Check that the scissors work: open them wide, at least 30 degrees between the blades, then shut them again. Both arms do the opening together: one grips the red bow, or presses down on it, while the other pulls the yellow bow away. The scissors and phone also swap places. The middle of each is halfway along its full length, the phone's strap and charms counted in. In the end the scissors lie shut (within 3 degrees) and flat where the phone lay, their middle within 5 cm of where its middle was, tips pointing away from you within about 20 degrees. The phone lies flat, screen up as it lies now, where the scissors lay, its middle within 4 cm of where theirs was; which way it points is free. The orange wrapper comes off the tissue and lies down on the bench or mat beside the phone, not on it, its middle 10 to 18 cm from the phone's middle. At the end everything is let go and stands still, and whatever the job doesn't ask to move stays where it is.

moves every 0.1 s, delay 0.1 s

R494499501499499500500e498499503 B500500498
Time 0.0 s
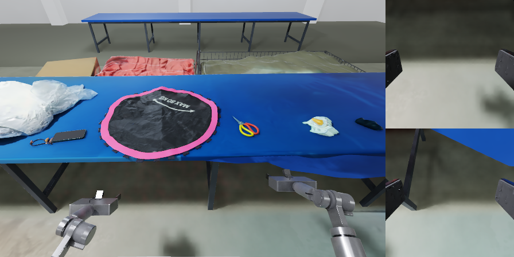C540 R605697392500566576600501499094e608658254 L393713375500568573600500500094e388661238 E500539

R475494505498496501500e491498511 L498502498
R452488508496492502500e483497521 L498502498
R430480509494487503500e475494530 L499501498
R414471507493483503500e469490537 L499501498
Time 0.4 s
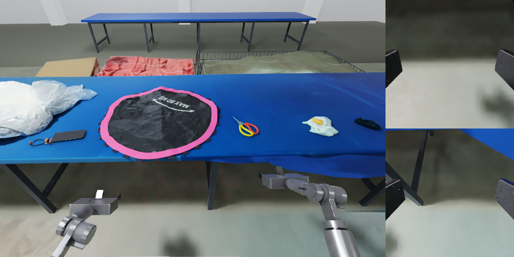C540 R592695393493570571600502508094e603657260 L393712375500568573600500500094e388661238 E500539

R403463502493480502500e464486541 L499501498
R398455495493477500500e460481544
R399447487494475499500e459476544
R405443478494473497500e459472542
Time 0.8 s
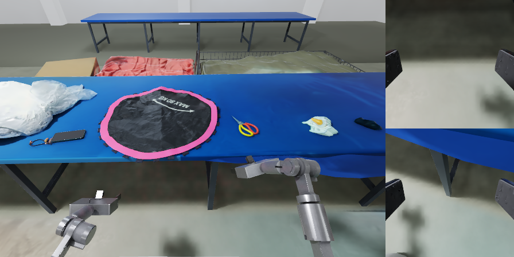C540 R552680392472578557592505538094e589651277 L393713375500568573600500500094e388661238 E500539

R414443471495473495500e460470539
R427445468497475495500e463469533
R441450466498478494500e468471527
R456458468499482494500e473474521
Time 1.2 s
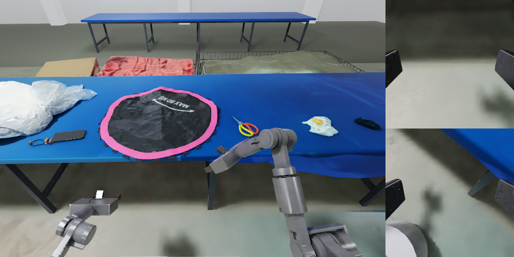C540 R519658380460584537572503569094e573639292 L393713374500569573600500500094e388661238 E500539

R469469475499486495500e480480514
R482482485500492497500e488488508
R493491495e495495503
R498497499
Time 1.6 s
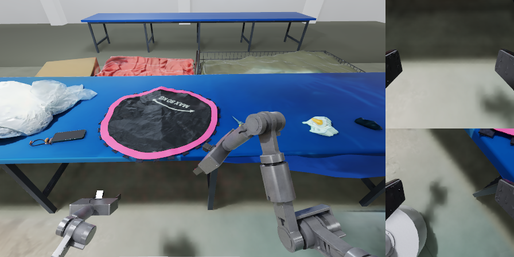C540 R508648371460587530559500581094e566632298 L393713374500569573600500500094e388661238 E500539

R498498500
R498498500
R499498501
hold
L494502498499500501500e498500500
L479508491496499502500e493499498
L461514482493499503500e485497496
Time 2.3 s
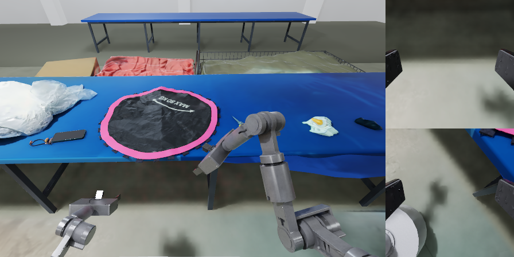C540 R508648371460587530559499581094e566632298 L391714373500570572600501499094e386661237 E500539

L443518473490499504500e478496494
L431518465488500505500e473494493
L424514459487501505500e468492491
L422507455486502503500e465490491
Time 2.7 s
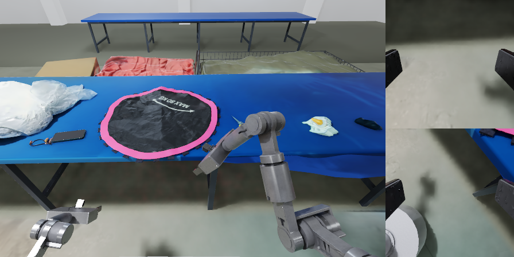C540 R508648371460587530559499581094e566632298 L366721361495580560600508498094e377659235 E500539

L424497453487503502500e463487491
L430487454489505501500e463485490
L438478458492508500500e463484490
L447468464495510499500e464482491
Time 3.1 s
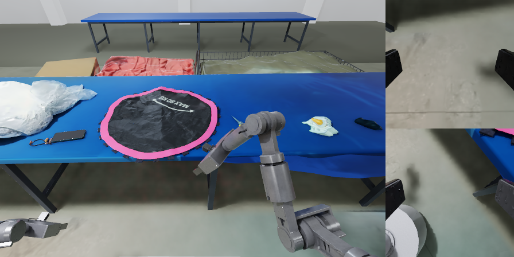C540 R508648371460587530559499581094e566632298 L335719342496589545599510489094e362653231 E500539

L457462469497511498500e466482493
L466457476499512498500e469482495
L474456482501513498500e473482496
L481458486502513499500e477484496
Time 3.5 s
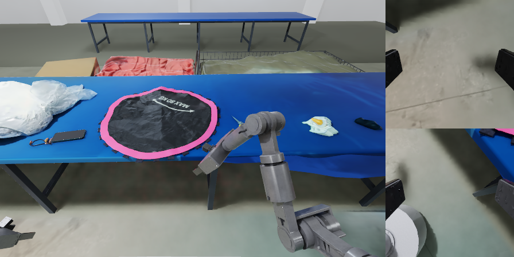C540 R508648371460587530559499581094e566632298 L318703330506590542595507471094e349646228 E500539

L488463490503511500500e482487496
L492471493503508500500e487490497
L496483496502505500500e492494499
L499493499e497497500
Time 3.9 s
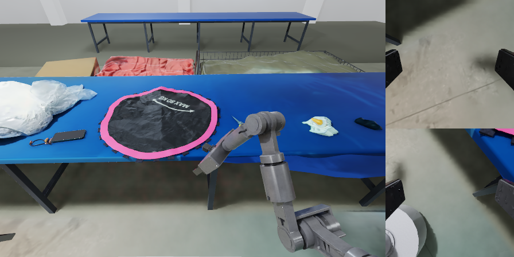C540 R508648371460587530559499581094e566632298 L313689326512589545590509458094e342641227 E500539

hold
hold
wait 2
L495501493499500500500e498498498
L483504475496501501500e493493490
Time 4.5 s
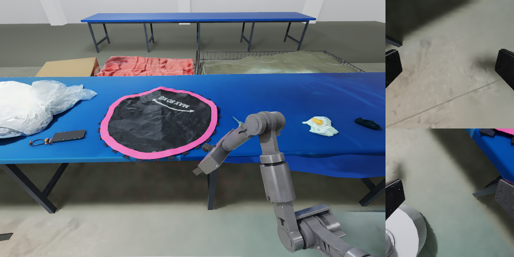C540 R508648371460587530559499581094e566632298 L313688325513589545590509457094e341640225 E500539

L468505450492503503500e488486480
L456502429489504503500e483480472
L449495415488505503500e480473467
L448483408488506503500e478467464
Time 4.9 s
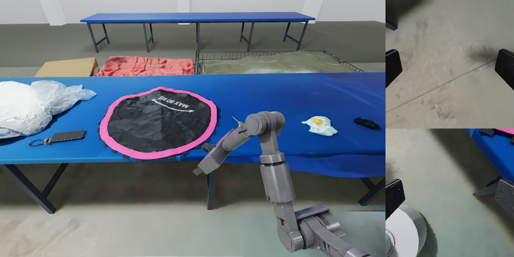C540 R508648371460587530559499581094e566632298 L298689302511594533587507451094e335634217 E500539

L450471407489508502500e477462465
L456459414491510501500e477458469
L464451425493511501500e477456473
L471446439496513500500e479457479
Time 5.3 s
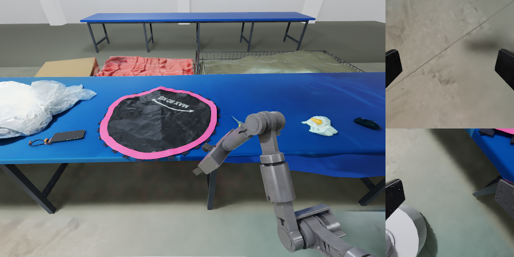C540 R508648371460587530559499581094e566632298 L278676264512598518579502439094e326618204 E500539

L479446453498514499500e481459485
L486450467500513499500e484464490
L492458478501512499500e488471494
L496468487501509499500e491478497
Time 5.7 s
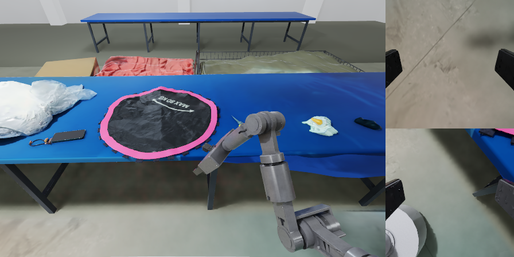C540 R508648371460587530559499581094e566632298 L269655246515598513565500424094e319603197 E500539

L498481494500505500500e494487499
L499493498e498495500
hold
hold
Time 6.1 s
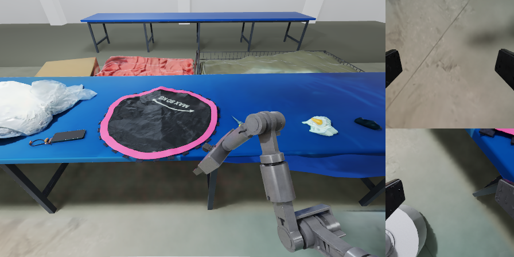C540 R508648371460587530559499581094e566632298 L268648243516598513560500420094e316598197 E500539

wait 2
B505499498
B510499495
B515499493
B518498493
B519498491
B519498491
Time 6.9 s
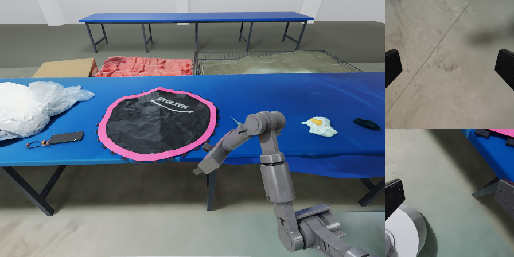C540 R512647372460587530559499581094e570632300 L273648245516598513560500420094e321598199 E500539

B519498491
B519498491
B519497491
B519497491
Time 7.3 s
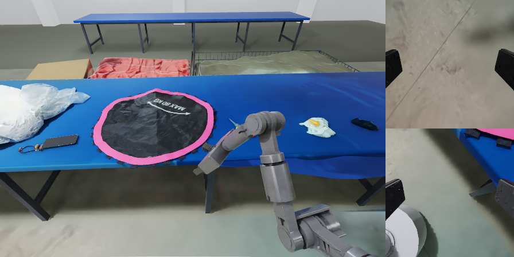C539 R512645373460587529558499581094e571630301 L274646243516598513561500421094e323596197 E500539

B519497491
B519498491
B519498491
B519498491
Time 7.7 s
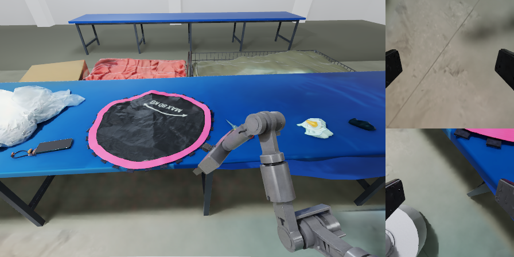C539 R505649369460587529558499581094e564634297 L266649241516598513561500420094e315600194 E500539

B519498491
B519498491
B519498491
B519498491
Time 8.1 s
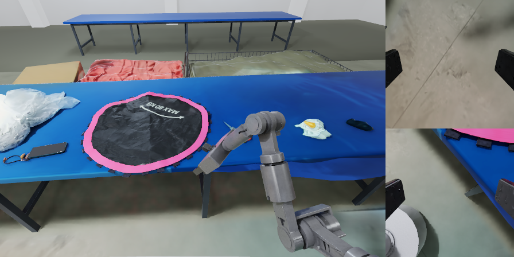C540 R512645374460587529558499581094e571629302 L274645245516598513561500421094e322595199 E500539

B519497491
B519497491
B519497491
B519498491
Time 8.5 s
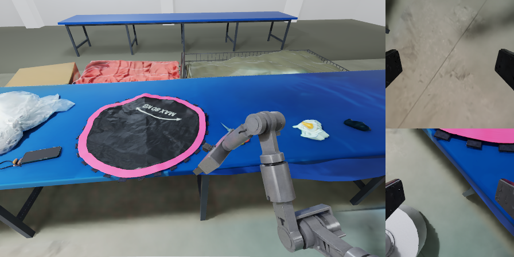C539 R512649370460587530559499581094e570633298 L272649243516598513560500420094e320599196 E500539

B519498490
B519498491
B519498491
B519498491
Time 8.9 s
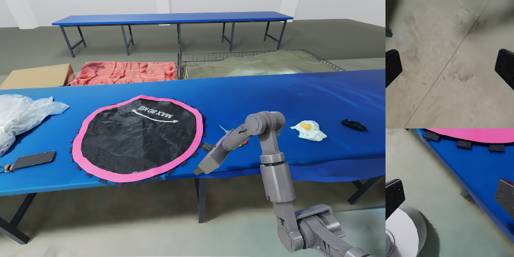C540 R508650374460587529558499581094e566635302 L269651246516598513561500421094e317601199 E500539

B519498491
B519498491
B519498491
B519498491
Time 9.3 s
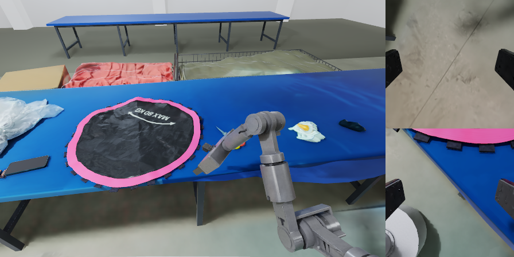C539 R512646375460587530559499581094e570631302 L273647247516598513560500420094e321597201 E500539

B519497491
B519497491
B519497491
B519498491
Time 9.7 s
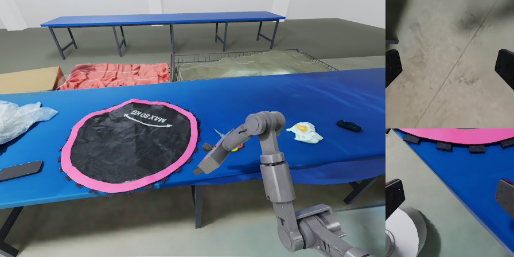C540 R510653373460587529557499582094e569638302 L272653242516598513562500421094e321604196 E500539

B519498491
B519498490
B519498491
B519498491
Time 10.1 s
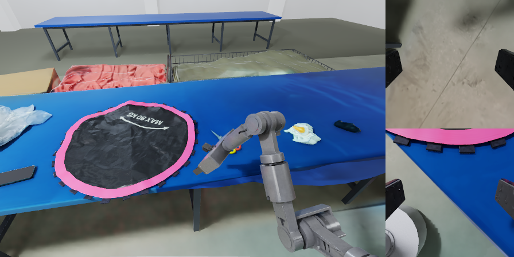C540 R508645370460587529558499581094e567629298 L270645241516598513561500421094e318595195 E500539

B519498491
B519498491
B519498491
B519498490
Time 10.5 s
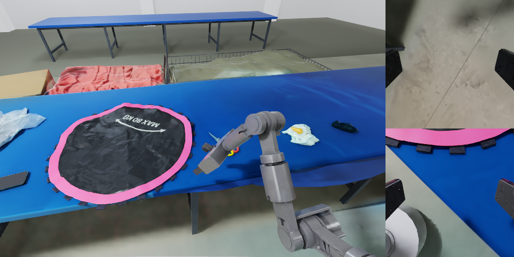C540 R511646371460587530559499581094e568630299 L271646245516598513560500420094e319596198 E500539

B519498491
B519498491
B519498491
B519498491
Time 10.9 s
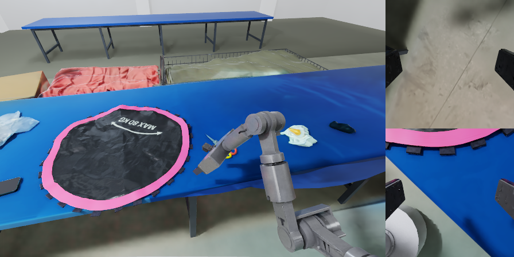C540 R512644372460587530559499581094e571629300 L273644245516598513560500420094e321595198 E500539

B519498490
B519498491
B519497491
B519497491
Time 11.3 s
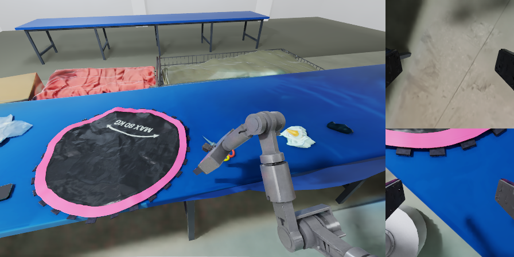C540 R511651367459587529557499582094e571636296 L274652235516598513562500422094e323602189 E500539

B519498491
B519498491
B519498491
B519498491
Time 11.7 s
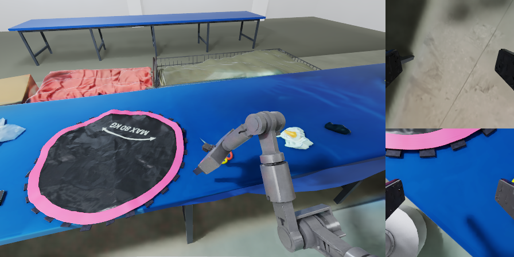C539 R512647375460587530559499581094e570631302 L273647249516598513560500420094e321597202 E500539

B519498491
B519498491
B519498491
B519498490
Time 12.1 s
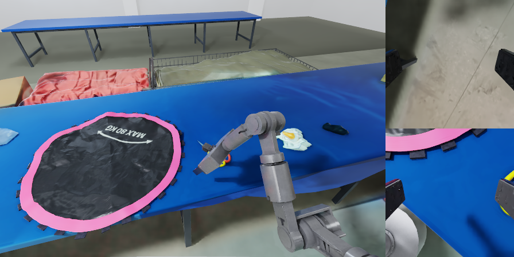C539 R513647370460587529558499581094e571632298 L274648242516598513561500421094e322598195 E500539

B519498490
B519498491
B519498491
B519498491
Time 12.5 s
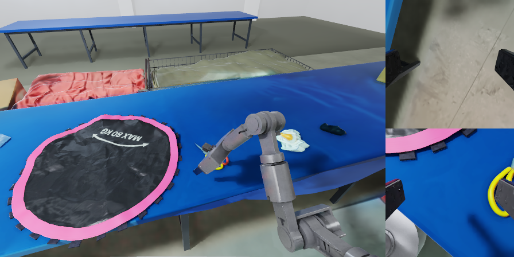C539 R507648372460587529558499581094e566632300 L269648244516598513561500421094e317598197 E500539

B519498491
B519498491
B519498491
B519498491
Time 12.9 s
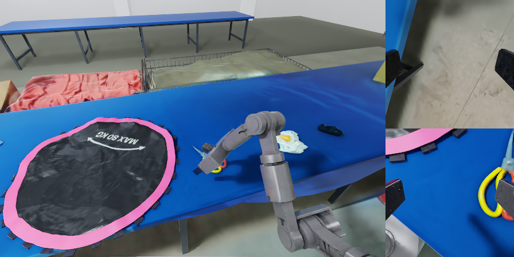C539 R509648374460587530559499581094e567632301 L269648247516598513560500420094e318598200 E500539

B519498491
B519498491
B519498491
B519498491
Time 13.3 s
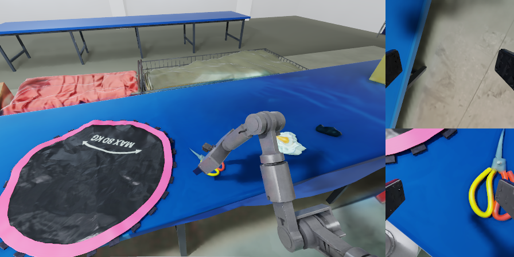C539 R508647373460587529559499581094e567632301 L269648245516598513561500420094e317598199 E500539

B519498491
B519498491
B519498491
B519498491
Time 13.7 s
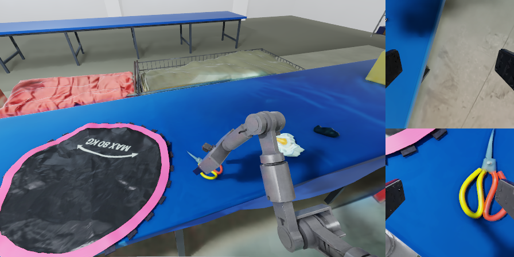C539 R506645373460587529558499581094e565630300 L268645244516598513561500421094e316596197 E500539

B519498491
B519498490
B519498490
B519498491
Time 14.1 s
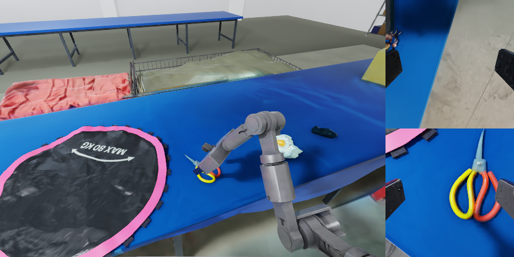C539 R506647376460587529558499581094e564631303 L267647247516598513561500421094e316597200 E500539

B519498491
B519498491
B519498491
B519498491
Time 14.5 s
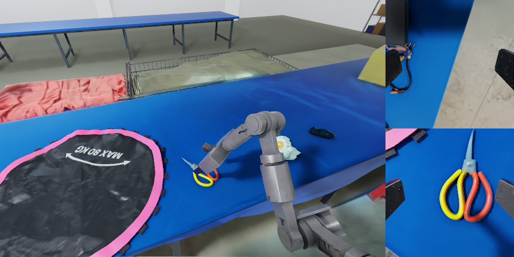C539 R510642376460587530559499581094e569626303 L271642249516598513560500420094e319592202 E500539

B519498491
B519498491
B519498491
B519498491
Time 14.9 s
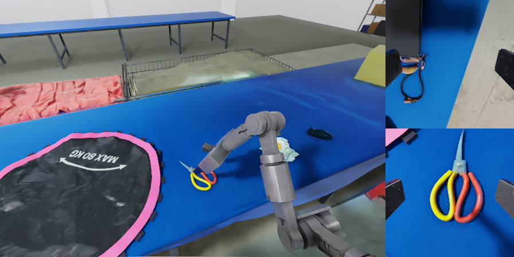C540 R511649372460587530559499581094e569633299 L271649245516598513560500420094e319599198 E500539

B519498491
B520498491
B520498491
B520498491
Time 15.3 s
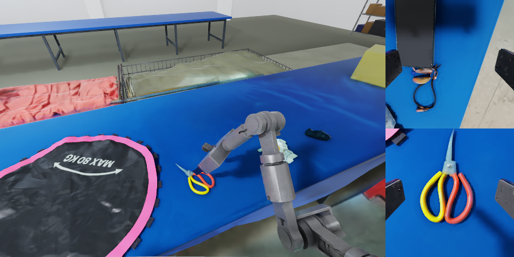C540 R509647372460587530559499581094e567631299 L269647246516598513560500420094e317597199 E500539

B519498491
B519498491
B519498491
B519498491
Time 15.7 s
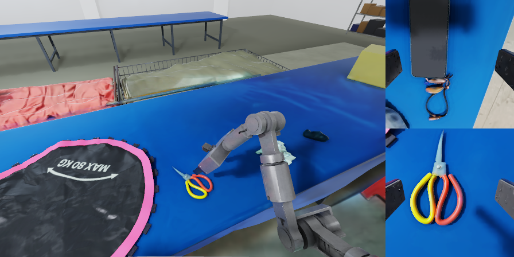C539 R511646373460587529558499581094e569631301 L272647245516598513561500420094e320597198 E500539

B519498490
B514499493
B509499496
hold
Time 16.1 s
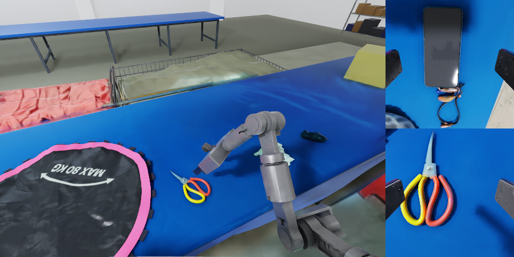C540 R508648370460587530559499581094e566632297 L269648244516598513560500420094e317598196 E500539

hold
hold
hold
R500506499499500500488 L499506500501501500500
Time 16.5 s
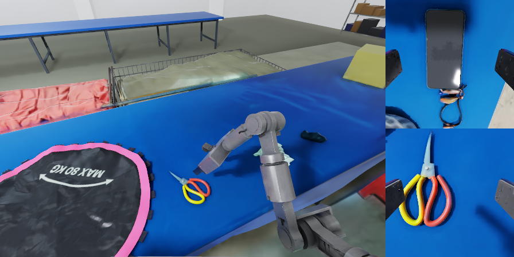C540 R508648370460587530559499581094e566632297 L269648243516598513560500420094e317598196 E500539

R500512499499500500488 L498512500
R501512499500500500495 L498512501
R501512499500500500484e514507499 L499512501
R500514499500500500485e516507500 L499513500500501499500
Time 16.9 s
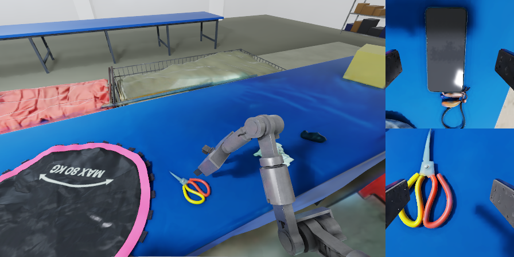C540 R508651370460587529559500581078e567634296 L268652244517598513559501419094e317599196 E500539

R502515500500500500494 L498514500
R501509500 L498509501
R501509500500500500484 L499509501
R500512499500500500485 L498512500
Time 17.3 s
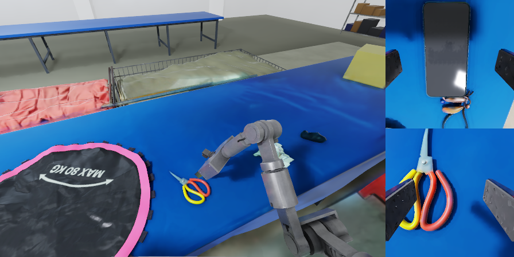C540 R508656370460587530559500581063e571636295 L268657244518598513558501419094e318600197 E500539

R500515499500500500494e511506497 L498514500500501500500
R500510500e512504501 L499509500
R502509500500501500484 L499509500
R501511500500501500485 L499512501
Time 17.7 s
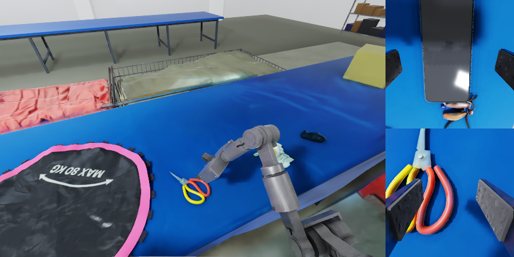C540 R508661369460587530559500581049e574638294 L267662244518598513558501418094e318601197 E500539

R501512499500500500494 L499512501
R500510499 L499509500
R500509499 L499509500500501500500
R500509500e508502501 L499509500
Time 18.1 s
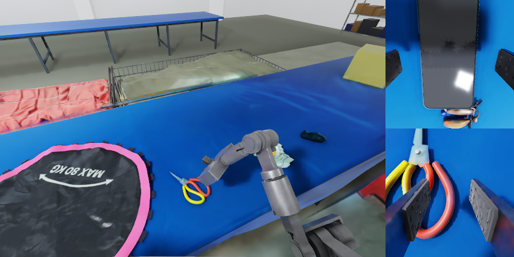C540 R508665369459586530559500580039e575640292 L267666244518598513557501418094e318603197 E500539

R501508500e509501502 L499508500
R502508500 L500507500
R500504500 L500504500
R500504500 L500504500
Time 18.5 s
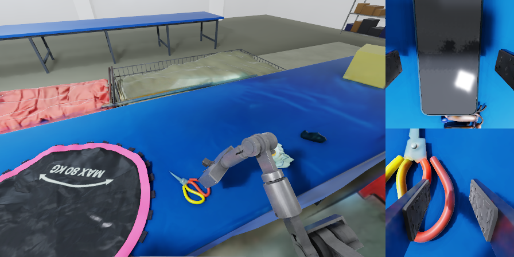C540 R508668369460586530559500581039e578641292 L266669244518598513557501418094e319604198 E500539

R500505500 L500505500
R500505500 L500505500
R500505500 L500505500
R500504500e506500502 L500505500
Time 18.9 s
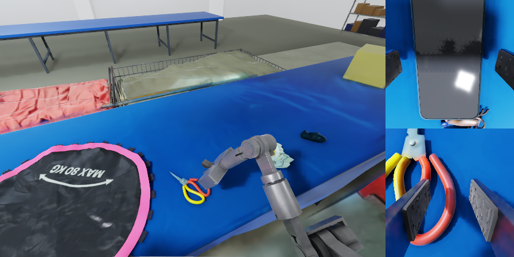C540 R508670369460586530559500580039e578642291 L266671244518598513557501418094e319604198 E500539

R500504500e507500503 L500504500
R501504500 L500503500
hold
R500501500 L500502500
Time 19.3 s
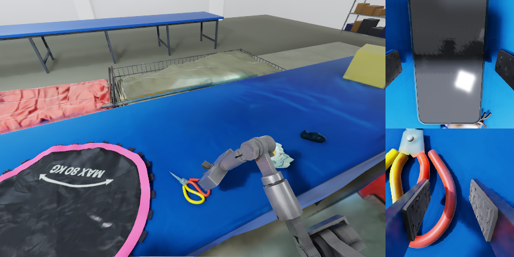C540 R508672369460586530559500581039e580642291 L266673245518598513557501418094e319605198 E500539

R500502500 L500503500
R500503500 L500503500
R500503500 L500503500
R500503500 L500503500
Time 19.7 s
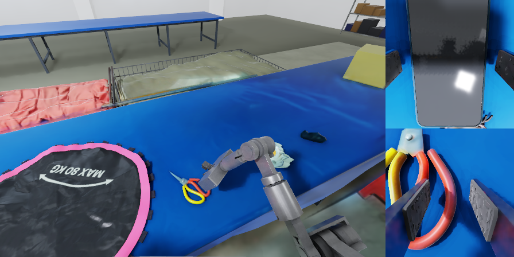C540 R508673369460586530559500581039e580642291 L266674245518598513557501418094e319605198 E500539

R500503500 L500503500
R501503500 L500503500
R500503500 L500503500
R500503500 L500503500
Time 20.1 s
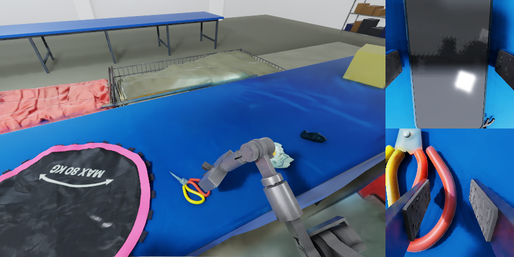C540 R508674369460586530559500580039e580643290 L266675245518598513557501418094e320606198 E500539

R500503500e505499502 L500502500
Re505499503
hold
hold
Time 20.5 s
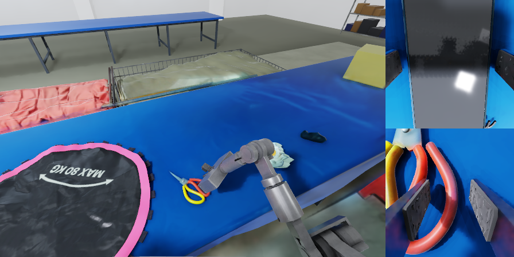C540 R508675369460587530559500581039e582643290 L266676245518598513557501418094e320606198 E500539

hold
R501500499
R502500498
R501500499499500500461 L500500500500500500460
R500500500499500500461 L500500500500500500460
R500500499500500500480 L500500500500500500460
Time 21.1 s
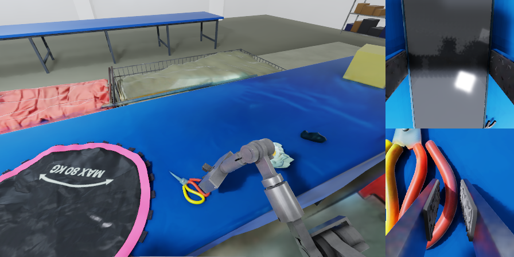C540 R509675369460587529559500581016e582643290 L266676245518598513557501418077e320606198 E500539

R501499500500500500488 L500500500500500500460
R501500500500500500488 L500500500500500500460
R500500500500500500488
R500494499 L500494500
R500487500 L500488500
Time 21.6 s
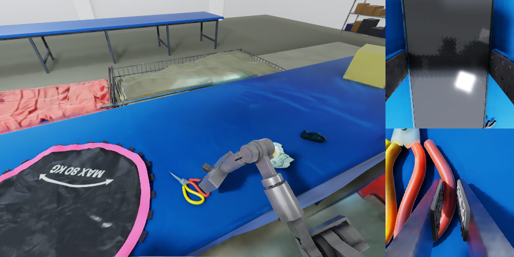C540 R509675368460587529559500581013e582643291 L266676244518598513557501418077e320606198 E500539

R500485501 L500485499
R500485501 L499485500
R500491500 L500491500
R500491500 L500491500
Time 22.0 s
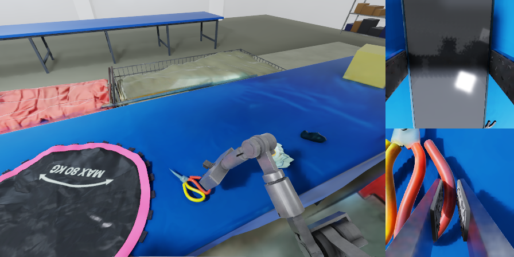C540 R509670369460587529559500581013e581641293 L266671244518598513557500418077e319604198 E500539

R500488500 L500488500
R500485501 L500486500
R500485501 L500486500
R500488501 L500488500
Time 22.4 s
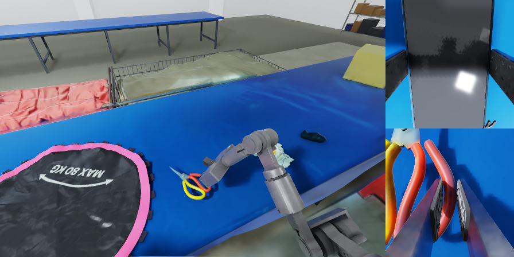C540 R509665369460587529559500581013e581639295 L266666244518598513557500418077e318603197 E500539

R500488500 L500488501
R500486500 L500486500
R500485501 L500485500
R500485501 L500486500
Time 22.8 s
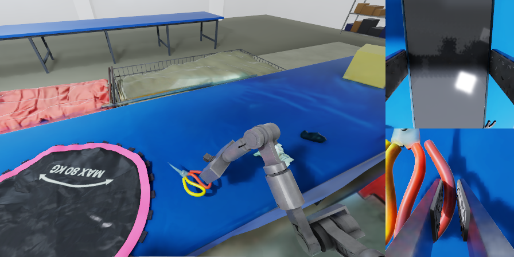C540 R509660369460587529559500581013e580637297 L266660244518598513557500418077e317601198 E500539

R500491500 L500492500
R500497500e505499503 L500498500
Re505500502
hold
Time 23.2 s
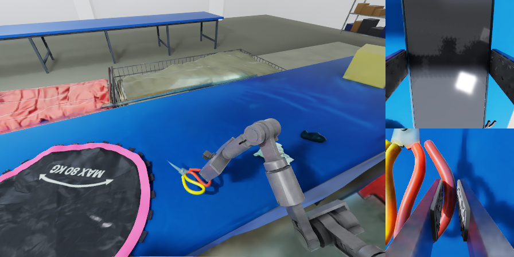C540 R509657368460587529559501581013e580636299 L266658244518598513557500418077e317600198 E500539

hold
hold
R516499508500502500490e509500502
R556496526500507500490e530498507
R601490542499511499490e553495512
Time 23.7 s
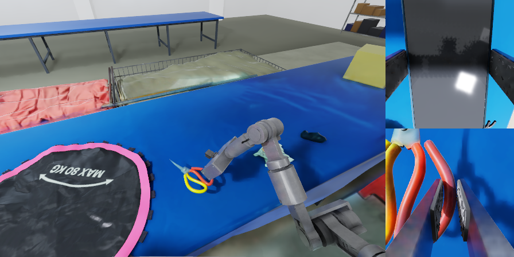C540 R515656371460587530561501579013e584635300 L266658244518598513557500418077e317600198 E500539

R625482544500513499490e565490513
R617477535501513500490e562489508
R580482519501509500490e542492504
R532492507501504500490e517496501
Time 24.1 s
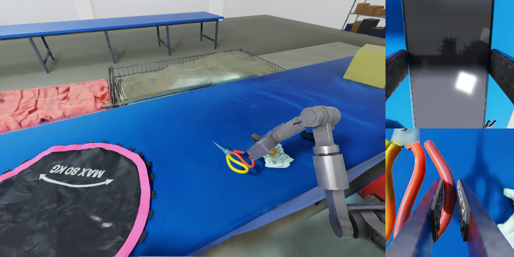C540 R561649386467587536574500567013e606632304 L266658244518598513557500418077e317600198 E500539

R506499501
hold
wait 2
L502500506e499501503
L506502520e497504510
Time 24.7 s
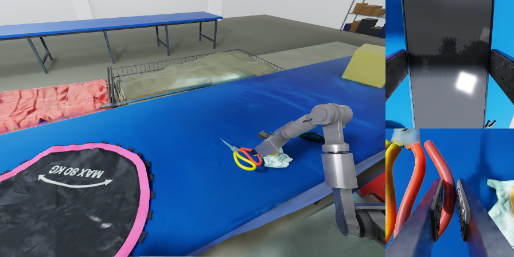C540 R566648387467587537575500566013e610632304 L266658244518598513557500418077e317600198 E500539

L512503539500500499490e495507519
L518502557e492509529
L524498571501501499490e491509537
L530492580e490507542
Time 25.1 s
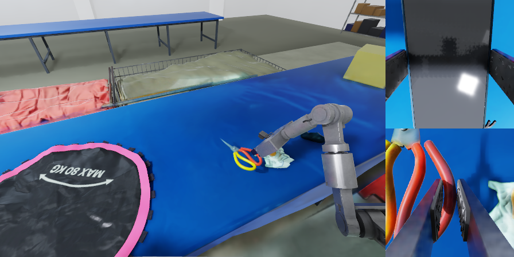C540 R566648387467587537575500566013e610632304 L273659263519597512558499418077e315603207 E500539

L534484584e490504546
L537477583502502502490e490500548
L538471578503501504490e491496546
L538467570503501504490e492492544
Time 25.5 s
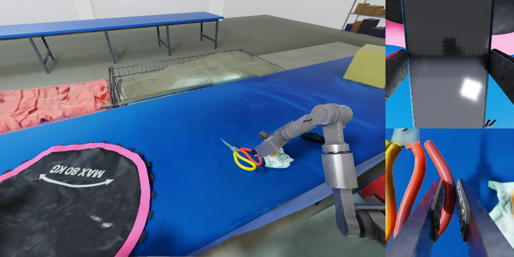C540 R566648387467587537575500566013e610632304 L288652297518597514557501418077e311604226 E500539

L536465560503501504490e493488540
L532465549504500505490e494487534
L527469537504500504490e495488526
L520477526503500503490e496489519
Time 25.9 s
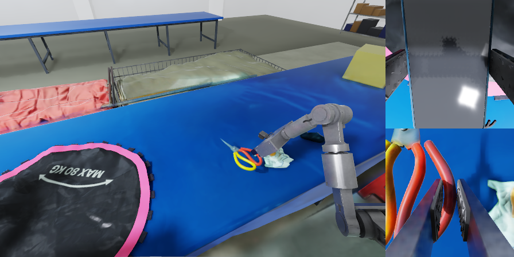C540 R566648387468587538575500566013e610632304 L304638320513598517557507418077e308600241 E500539

L511486514e498493512
L504494505e499497505
L501498501
hold
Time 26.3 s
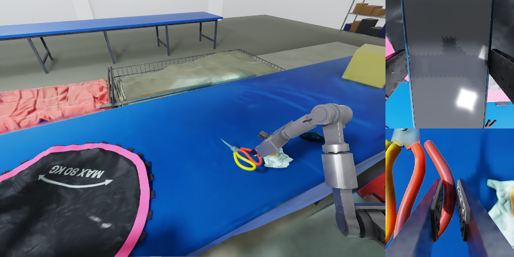C540 R566648387467587537575500566013e610632304 L308634325511598519557510418077e307598246 E500539

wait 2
L500504501500499500490e502504502
L503514504500496498490e508517507
L510527510499494496490e517533516
L521536518499493494490e527545527
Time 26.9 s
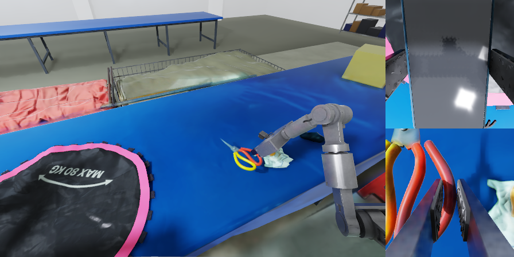C540 R565648387467587537575500566013e610632304 L309637326511598519560509421077e310603249 E500539

L535539529499494493490e538552540
L551537541499496493490e549551553
L566528553500497493490e558543564
L578514561501500494490e565532570
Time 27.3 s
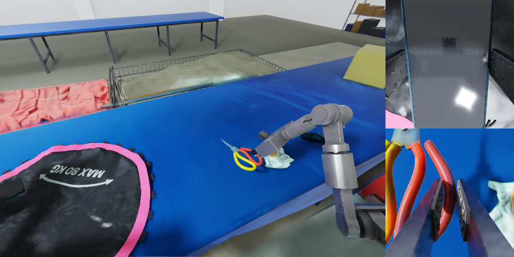C540 R566648387468587537575500566013e610632304 L325653339519597517567500426077e327621267 E500539

L583498563502502496490e568517573
L581485560503503497490e567504568
L572477551503504499490e560495558
L557476537503503500490e547490544
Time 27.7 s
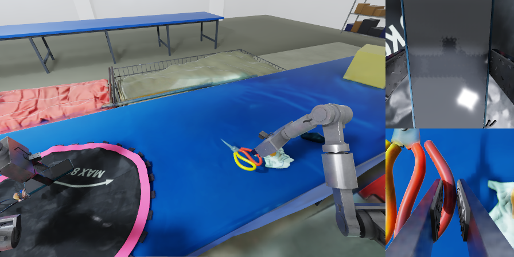C540 R566648387468587538575500566013e610632304 L358652363524595519565499424077e354629293 E500539

L535482522e528492525
L513492509e510496510
L502498502
hold
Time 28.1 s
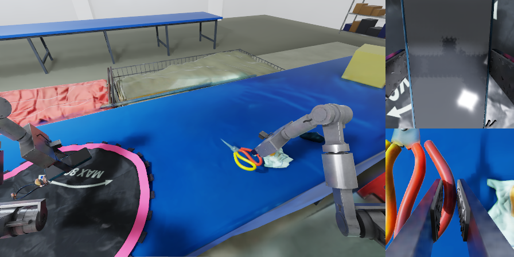C540 R566648387468587538575500566013e610632304 L371647371525595520563500422077e365626304 E500539

hold
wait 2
L505500502e501499501
L517502508499501499490e506498505
L535505516498502498490e512496510
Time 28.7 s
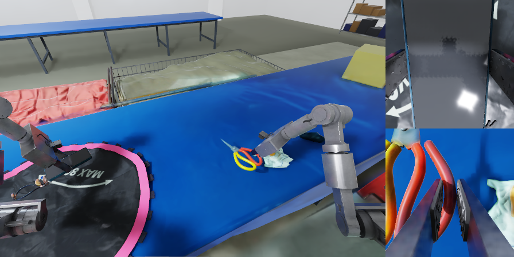C540 R566648387468587537575500566013e610632304 L372647372524595520564500423077e366626304 E500539

L553506522497502498490e518495514
L569507525497503498490e524493517
L583508525497503498490e529491520
L593509521496503498490e533488521
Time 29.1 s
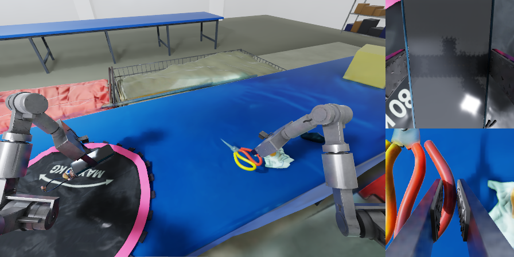C540 R566648387468587538575500566013e610632304 L397650381527595515562495421077e374623310 E500539

L600508516496503499490e537485522
L605508510497503501490e540483522
L605509503497502502490e542481521
L602508496498501503490e544479519
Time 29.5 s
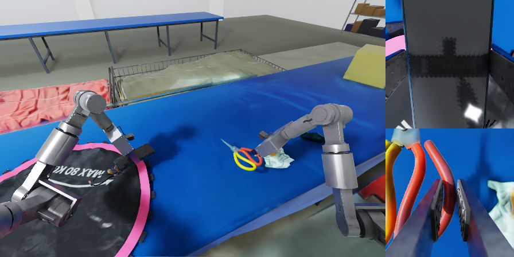C540 R566648387468587538575500566013e610632304 L439654386528596508560490420077e390617319 E500539

L595508491500501503490e543478516
L586508487501501504490e542478513
L575508486501500504490e540477511
L565507486502499504490e537478508
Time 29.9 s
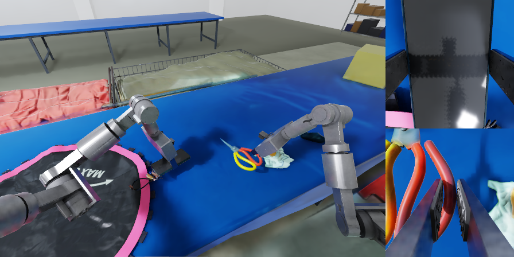C540 R566648387468587538575500566013e610632304 L478658381522597508560492421077e407608325 E500539

L552507488503499504490e532481505
L541505490504499503490e525485503
L529503493503499502490e518489501
L516502496e511493501
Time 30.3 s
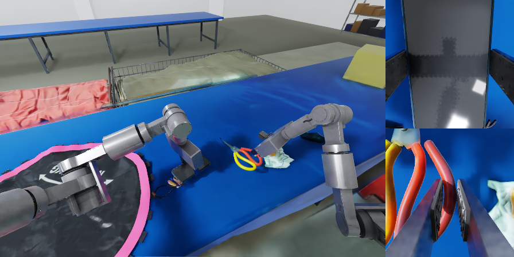C540 R566648387468587538575500566013e610632304 L498662376517598512562499422077e419601327 E500539

L506500498e504498500
hold
hold
hold
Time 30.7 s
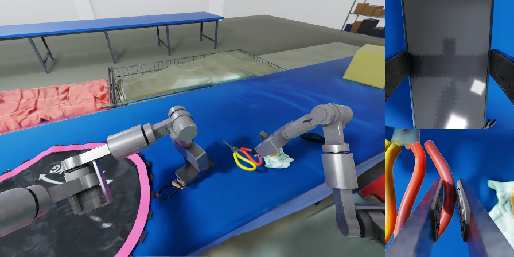C540 R566648387468587538575500566013e610632304 L500662376516598513562500422077e422600327 E500539

hold
L500506500
L500512500
L500510500e506515492
L500509500e508517490
L501513499
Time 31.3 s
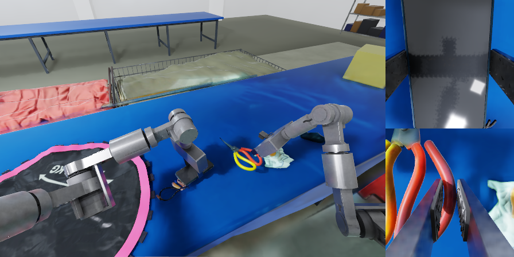C540 R566648387468587538575500566013e610632304 L500665376516598513563500422077e423603325 E500539

L500512500
L500512500
L500513500e505512492
L500509500e505511492
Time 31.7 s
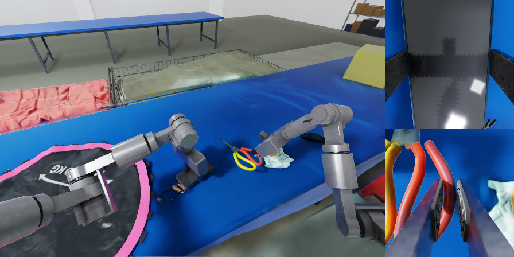C540 R566648387468587538575500566013e610632304 L500670376517598513563500422077e424607323 E500539

L501508499
L501510499
L500507500500500500518
L500502500500500500518
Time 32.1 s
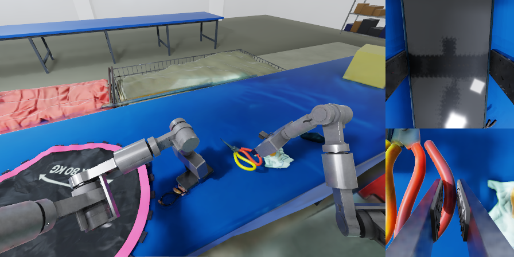C540 R566648387468587538575500566013e610632304 L500674376517598513563499422080e425610321 E500539

L500500500500500500512
hold
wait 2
L500494500
L500487500
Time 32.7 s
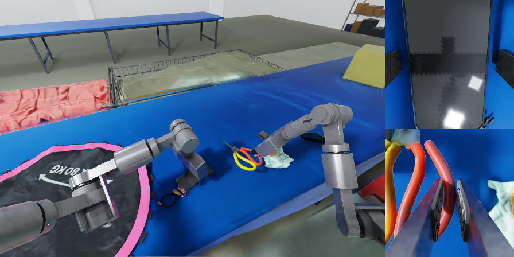C540 R566648387468587538575500566013e610632304 L500675376516598513563499422095e425610321 E500539

L500485500
L500487500
L500487500500500500473
L500486500500500500473
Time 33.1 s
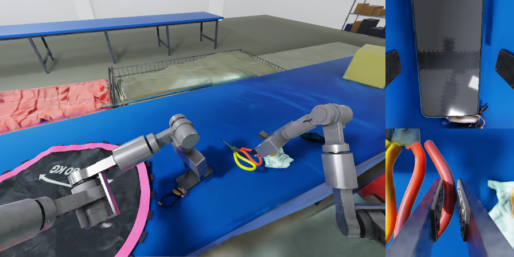C540 R566648387468587538575500566013e610632304 L500669376516598513562500422086e425608322 E500539

L500485500500500500490
L500485501
L500490501
L500490500500500500467
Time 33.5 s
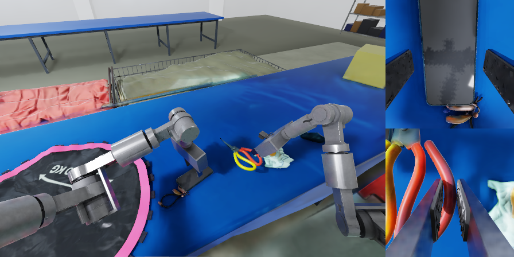C540 R566648387468587538575500566013e610632304 L500663376516598513562500422069e425605323 E500539

L500487500500500500467
L500485500500500500486
L500488500
L500494500
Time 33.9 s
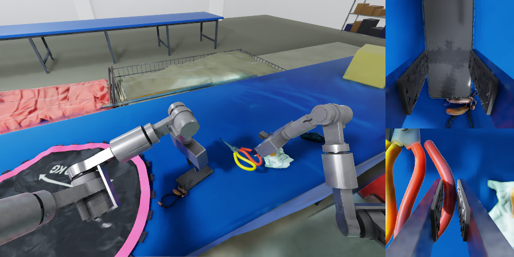C540 R566648387468587538575500566013e610632304 L500658376516598513562500422038e426603324 E500539

hold
hold
hold
L500499499e499500500
L499498497499496499500e498501500
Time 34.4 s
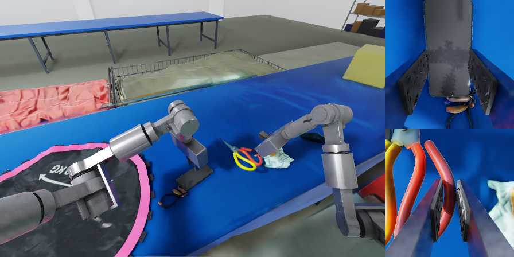C540 R566648387468587538575500566013e610632304 L500657376516598513562500422038e426603325 E500539

L497497494497492499500e497501500
L495496490495490499500e496500501
L494494488494488498500e494500501
L493493486493485498500e492501502
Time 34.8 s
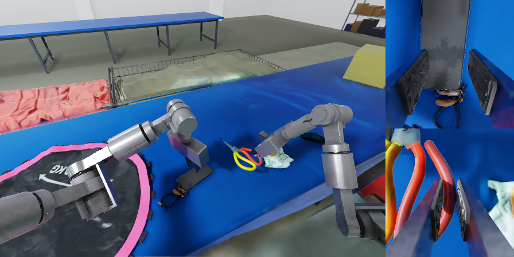C540 R566648387468587538575500566013e610632304 L500656372517598509572494431038e425603325 E500539

L491492484492483499500e491500502
L489491482492482499500e491501502
L488490481492480499500e490502501
L487489481491480500500e490501502
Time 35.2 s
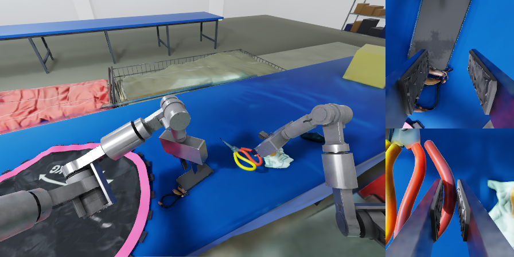C540 R566648387468587538575500566013e610632304 L496652365517598503588486454038e421603326 E500539

L486489480491480501500e490500502
L485489480491480501500e489500502
L485489481492481502500e489501502
L484489482493481502500e490500501
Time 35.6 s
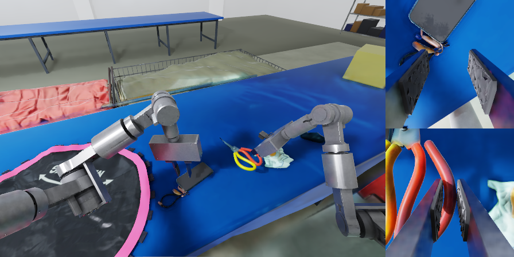C540 R566648387468587538575500566013e610632304 L490647357516598494597483485038e417603326 E500539

L485490483493483502500e490501501
L485491484493484503500e492500501
L486491486495486503500e493499501
L487493488496489503500e493500501
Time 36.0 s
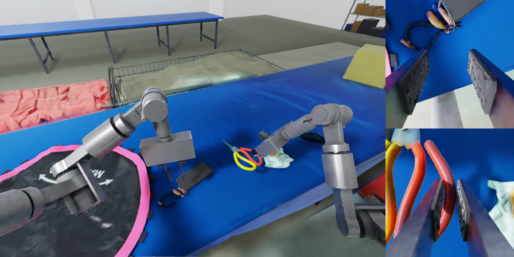C540 R566648387468587538575500566013e610632304 L483643350515598488598487513038e414604327 E500539

L490494491496491503500e495499501
L493495493497493502500e496499501
L496497496499496501500e497501500
L498499499e498501500
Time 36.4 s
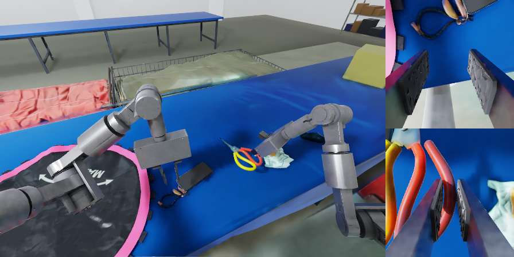C540 R566648387468587538575500566013e610632304 L480641346513598485596491526038e412603327 E500539

hold
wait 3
R497500499e498500501
R487504495498502500490e493501500
R474508489497504499490e485502500
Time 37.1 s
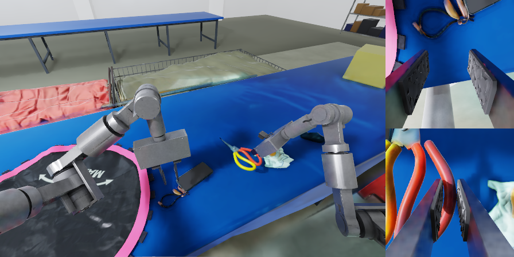C540 R565648387468587537576500565013e609632304 L479641346513598486596491526038e411603327 E500539

R462510484496506498490e477503500
R453511480496507497490e471504499
R446510476498508497490e467504498
R443508472499510498490e465504496
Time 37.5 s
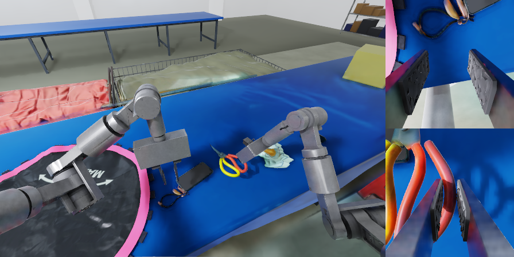C540 R548653380474590536582501557013e599633304 L479641346513598486596491526038e411603327 E500539

R442505469500510498490e464503495
R443503467501510499490e463502494
R446500467503509500490e465501493
R450497469504508500490e468500493
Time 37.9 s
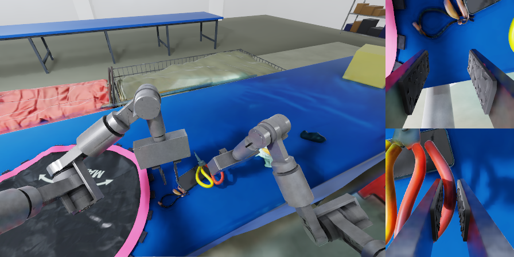C540 R524655367482590540591500542013e585635302 L479641346513598486596491526038e411603327 E500539

R456496471504508501490e471499493
R464495475504506502490e476500493
R474495481503504502490e483500494
R485496489502503502490e490499497
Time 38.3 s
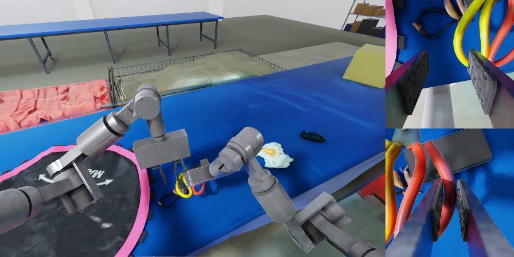C540 R507654356485587546595499532013e574635299 L479641346513598486596491526038e411603327 E500539

R494498496e496500499
hold
hold
hold
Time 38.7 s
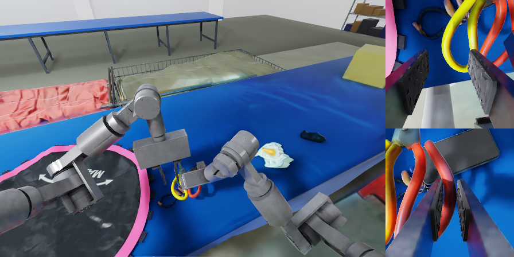C540 R504653354485587548595500530013e572635298 L479641346513598486596491526038e411604327 E500539

hold
L500506499
L499512498
L499513499
L500512499
L500513498
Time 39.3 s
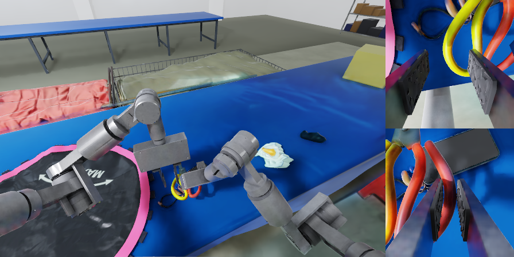C540 R504653354485587548595500530013e572635298 L479645346513598486596491527038e410606326 E500539

L500513498
L500513498
L501513498
L501509499
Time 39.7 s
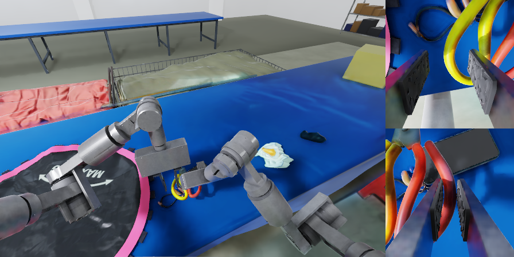C540 R504653354485587548595500530013e572635298 L479650345513598485596491527038e410609325 E500539

L501509499
L502512498
L501509498
L500503500500500499463
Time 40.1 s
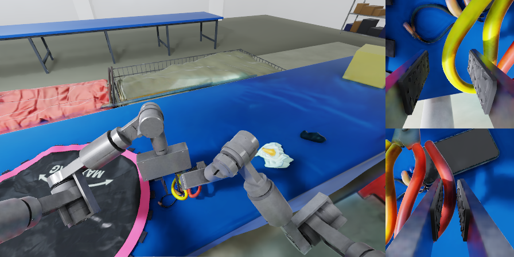C540 R504653354485587548595500530013e572635298 L480654344513598486596491527038e409611324 E500539

L500500500500500499463
L500500500500500500482
L500500500500500500486
L500500500500500500486
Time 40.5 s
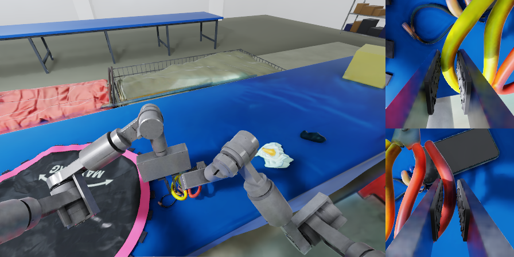C540 R504653354485587548595500530013e572635298 L480655344514598486596490527015e408612323 E500539

L500499500500500500486
L495500502500507500490
L490500504500513500490
L488499505500515500490
L489499505500514500490
L494499503500508500490e502500500
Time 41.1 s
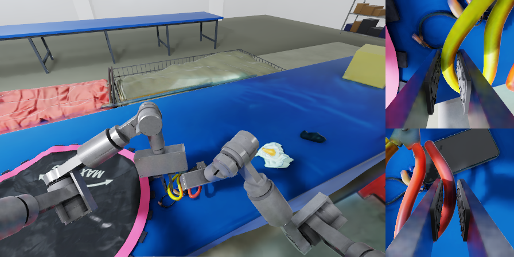C540 R504653354485587547595500530013e572635298 L476655346511598484599490509015e407610325 E500539

L495500503500507500490e503501499
L493500504500509500490
L493500504500509500490
L494500504500508500490
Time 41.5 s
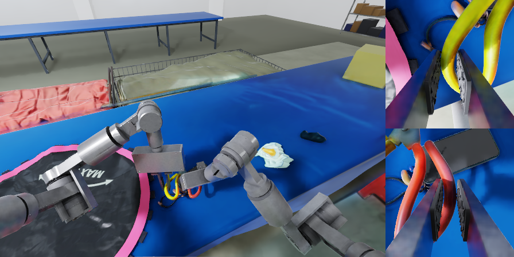C540 R504653354485587547595500530013e572635298 L473655348509598482599490496015e406609325 E500539

L495500505500508500490
L495499504500508500490
L496499503500507500490e503500500
L496500503500506500490e505501499
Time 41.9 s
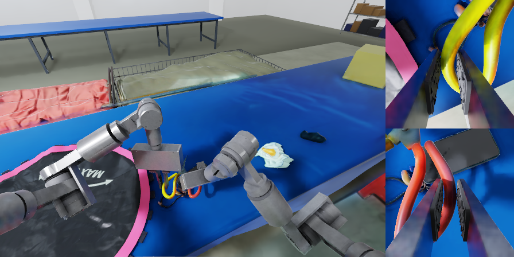C540 R504653354485587547595500530013e572635298 L471655349507598482598490484015e406607326 E500539

L497500503500505500490
L497500503500505500490
L497499503500504500490
L497499503500504500490
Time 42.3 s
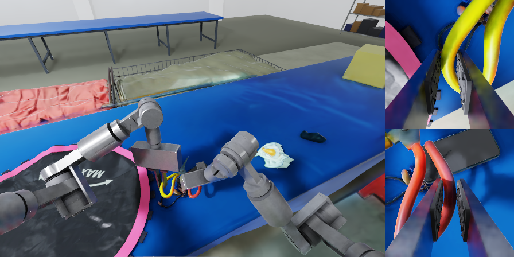C540 R504653354485587547595500530013e572635298 L469655351505598481597490476015e406607326 E500539

L498500503500504500490
L499500502
L499499502500503500490
L498499502500504500490
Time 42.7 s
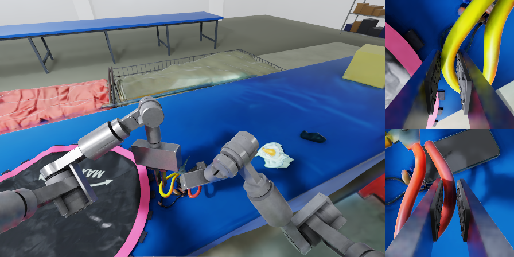C540 R504653354485587547595500530013e572635298 L469655352504598481595490471015e406606327 E500539

L498499502500504500490e504501499
L499500502500504500490e505502499
L499500502500503500490
L498500502500503500490
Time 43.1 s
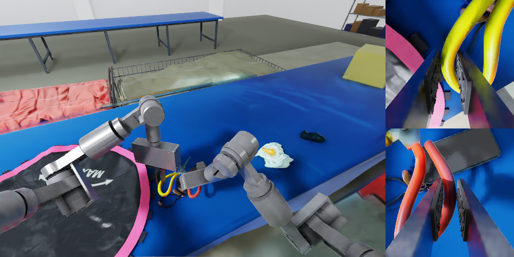C540 R504653354485587547595500530013e571635298 L468655353503598481593490466015e407605327 E500539

L498499503500504500490
L498499503500504500490
hold
hold
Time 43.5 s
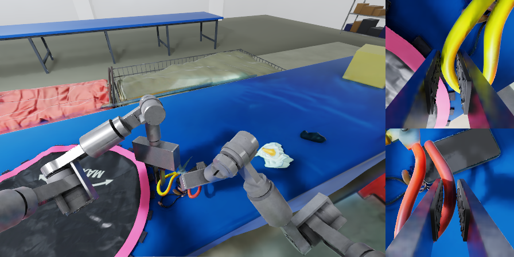C540 R504653354485587547595500530013e571635298 L467655354502598481591490461015e407604327 E500539

hold
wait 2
L503500495500493500490
L507500491500486500490
L509501489500484500490
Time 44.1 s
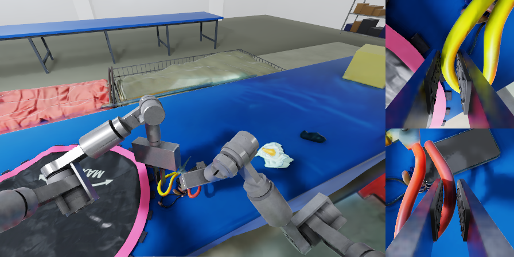C540 R504653354485587548595500530013e571635298 L468655352503598481594491467015e407605327 E500539

L510500490500483500490
L510500491500484500490
L511501491500484500490
L512501491499484500490
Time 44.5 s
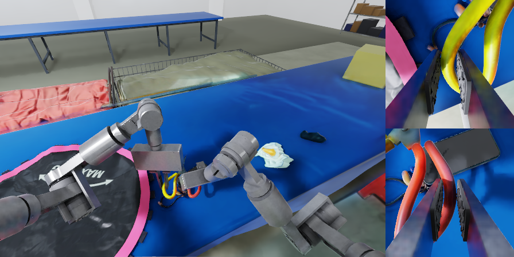C540 R504653354485587548595500530013e572635298 L472655348508598482599491492015e409610324 E500539

Re503497505 L512500492499484500490
Re504497505 L513500493500483500490
L513501494500483500490e502505497
L512501495500484500490e501503498
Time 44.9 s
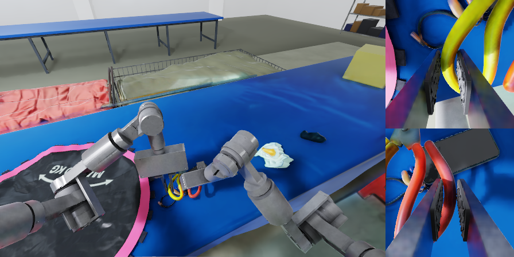C540 R504653354485587547595500530013e572634299 L478655345512598484598491518015e412614321 E500539

L512500496500486500490
L508500498500491500490
L503500500500497500490
hold
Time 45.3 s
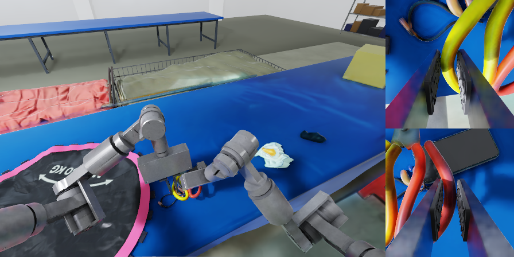C540 R505653354485587547595500531013e573634299 L481655344514598486594491532015e413616320 E500539

R500500500500500500522
R500500500500500500522
R500500500500499499511
hold
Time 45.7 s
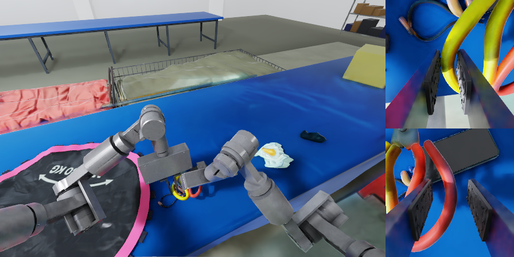C540 R505653354485587548596500530034e573634299 L481655344514598486594491534015e413616320 E500539

hold
hold
R501496499
R501492497
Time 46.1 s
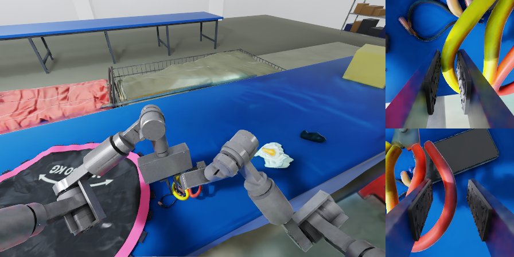C540 R505653354485587548595500530034e573634300 L481655344514598486594491534015e413616320 E500539

R500490498 Le494496503
R500491498 Le494496504
R500493498
R500493498
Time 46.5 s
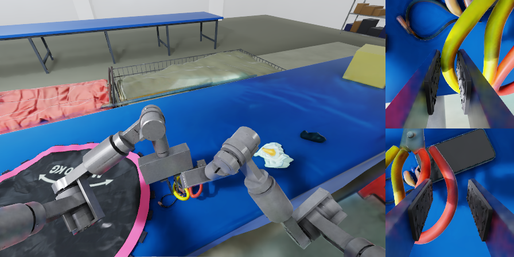C540 R505650353485587548595499530034e572632301 L482655344515598486594491534015e412615321 E500539

R501494499
R501495499500500500540
R500495499500500500540
R500495499500500500540
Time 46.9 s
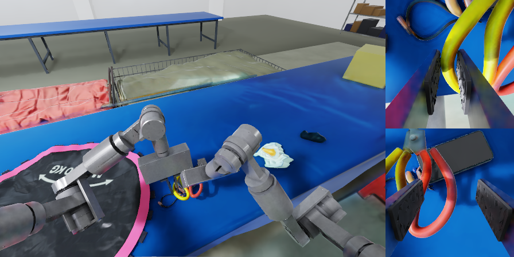C540 R505647353485587548595499530063e571631302 L482655344515598486594491534015e412615321 E500539

R500496499500500500520
R500496499500500500506
R500496499
R500497499
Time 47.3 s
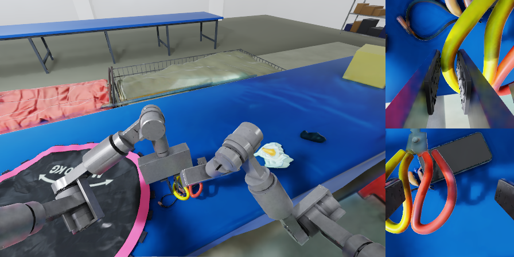C540 R505646352485587548595499530093e570631302 L482655344515598486594490534015e412615321 E500539

R500497499
R500497499 Le496497502
R500497499 Le496497502
R501497499
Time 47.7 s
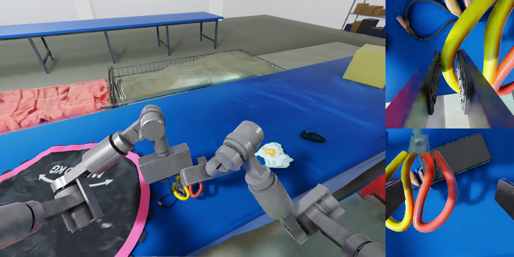C540 R505644352485587548595499531093e570630303 L482655344515598486594490534015e411614321 E500539

R500497499
R500497500
R500496500
R500496499
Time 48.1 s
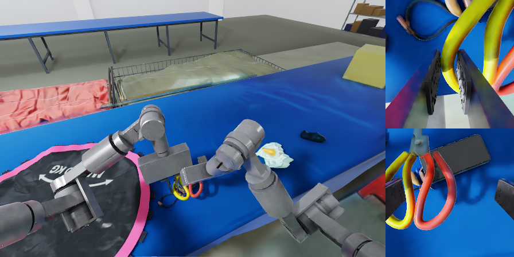C540 R505643352485587548595499531093e570629303 L482655344515598486594490534015e411614322 E500539

R500498499
hold
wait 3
R502500502e501500500
R505501506500499499500e503500501
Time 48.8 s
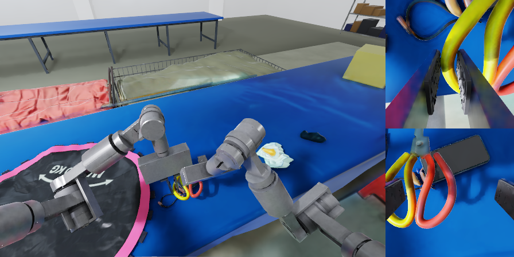C540 R505642352485587548595500531093e570629304 L482655344515598486594490534015e411614322 E500539

R510502512500497497500e506499503
R516504518500496495500e509498505
R522505524500495494500e512498506
R527506528499494493500e514498506
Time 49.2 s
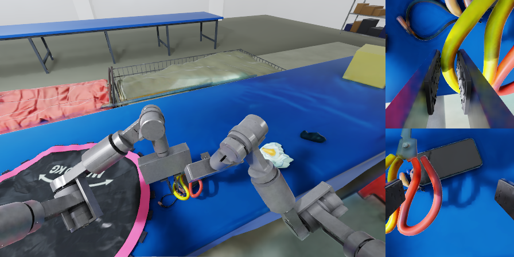C540 R510644357487587547593494536093e572629305 L482655344515598486594490534015e411614322 E500539

R532507531499494492500e516497507
R536507533499493491500e519497508
R541508535499491491500e521497508
R545508536499491491500e523497508
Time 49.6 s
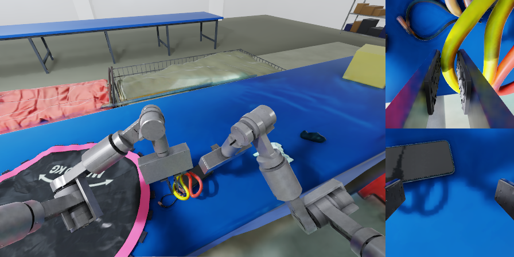C540 R524647370493589544587484547093e579627308 L482655344515598486594490534015e411614322 E500539

R549508535498491491500e523496508
R551507534498490491500e523495508
R553507533498490491500e524495507
R554507530497490491500e523494507
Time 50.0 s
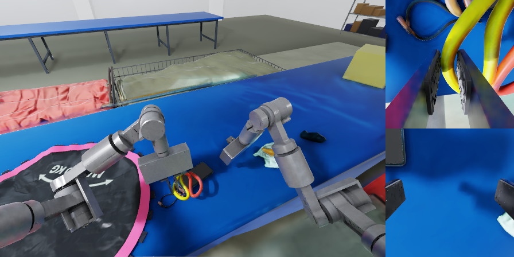C540 R545650384499591541575474560093e589626311 L482655344515598486594490534015e411614322 E500539

R554506528497490492500e523494506
R553506525498490493500e523494505
R551506521498491494500e523495504
R548505518497491494500e520494504
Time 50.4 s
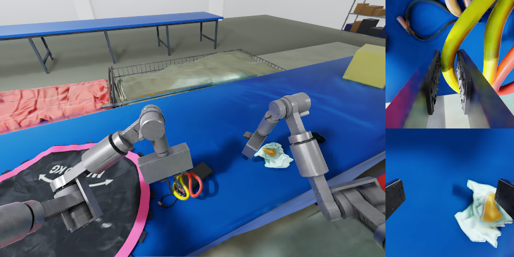C540 R567653395503593537561468573093e599624313 L482655344515598486594490534015e411614322 E500539

R545504516497492495500e518493504
R540503513498493496500e517495502
R534503510498494497500e514496501
R527502508499495497500e511496501
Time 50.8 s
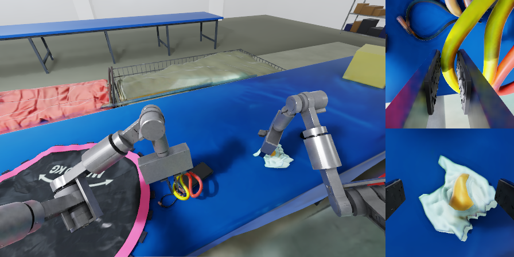C540 R585655401506594534549468581093e606621314 L482655344515598486594490534015e411614322 E500539

R520501505499496498500e509498500
R512501502e505498500
R505500501e502499500
hold
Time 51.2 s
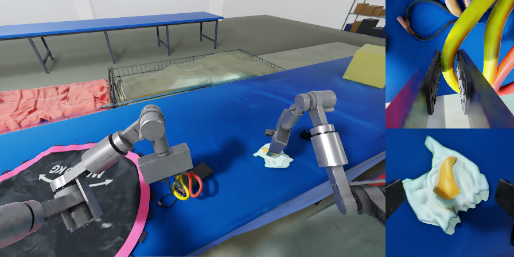C540 R592656403506594533545468583093e609620314 L482655344515598486594490534015e411614322 E500539

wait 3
L493501502e494502500
L472504509499500500490e479505499
L444507517497499499490e459508497
L417508522497498499490e441510493
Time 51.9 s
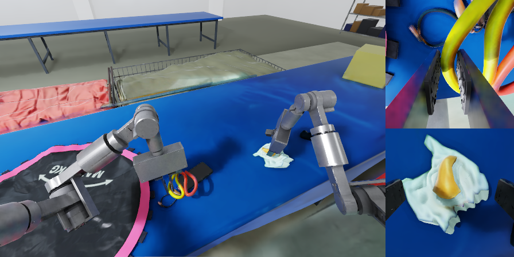C540 R592656403506594533545468583093e609620314 L474656347515598485594491534015e404615321 E500539

L394506523498498499490e427508487
L376500520499497498490e417504480
L363492513501497499490e411498473
L356483505504498500490e410490466
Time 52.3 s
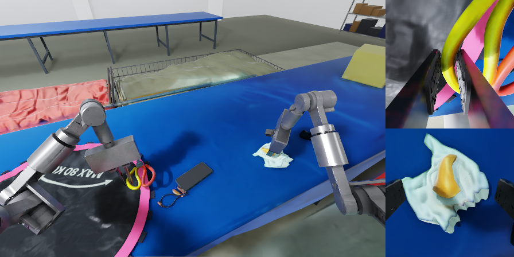C540 R592656403506594533545468583093e609620314 L427657356518597484593489536015e374617315 E500539

L357472495507499501490e414483460
L364462486508500503490e421476457
L377456479509501505490e432471458
L395454475509501506490e444471459
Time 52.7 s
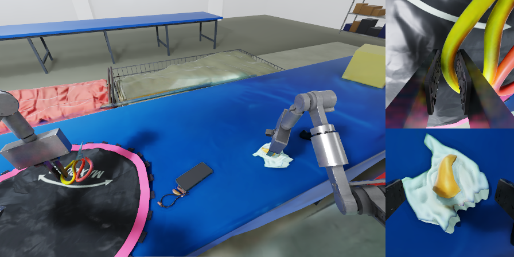C540 R592656403506594533545468583093e609620314 L369644354516598494593487534015e340610300 E500539

L416457475508502507490e456472465
L440465479506502506490e469477473
L467478486503501503490e483486484
L488491494e494494494
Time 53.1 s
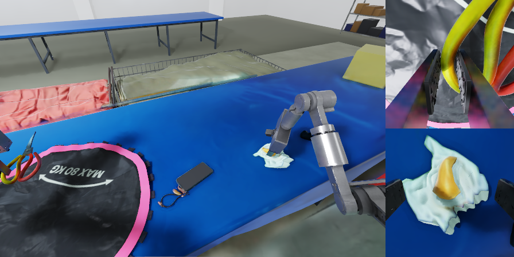C540 R592656403506594533545468583093e609620314 L337628345508600504595491530015e322600287 E500539

L497498499
hold
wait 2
L498501500e500501499
L492503499e499502496
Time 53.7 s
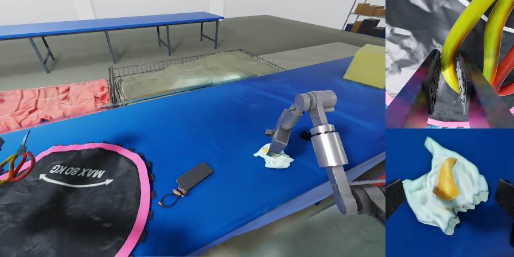C540 R592656403506594533545468583093e609620314 L335627344508600505595491530015e321599285 E500539

L483506498500498500490e498504493
L474509495501497500490e497506489
L465511492501497499490e496508485
L457514488500496499490e496508483
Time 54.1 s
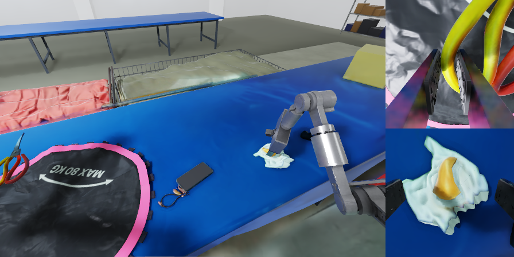C540 R592656403506594533545468583093e609620314 L327630343508599505594490531015e320601282 E500539

L450517482500495500490e495508480
L444519475500495500490e495509477
L439521467499495501490e495509476
L437522458498495501490e495508474
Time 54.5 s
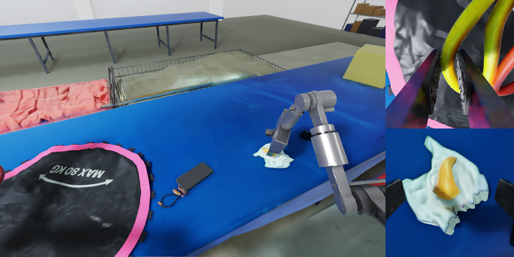C540 R592656403506594533545468583093e609620314 L305637335509599506592490537015e318605273 E500539

L436523449498496501490e495507472
L437522441498496501490e495506471
L440522433497496502490e495505471
L444521426496497502490e495503471
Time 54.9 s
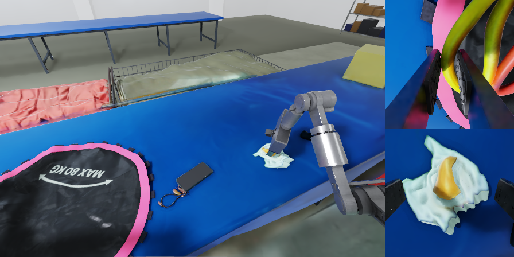C540 R592656403506594533545468583093e609620314 L278647313507600504591492542015e316608261 E500539

L450519420495498501490e495501472
L457517417495499500490e496499473
L464516416495500499490e496498474
L472513418495501499490e496497475
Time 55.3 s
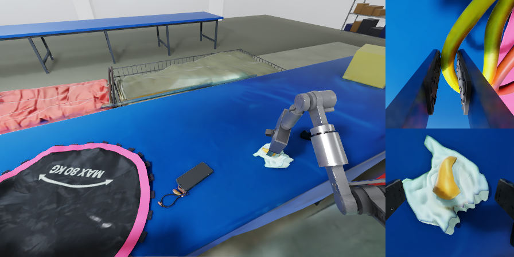C540 R592656403506594533545468583093e609620314 L257655279506600498590496543015e314609250 E500539

L479511421495502499490e497497476
L485510425496503498490e497496478
L491508430497503497490e497495481
L495507438497503497490e497495483
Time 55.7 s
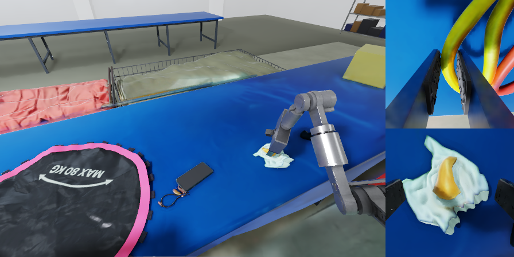C540 R592656403506594533545468583093e609620314 L249661247508599492592496539015e313609240 E500539

L498506446497504497490e498495485
L501505454498504497490e498495487
L502504462498503497490e498496489
L502503470499503497490e498496492
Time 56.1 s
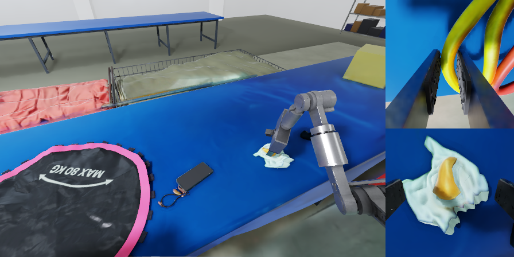C540 R592656403506594533545468583093e609620314 L248664225512599488594493533015e312607234 E500539

L502501479500502498490e499497494
L501500489e500499497
L501500496e500500499
hold
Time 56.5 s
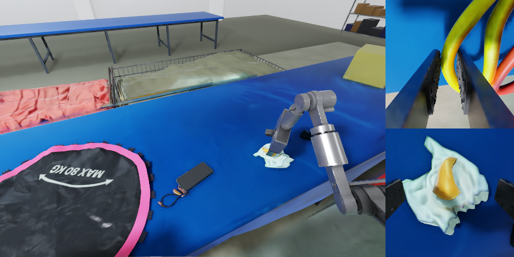C540 R592656403506594533545468583093e609620314 L248664218514598487595491531015e312606232 E500539

hold
hold
hold
R500505501500502500478 L500505500
R500510503500504500478 L500509500
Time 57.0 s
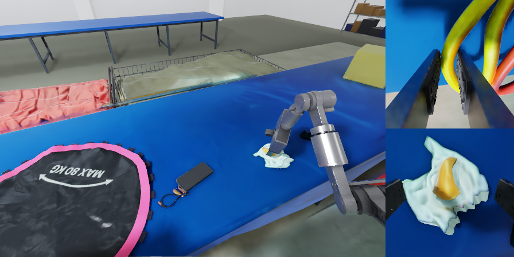C540 R592656403506594533545468583086e609620314 L248664218514598487595491531015e312606232 E500539

R500510503500504500492 L500509500
R500509502500504500473 L500509500
R500509502500504500474 L500509500
R500508501500503500491e489504497 L500508500
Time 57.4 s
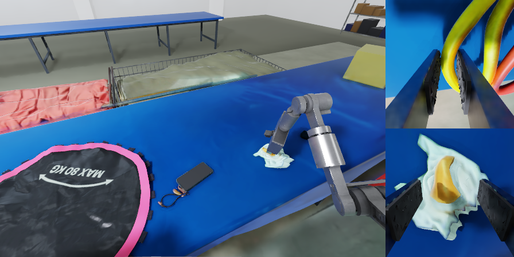C540 R593659405508594533550467580053e608621314 L248668217513598487595491531015e312607232 E500539

R500507501500503500500e489504497 L500507500
R499506501 L500506500
R500505502 L500505500
R501505502 L500505500
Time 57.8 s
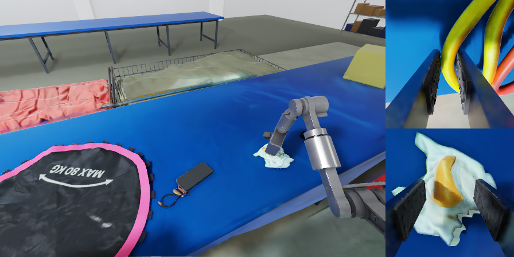C540 R593662405510594533553467579048e605622313 L248671217513598487595491531015e313608232 E500539

R501505501 L500505501
R500504501 L501504501
R500504501e492502498 L501504500
R500504501e491503498 L500504500
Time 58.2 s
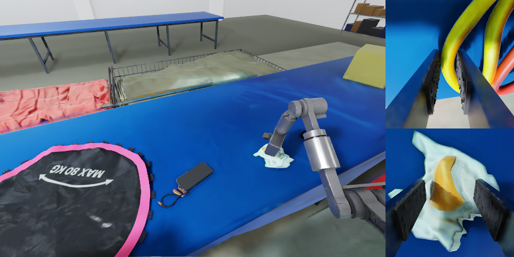C540 R593664406510594533553467578048e605623313 L248673217514598487595491531015e313609232 E500539

R500504500 L500503500
R500501500
R500501501 L500501501
R500502501 L500502501
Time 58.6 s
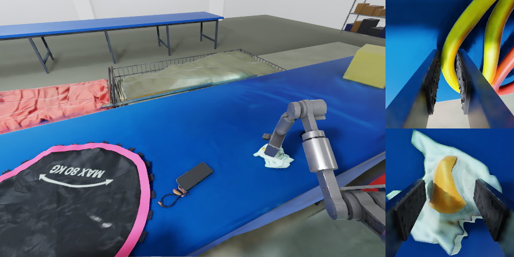C540 R593666406510594533553467578048e603624312 L248674217514598487595491531015e313609232 E500539

R500503501 L500503500
R501503501 L500503500
R501503501 L500502500
R500503501e493502499 L500502500
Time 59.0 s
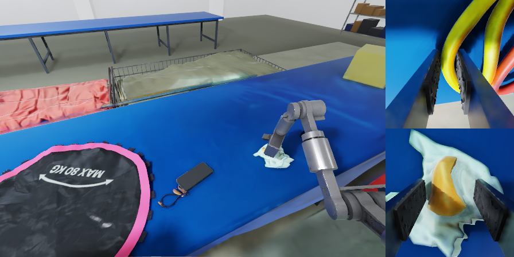C540 R593666407509594533553467578048e602624312 L248675217513598487595491531015e313609232 E500539

R500503501e492502498 L500503500
R499503500 L500503500
R500502501 L500502501
R500501501 L500501501
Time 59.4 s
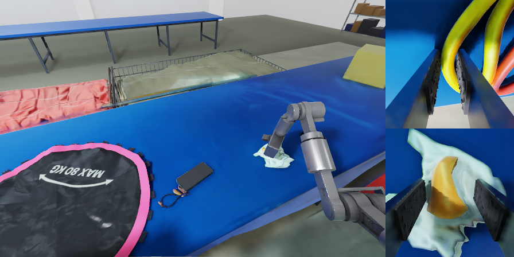C540 R593668407510594533553467578048e601624312 L248676217514598487595491531015e313609232 E500539

hold
hold
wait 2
R500500500500501500460 L500500500500501500520
R500500499500501500460 L500500500500501500520
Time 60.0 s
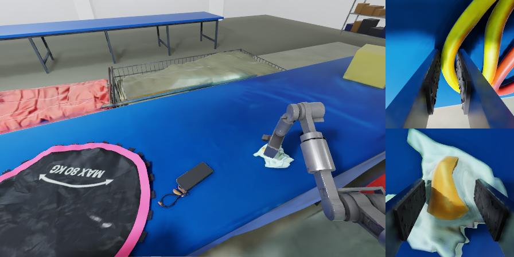C540 R593668407510594533553467578042e601624312 L248676217514598487595491531019e313609232 E500539

R500500499500500500464 L500500500500500500511
R500500500500500500465
R500500500500500500465
R500500500500500500465
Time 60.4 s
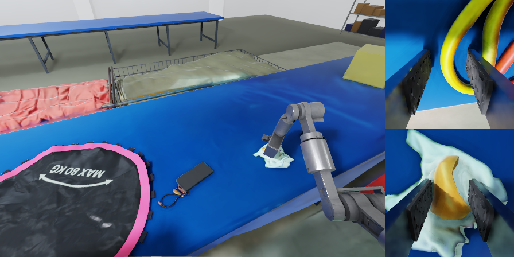C540 R593668407510594533553467578035e600624312 L248676217514598487595491531034e313609232 E500539

R500496500 L499494501
R500491500 L498488502
R500490500 L498486502
R500493501 L499490501
R500492500 L499490501500500500508
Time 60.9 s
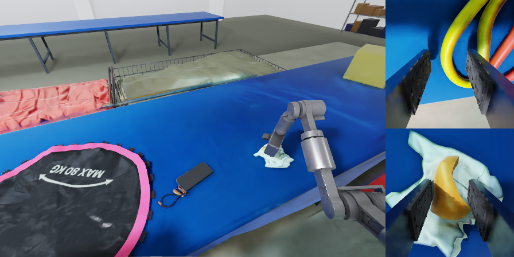C540 R593666407510594532553468578035e600623312 L248673218514598487595491531034e313608232 E500539

R501490500 L499488501499500500508
R500489501 L498486501
R500490500e493497502 L499488500
R500490500e492497502 L500488500500500500515
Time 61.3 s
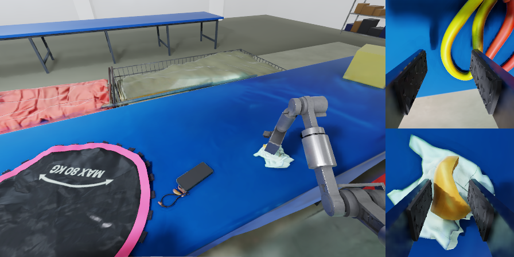C540 R594662407510594532553468578035e600622314 L248668219514598487595491530042e312606233 E500539

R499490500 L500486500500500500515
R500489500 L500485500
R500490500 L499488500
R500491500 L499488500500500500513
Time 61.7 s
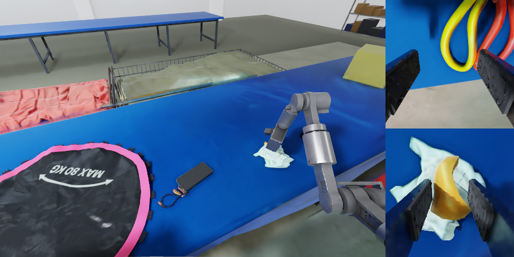C540 R594658407510594532553468578033e599620315 L247662219514598487595491531057e311604232 E500539

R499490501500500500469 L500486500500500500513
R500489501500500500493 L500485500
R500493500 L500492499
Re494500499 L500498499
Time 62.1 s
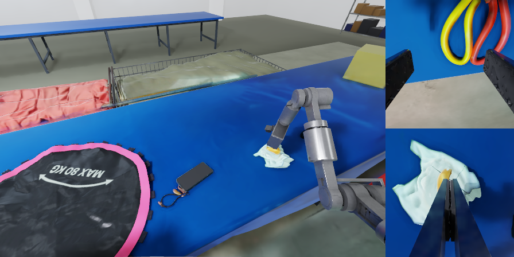C540 R593654407510594532553468578000e598618316 L247657219514598487595491531070e310602232 E500539

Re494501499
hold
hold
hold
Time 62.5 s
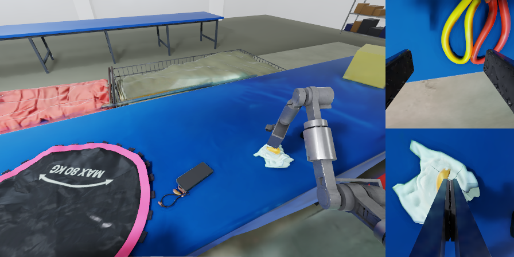C540 R594653407510594532553468578000e597618316 L247657218514598487595491531070e310602232 E500539

R500500500500500500540
R500500500500500500540
R500500500500500500540
R500500500500500500531
R500500500500500500519
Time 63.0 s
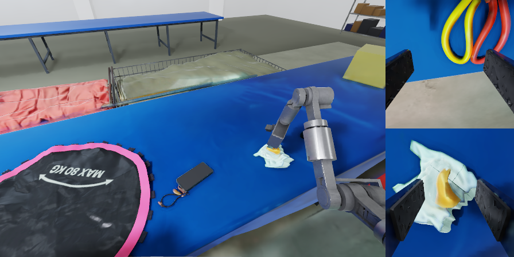C540 R594653407510594532553468578058e597618316 L247657218514598487595491531070e310602232 E500539

hold
hold
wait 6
R503504499501502498495
R507509497501505496495
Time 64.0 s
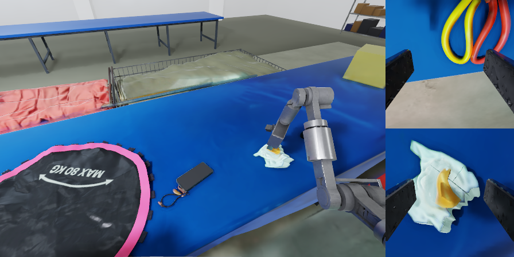C540 R594654407510594533554467578068e597619316 L247657218514598487595491531070e310602232 E500539

R508511496500505495489
R507509497501505496490
R506508497501505496500
R506508497500504497500
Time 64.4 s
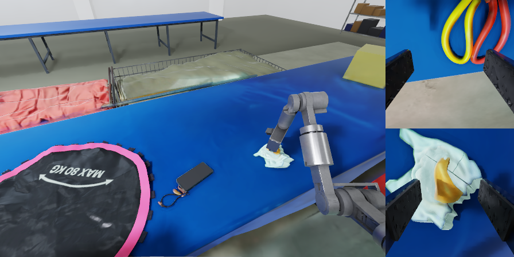C540 R597657406519593533557463573057e596621314 L247657218514598487595491531070e310602232 E500539

R505507499501503497494
R505507499501503497494e492505496
R504506499500503498500e491503496
R502505499500503499500
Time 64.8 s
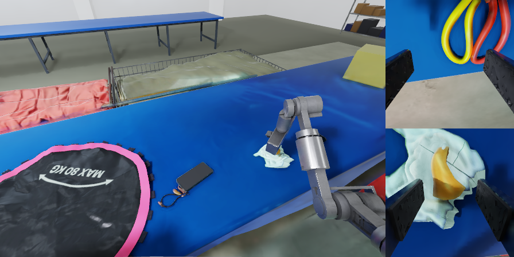C540 R599660405524591532559460570052e594623312 L247657218514598487595491531070e310602232 E500539

R502505500
R502505500
R502505500
R502504501
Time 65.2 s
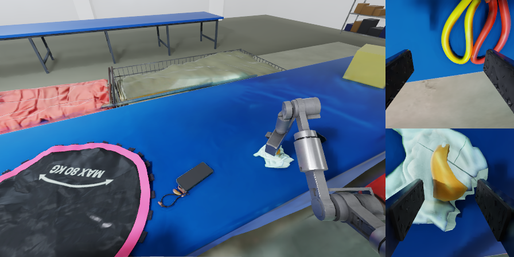C540 R600662405526591532560459569052e593624312 L247657218514598487595491531070e310602232 E500539

R502504501
R502504501
R501503500
R501503500
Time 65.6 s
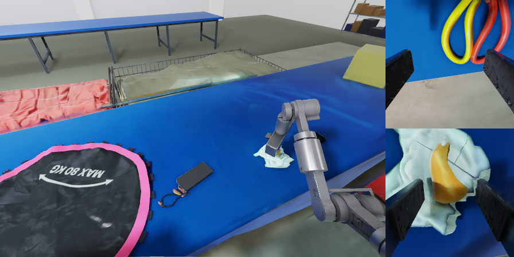C540 R600664405526591532560459569052e593625311 L247657218514598487595491531070e310602232 E500539

R501503501
R501503501e494501499
R501503501e493501498
R500504501
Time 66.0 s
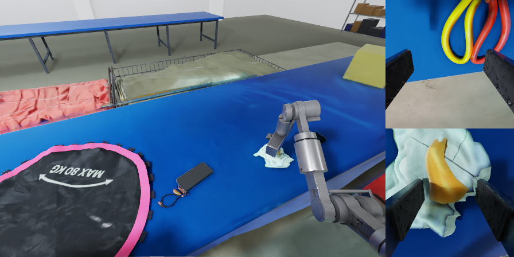C540 R601665406526591532560459569052e593625311 L247657218514598487595491531070e310602232 E500539

R500503501
R501503501
R501503501
hold
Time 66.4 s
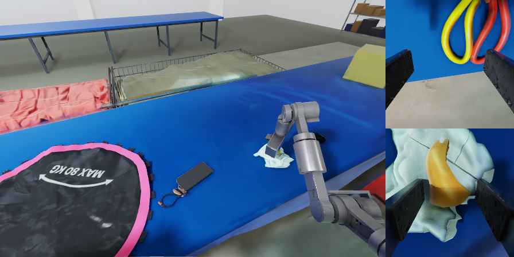C540 R601666406526591532560459569052e592625311 L247657218514598487595491531070e310602232 E500539

hold
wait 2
R500500500500500500495
R500500500500500499495
R500500500500500500495
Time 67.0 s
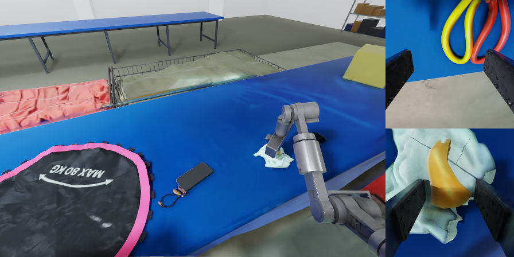C540 R601667406526591532560459569048e592625311 L247657218514598487595491531070e310602232 E500539

R501500500500500500495
R500499500500500500495
R500499500500500500495
R500500500500500500495
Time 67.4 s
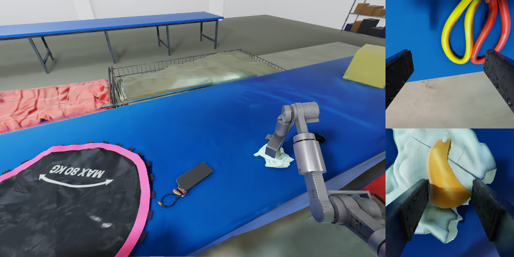C540 R601667406526591532560459569042e592625311 L247657218514598487595491531070e310602232 E500539

R500500500500500500495
R500499500500500500495
R500500500500500500495
R500500500500500500495
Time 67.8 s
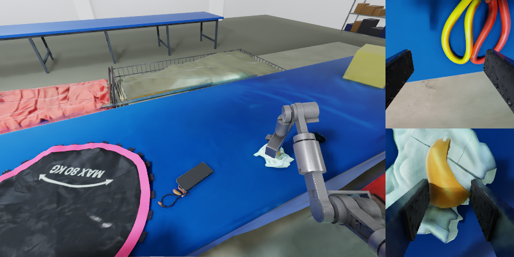C540 R601667406526591532560459569039e592625311 L247657218514598487595491531070e310602232 E500539

R500500500500500500509
hold
hold
hold
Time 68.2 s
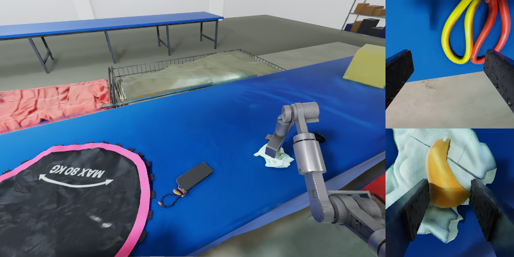C540 R601667406526591532560459569039e592625311 L247657218514598487595491531070e310602232 E500539

R500494500
R500487501
R500487501
R500487500
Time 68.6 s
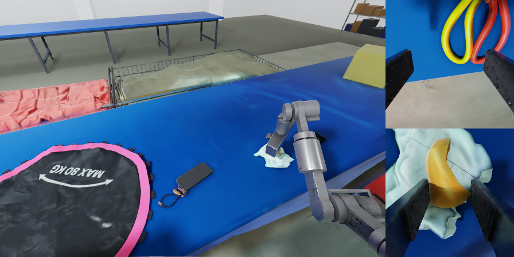C540 R601664406526591532560459569039e592624311 L247657218514598487595491531070e310602232 E500539

R500487500
R500486500
R500490500
R500490500
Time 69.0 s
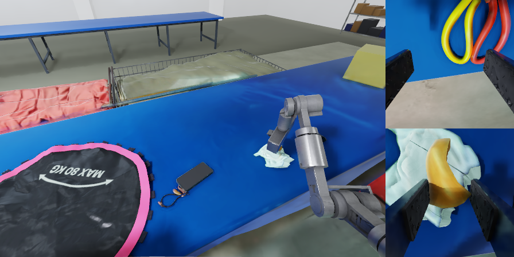C540 R601659406526591532560459569039e592622313 L247657218514598487595491531070e310602232 E500539

R500488500
R500488501
R500494500e494498501
Re494500499
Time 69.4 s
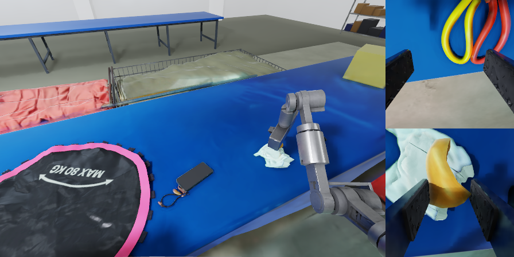C540 R602655406526591532560459569039e592620314 L247657218514598487595491531070e310602232 E500539

hold
hold
hold
R496500500e499500500
R483499499501499503500e499501500
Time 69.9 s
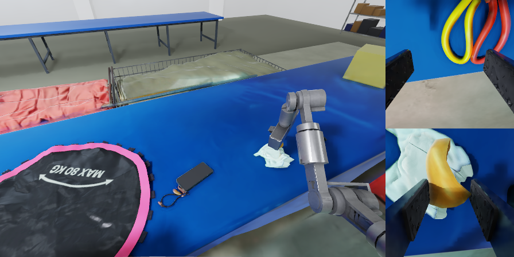C540 R601654406526591532560459569039e591620314 L247657218514598487595491531070e310602232 E500539

R465499498502499506500e498501499
R450500494501499508500e497501500
R439501488500499509500e496500500
R431502480499499510500e496501500
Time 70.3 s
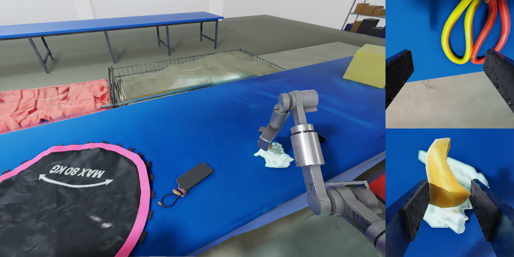C540 R585655404517593533563464568039e590621314 L247657218514598487595491531070e310602232 E500539

R427505471496498510500e496501500
R428509462494497509500e497500501
R431511454492497508500e497501500
R439514447490497506500e497500500
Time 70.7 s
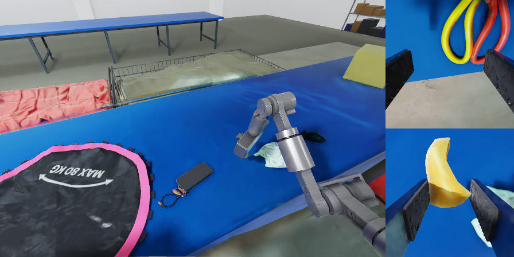C540 R554658391502596528567478571039e589621314 L247657218514598487595491531070e310602232 E500539

R449515443489498504500e497500500
R460515443488498502500e498500500
R471513447489498500500e498500501
R480511455491499499500e499500500
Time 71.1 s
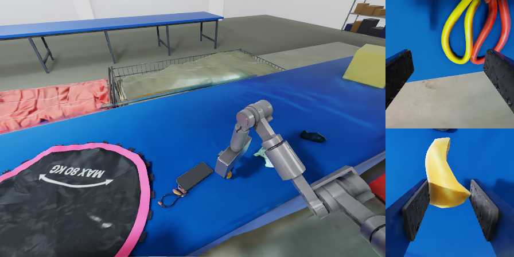C540 R534664368496599511566494575039e588622314 L247657218514598487595491531070e310602232 E500539

R488509466493499499500e499500500
R494505480495500499500e500500500
R498501492e499499501
hold
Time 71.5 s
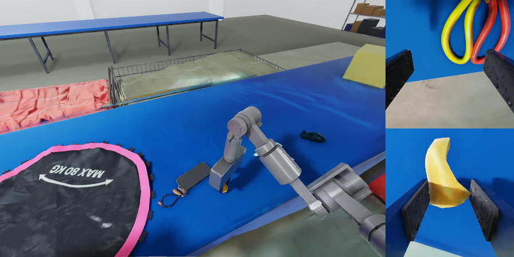C540 R529667355497600502565500576039e588622314 L247657218514598487595491531070e310602232 E500539

hold
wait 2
R500506500
R500512501
R499508500
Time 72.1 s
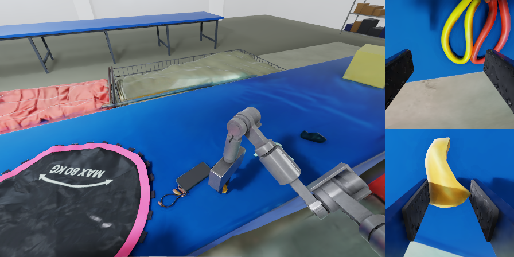C540 R529668355497600502565500576039e587622314 L247657218514598487595491531070e310602232 E500539

R500508500e494510491
R500512500e494512489
R499510498
R500508499
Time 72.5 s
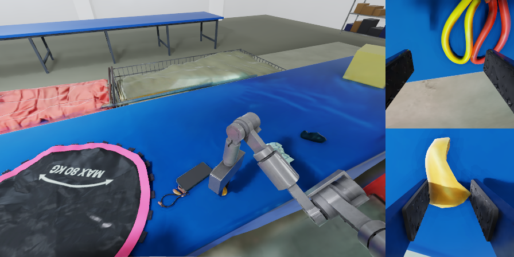C540 R529673355498600502565500576039e586625311 L247657218514598487595491531070e310602232 E500539

R500510500
R500507500500499500523
R500502500500499500523e496504495
R499499500500500500507e496503496
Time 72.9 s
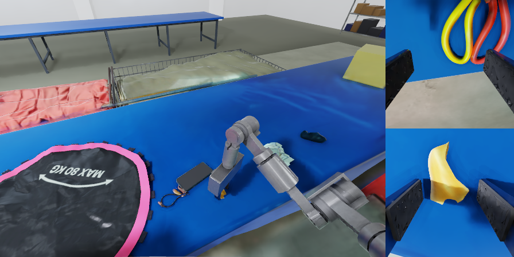C540 R529676355498600502565500576059e586627310 L247657218514598487595491531070e310602232 E500539

hold
hold
hold
R500494500
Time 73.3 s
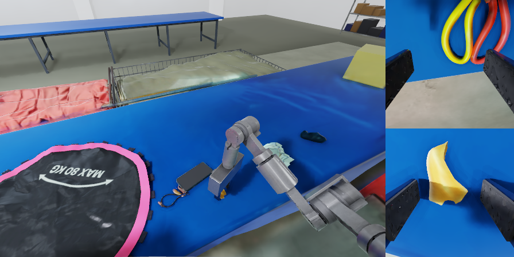C540 R529676355498600502565500576062e585627309 L247657218514598487595491531070e310602232 E500539

R501488500
R501485500
R500485500
R499491500e492501497
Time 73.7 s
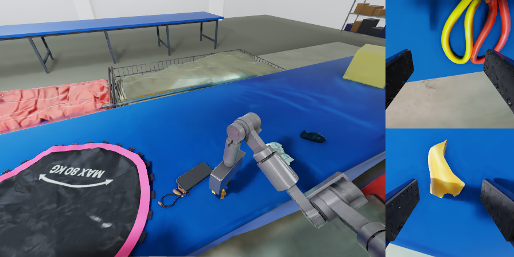C540 R529672355498600502565500576062e585626310 L247657218514598487595491531070e310602232 E500539

R499491500e491502496
R499488499
R500486500
R500485500
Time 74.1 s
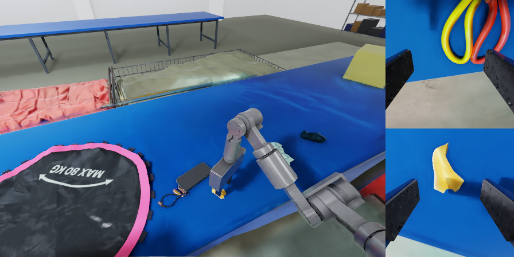C540 R529667355498600502565500576062e582625311 L247657218514598487595491531070e310602232 E500539

R500488500
R500488501501500500508
R500487500501500500508e491498499
R499486500e490497499
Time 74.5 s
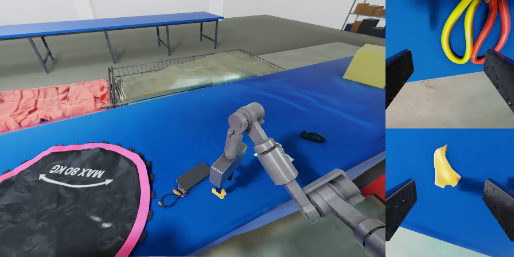C540 R529662355498600503565499576069e581623312 L247657218514598487595491531070e310602232 E500539

R499486499
R500492500
R500497500
hold
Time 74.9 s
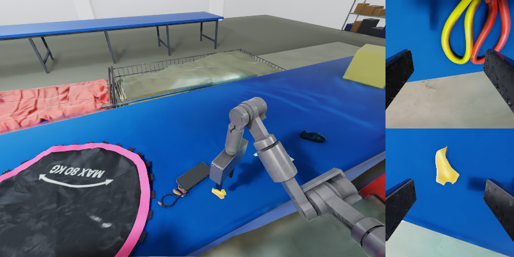C540 R529658355498600503565499576070e579622312 L247657218514598487595491531070e310602232 E500539

hold
hold
hold
hold
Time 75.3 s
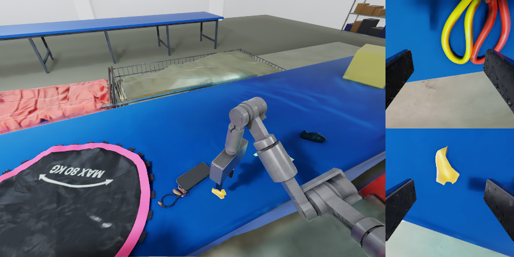C540 R529657355498600503565499576070e579622312 L247657218514598487595491531070e310602232 E500539

hold
hold
hold
hold
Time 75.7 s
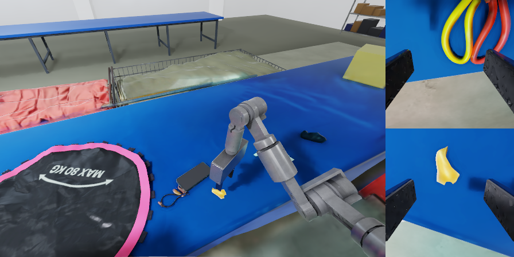C540 R529657355498600503565499576070e579622312 L247657218514598487595491531070e310602232 E500539

hold
hold
hold
hold
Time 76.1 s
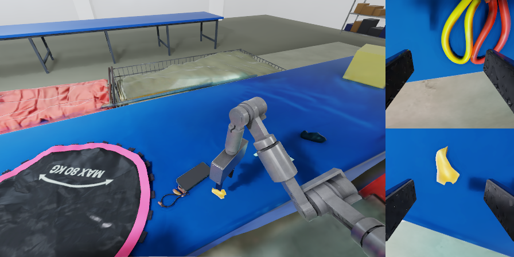C540 R529657355498600503565499576070e579622312 L247657218514598487595491531070e310602232 E500539

done
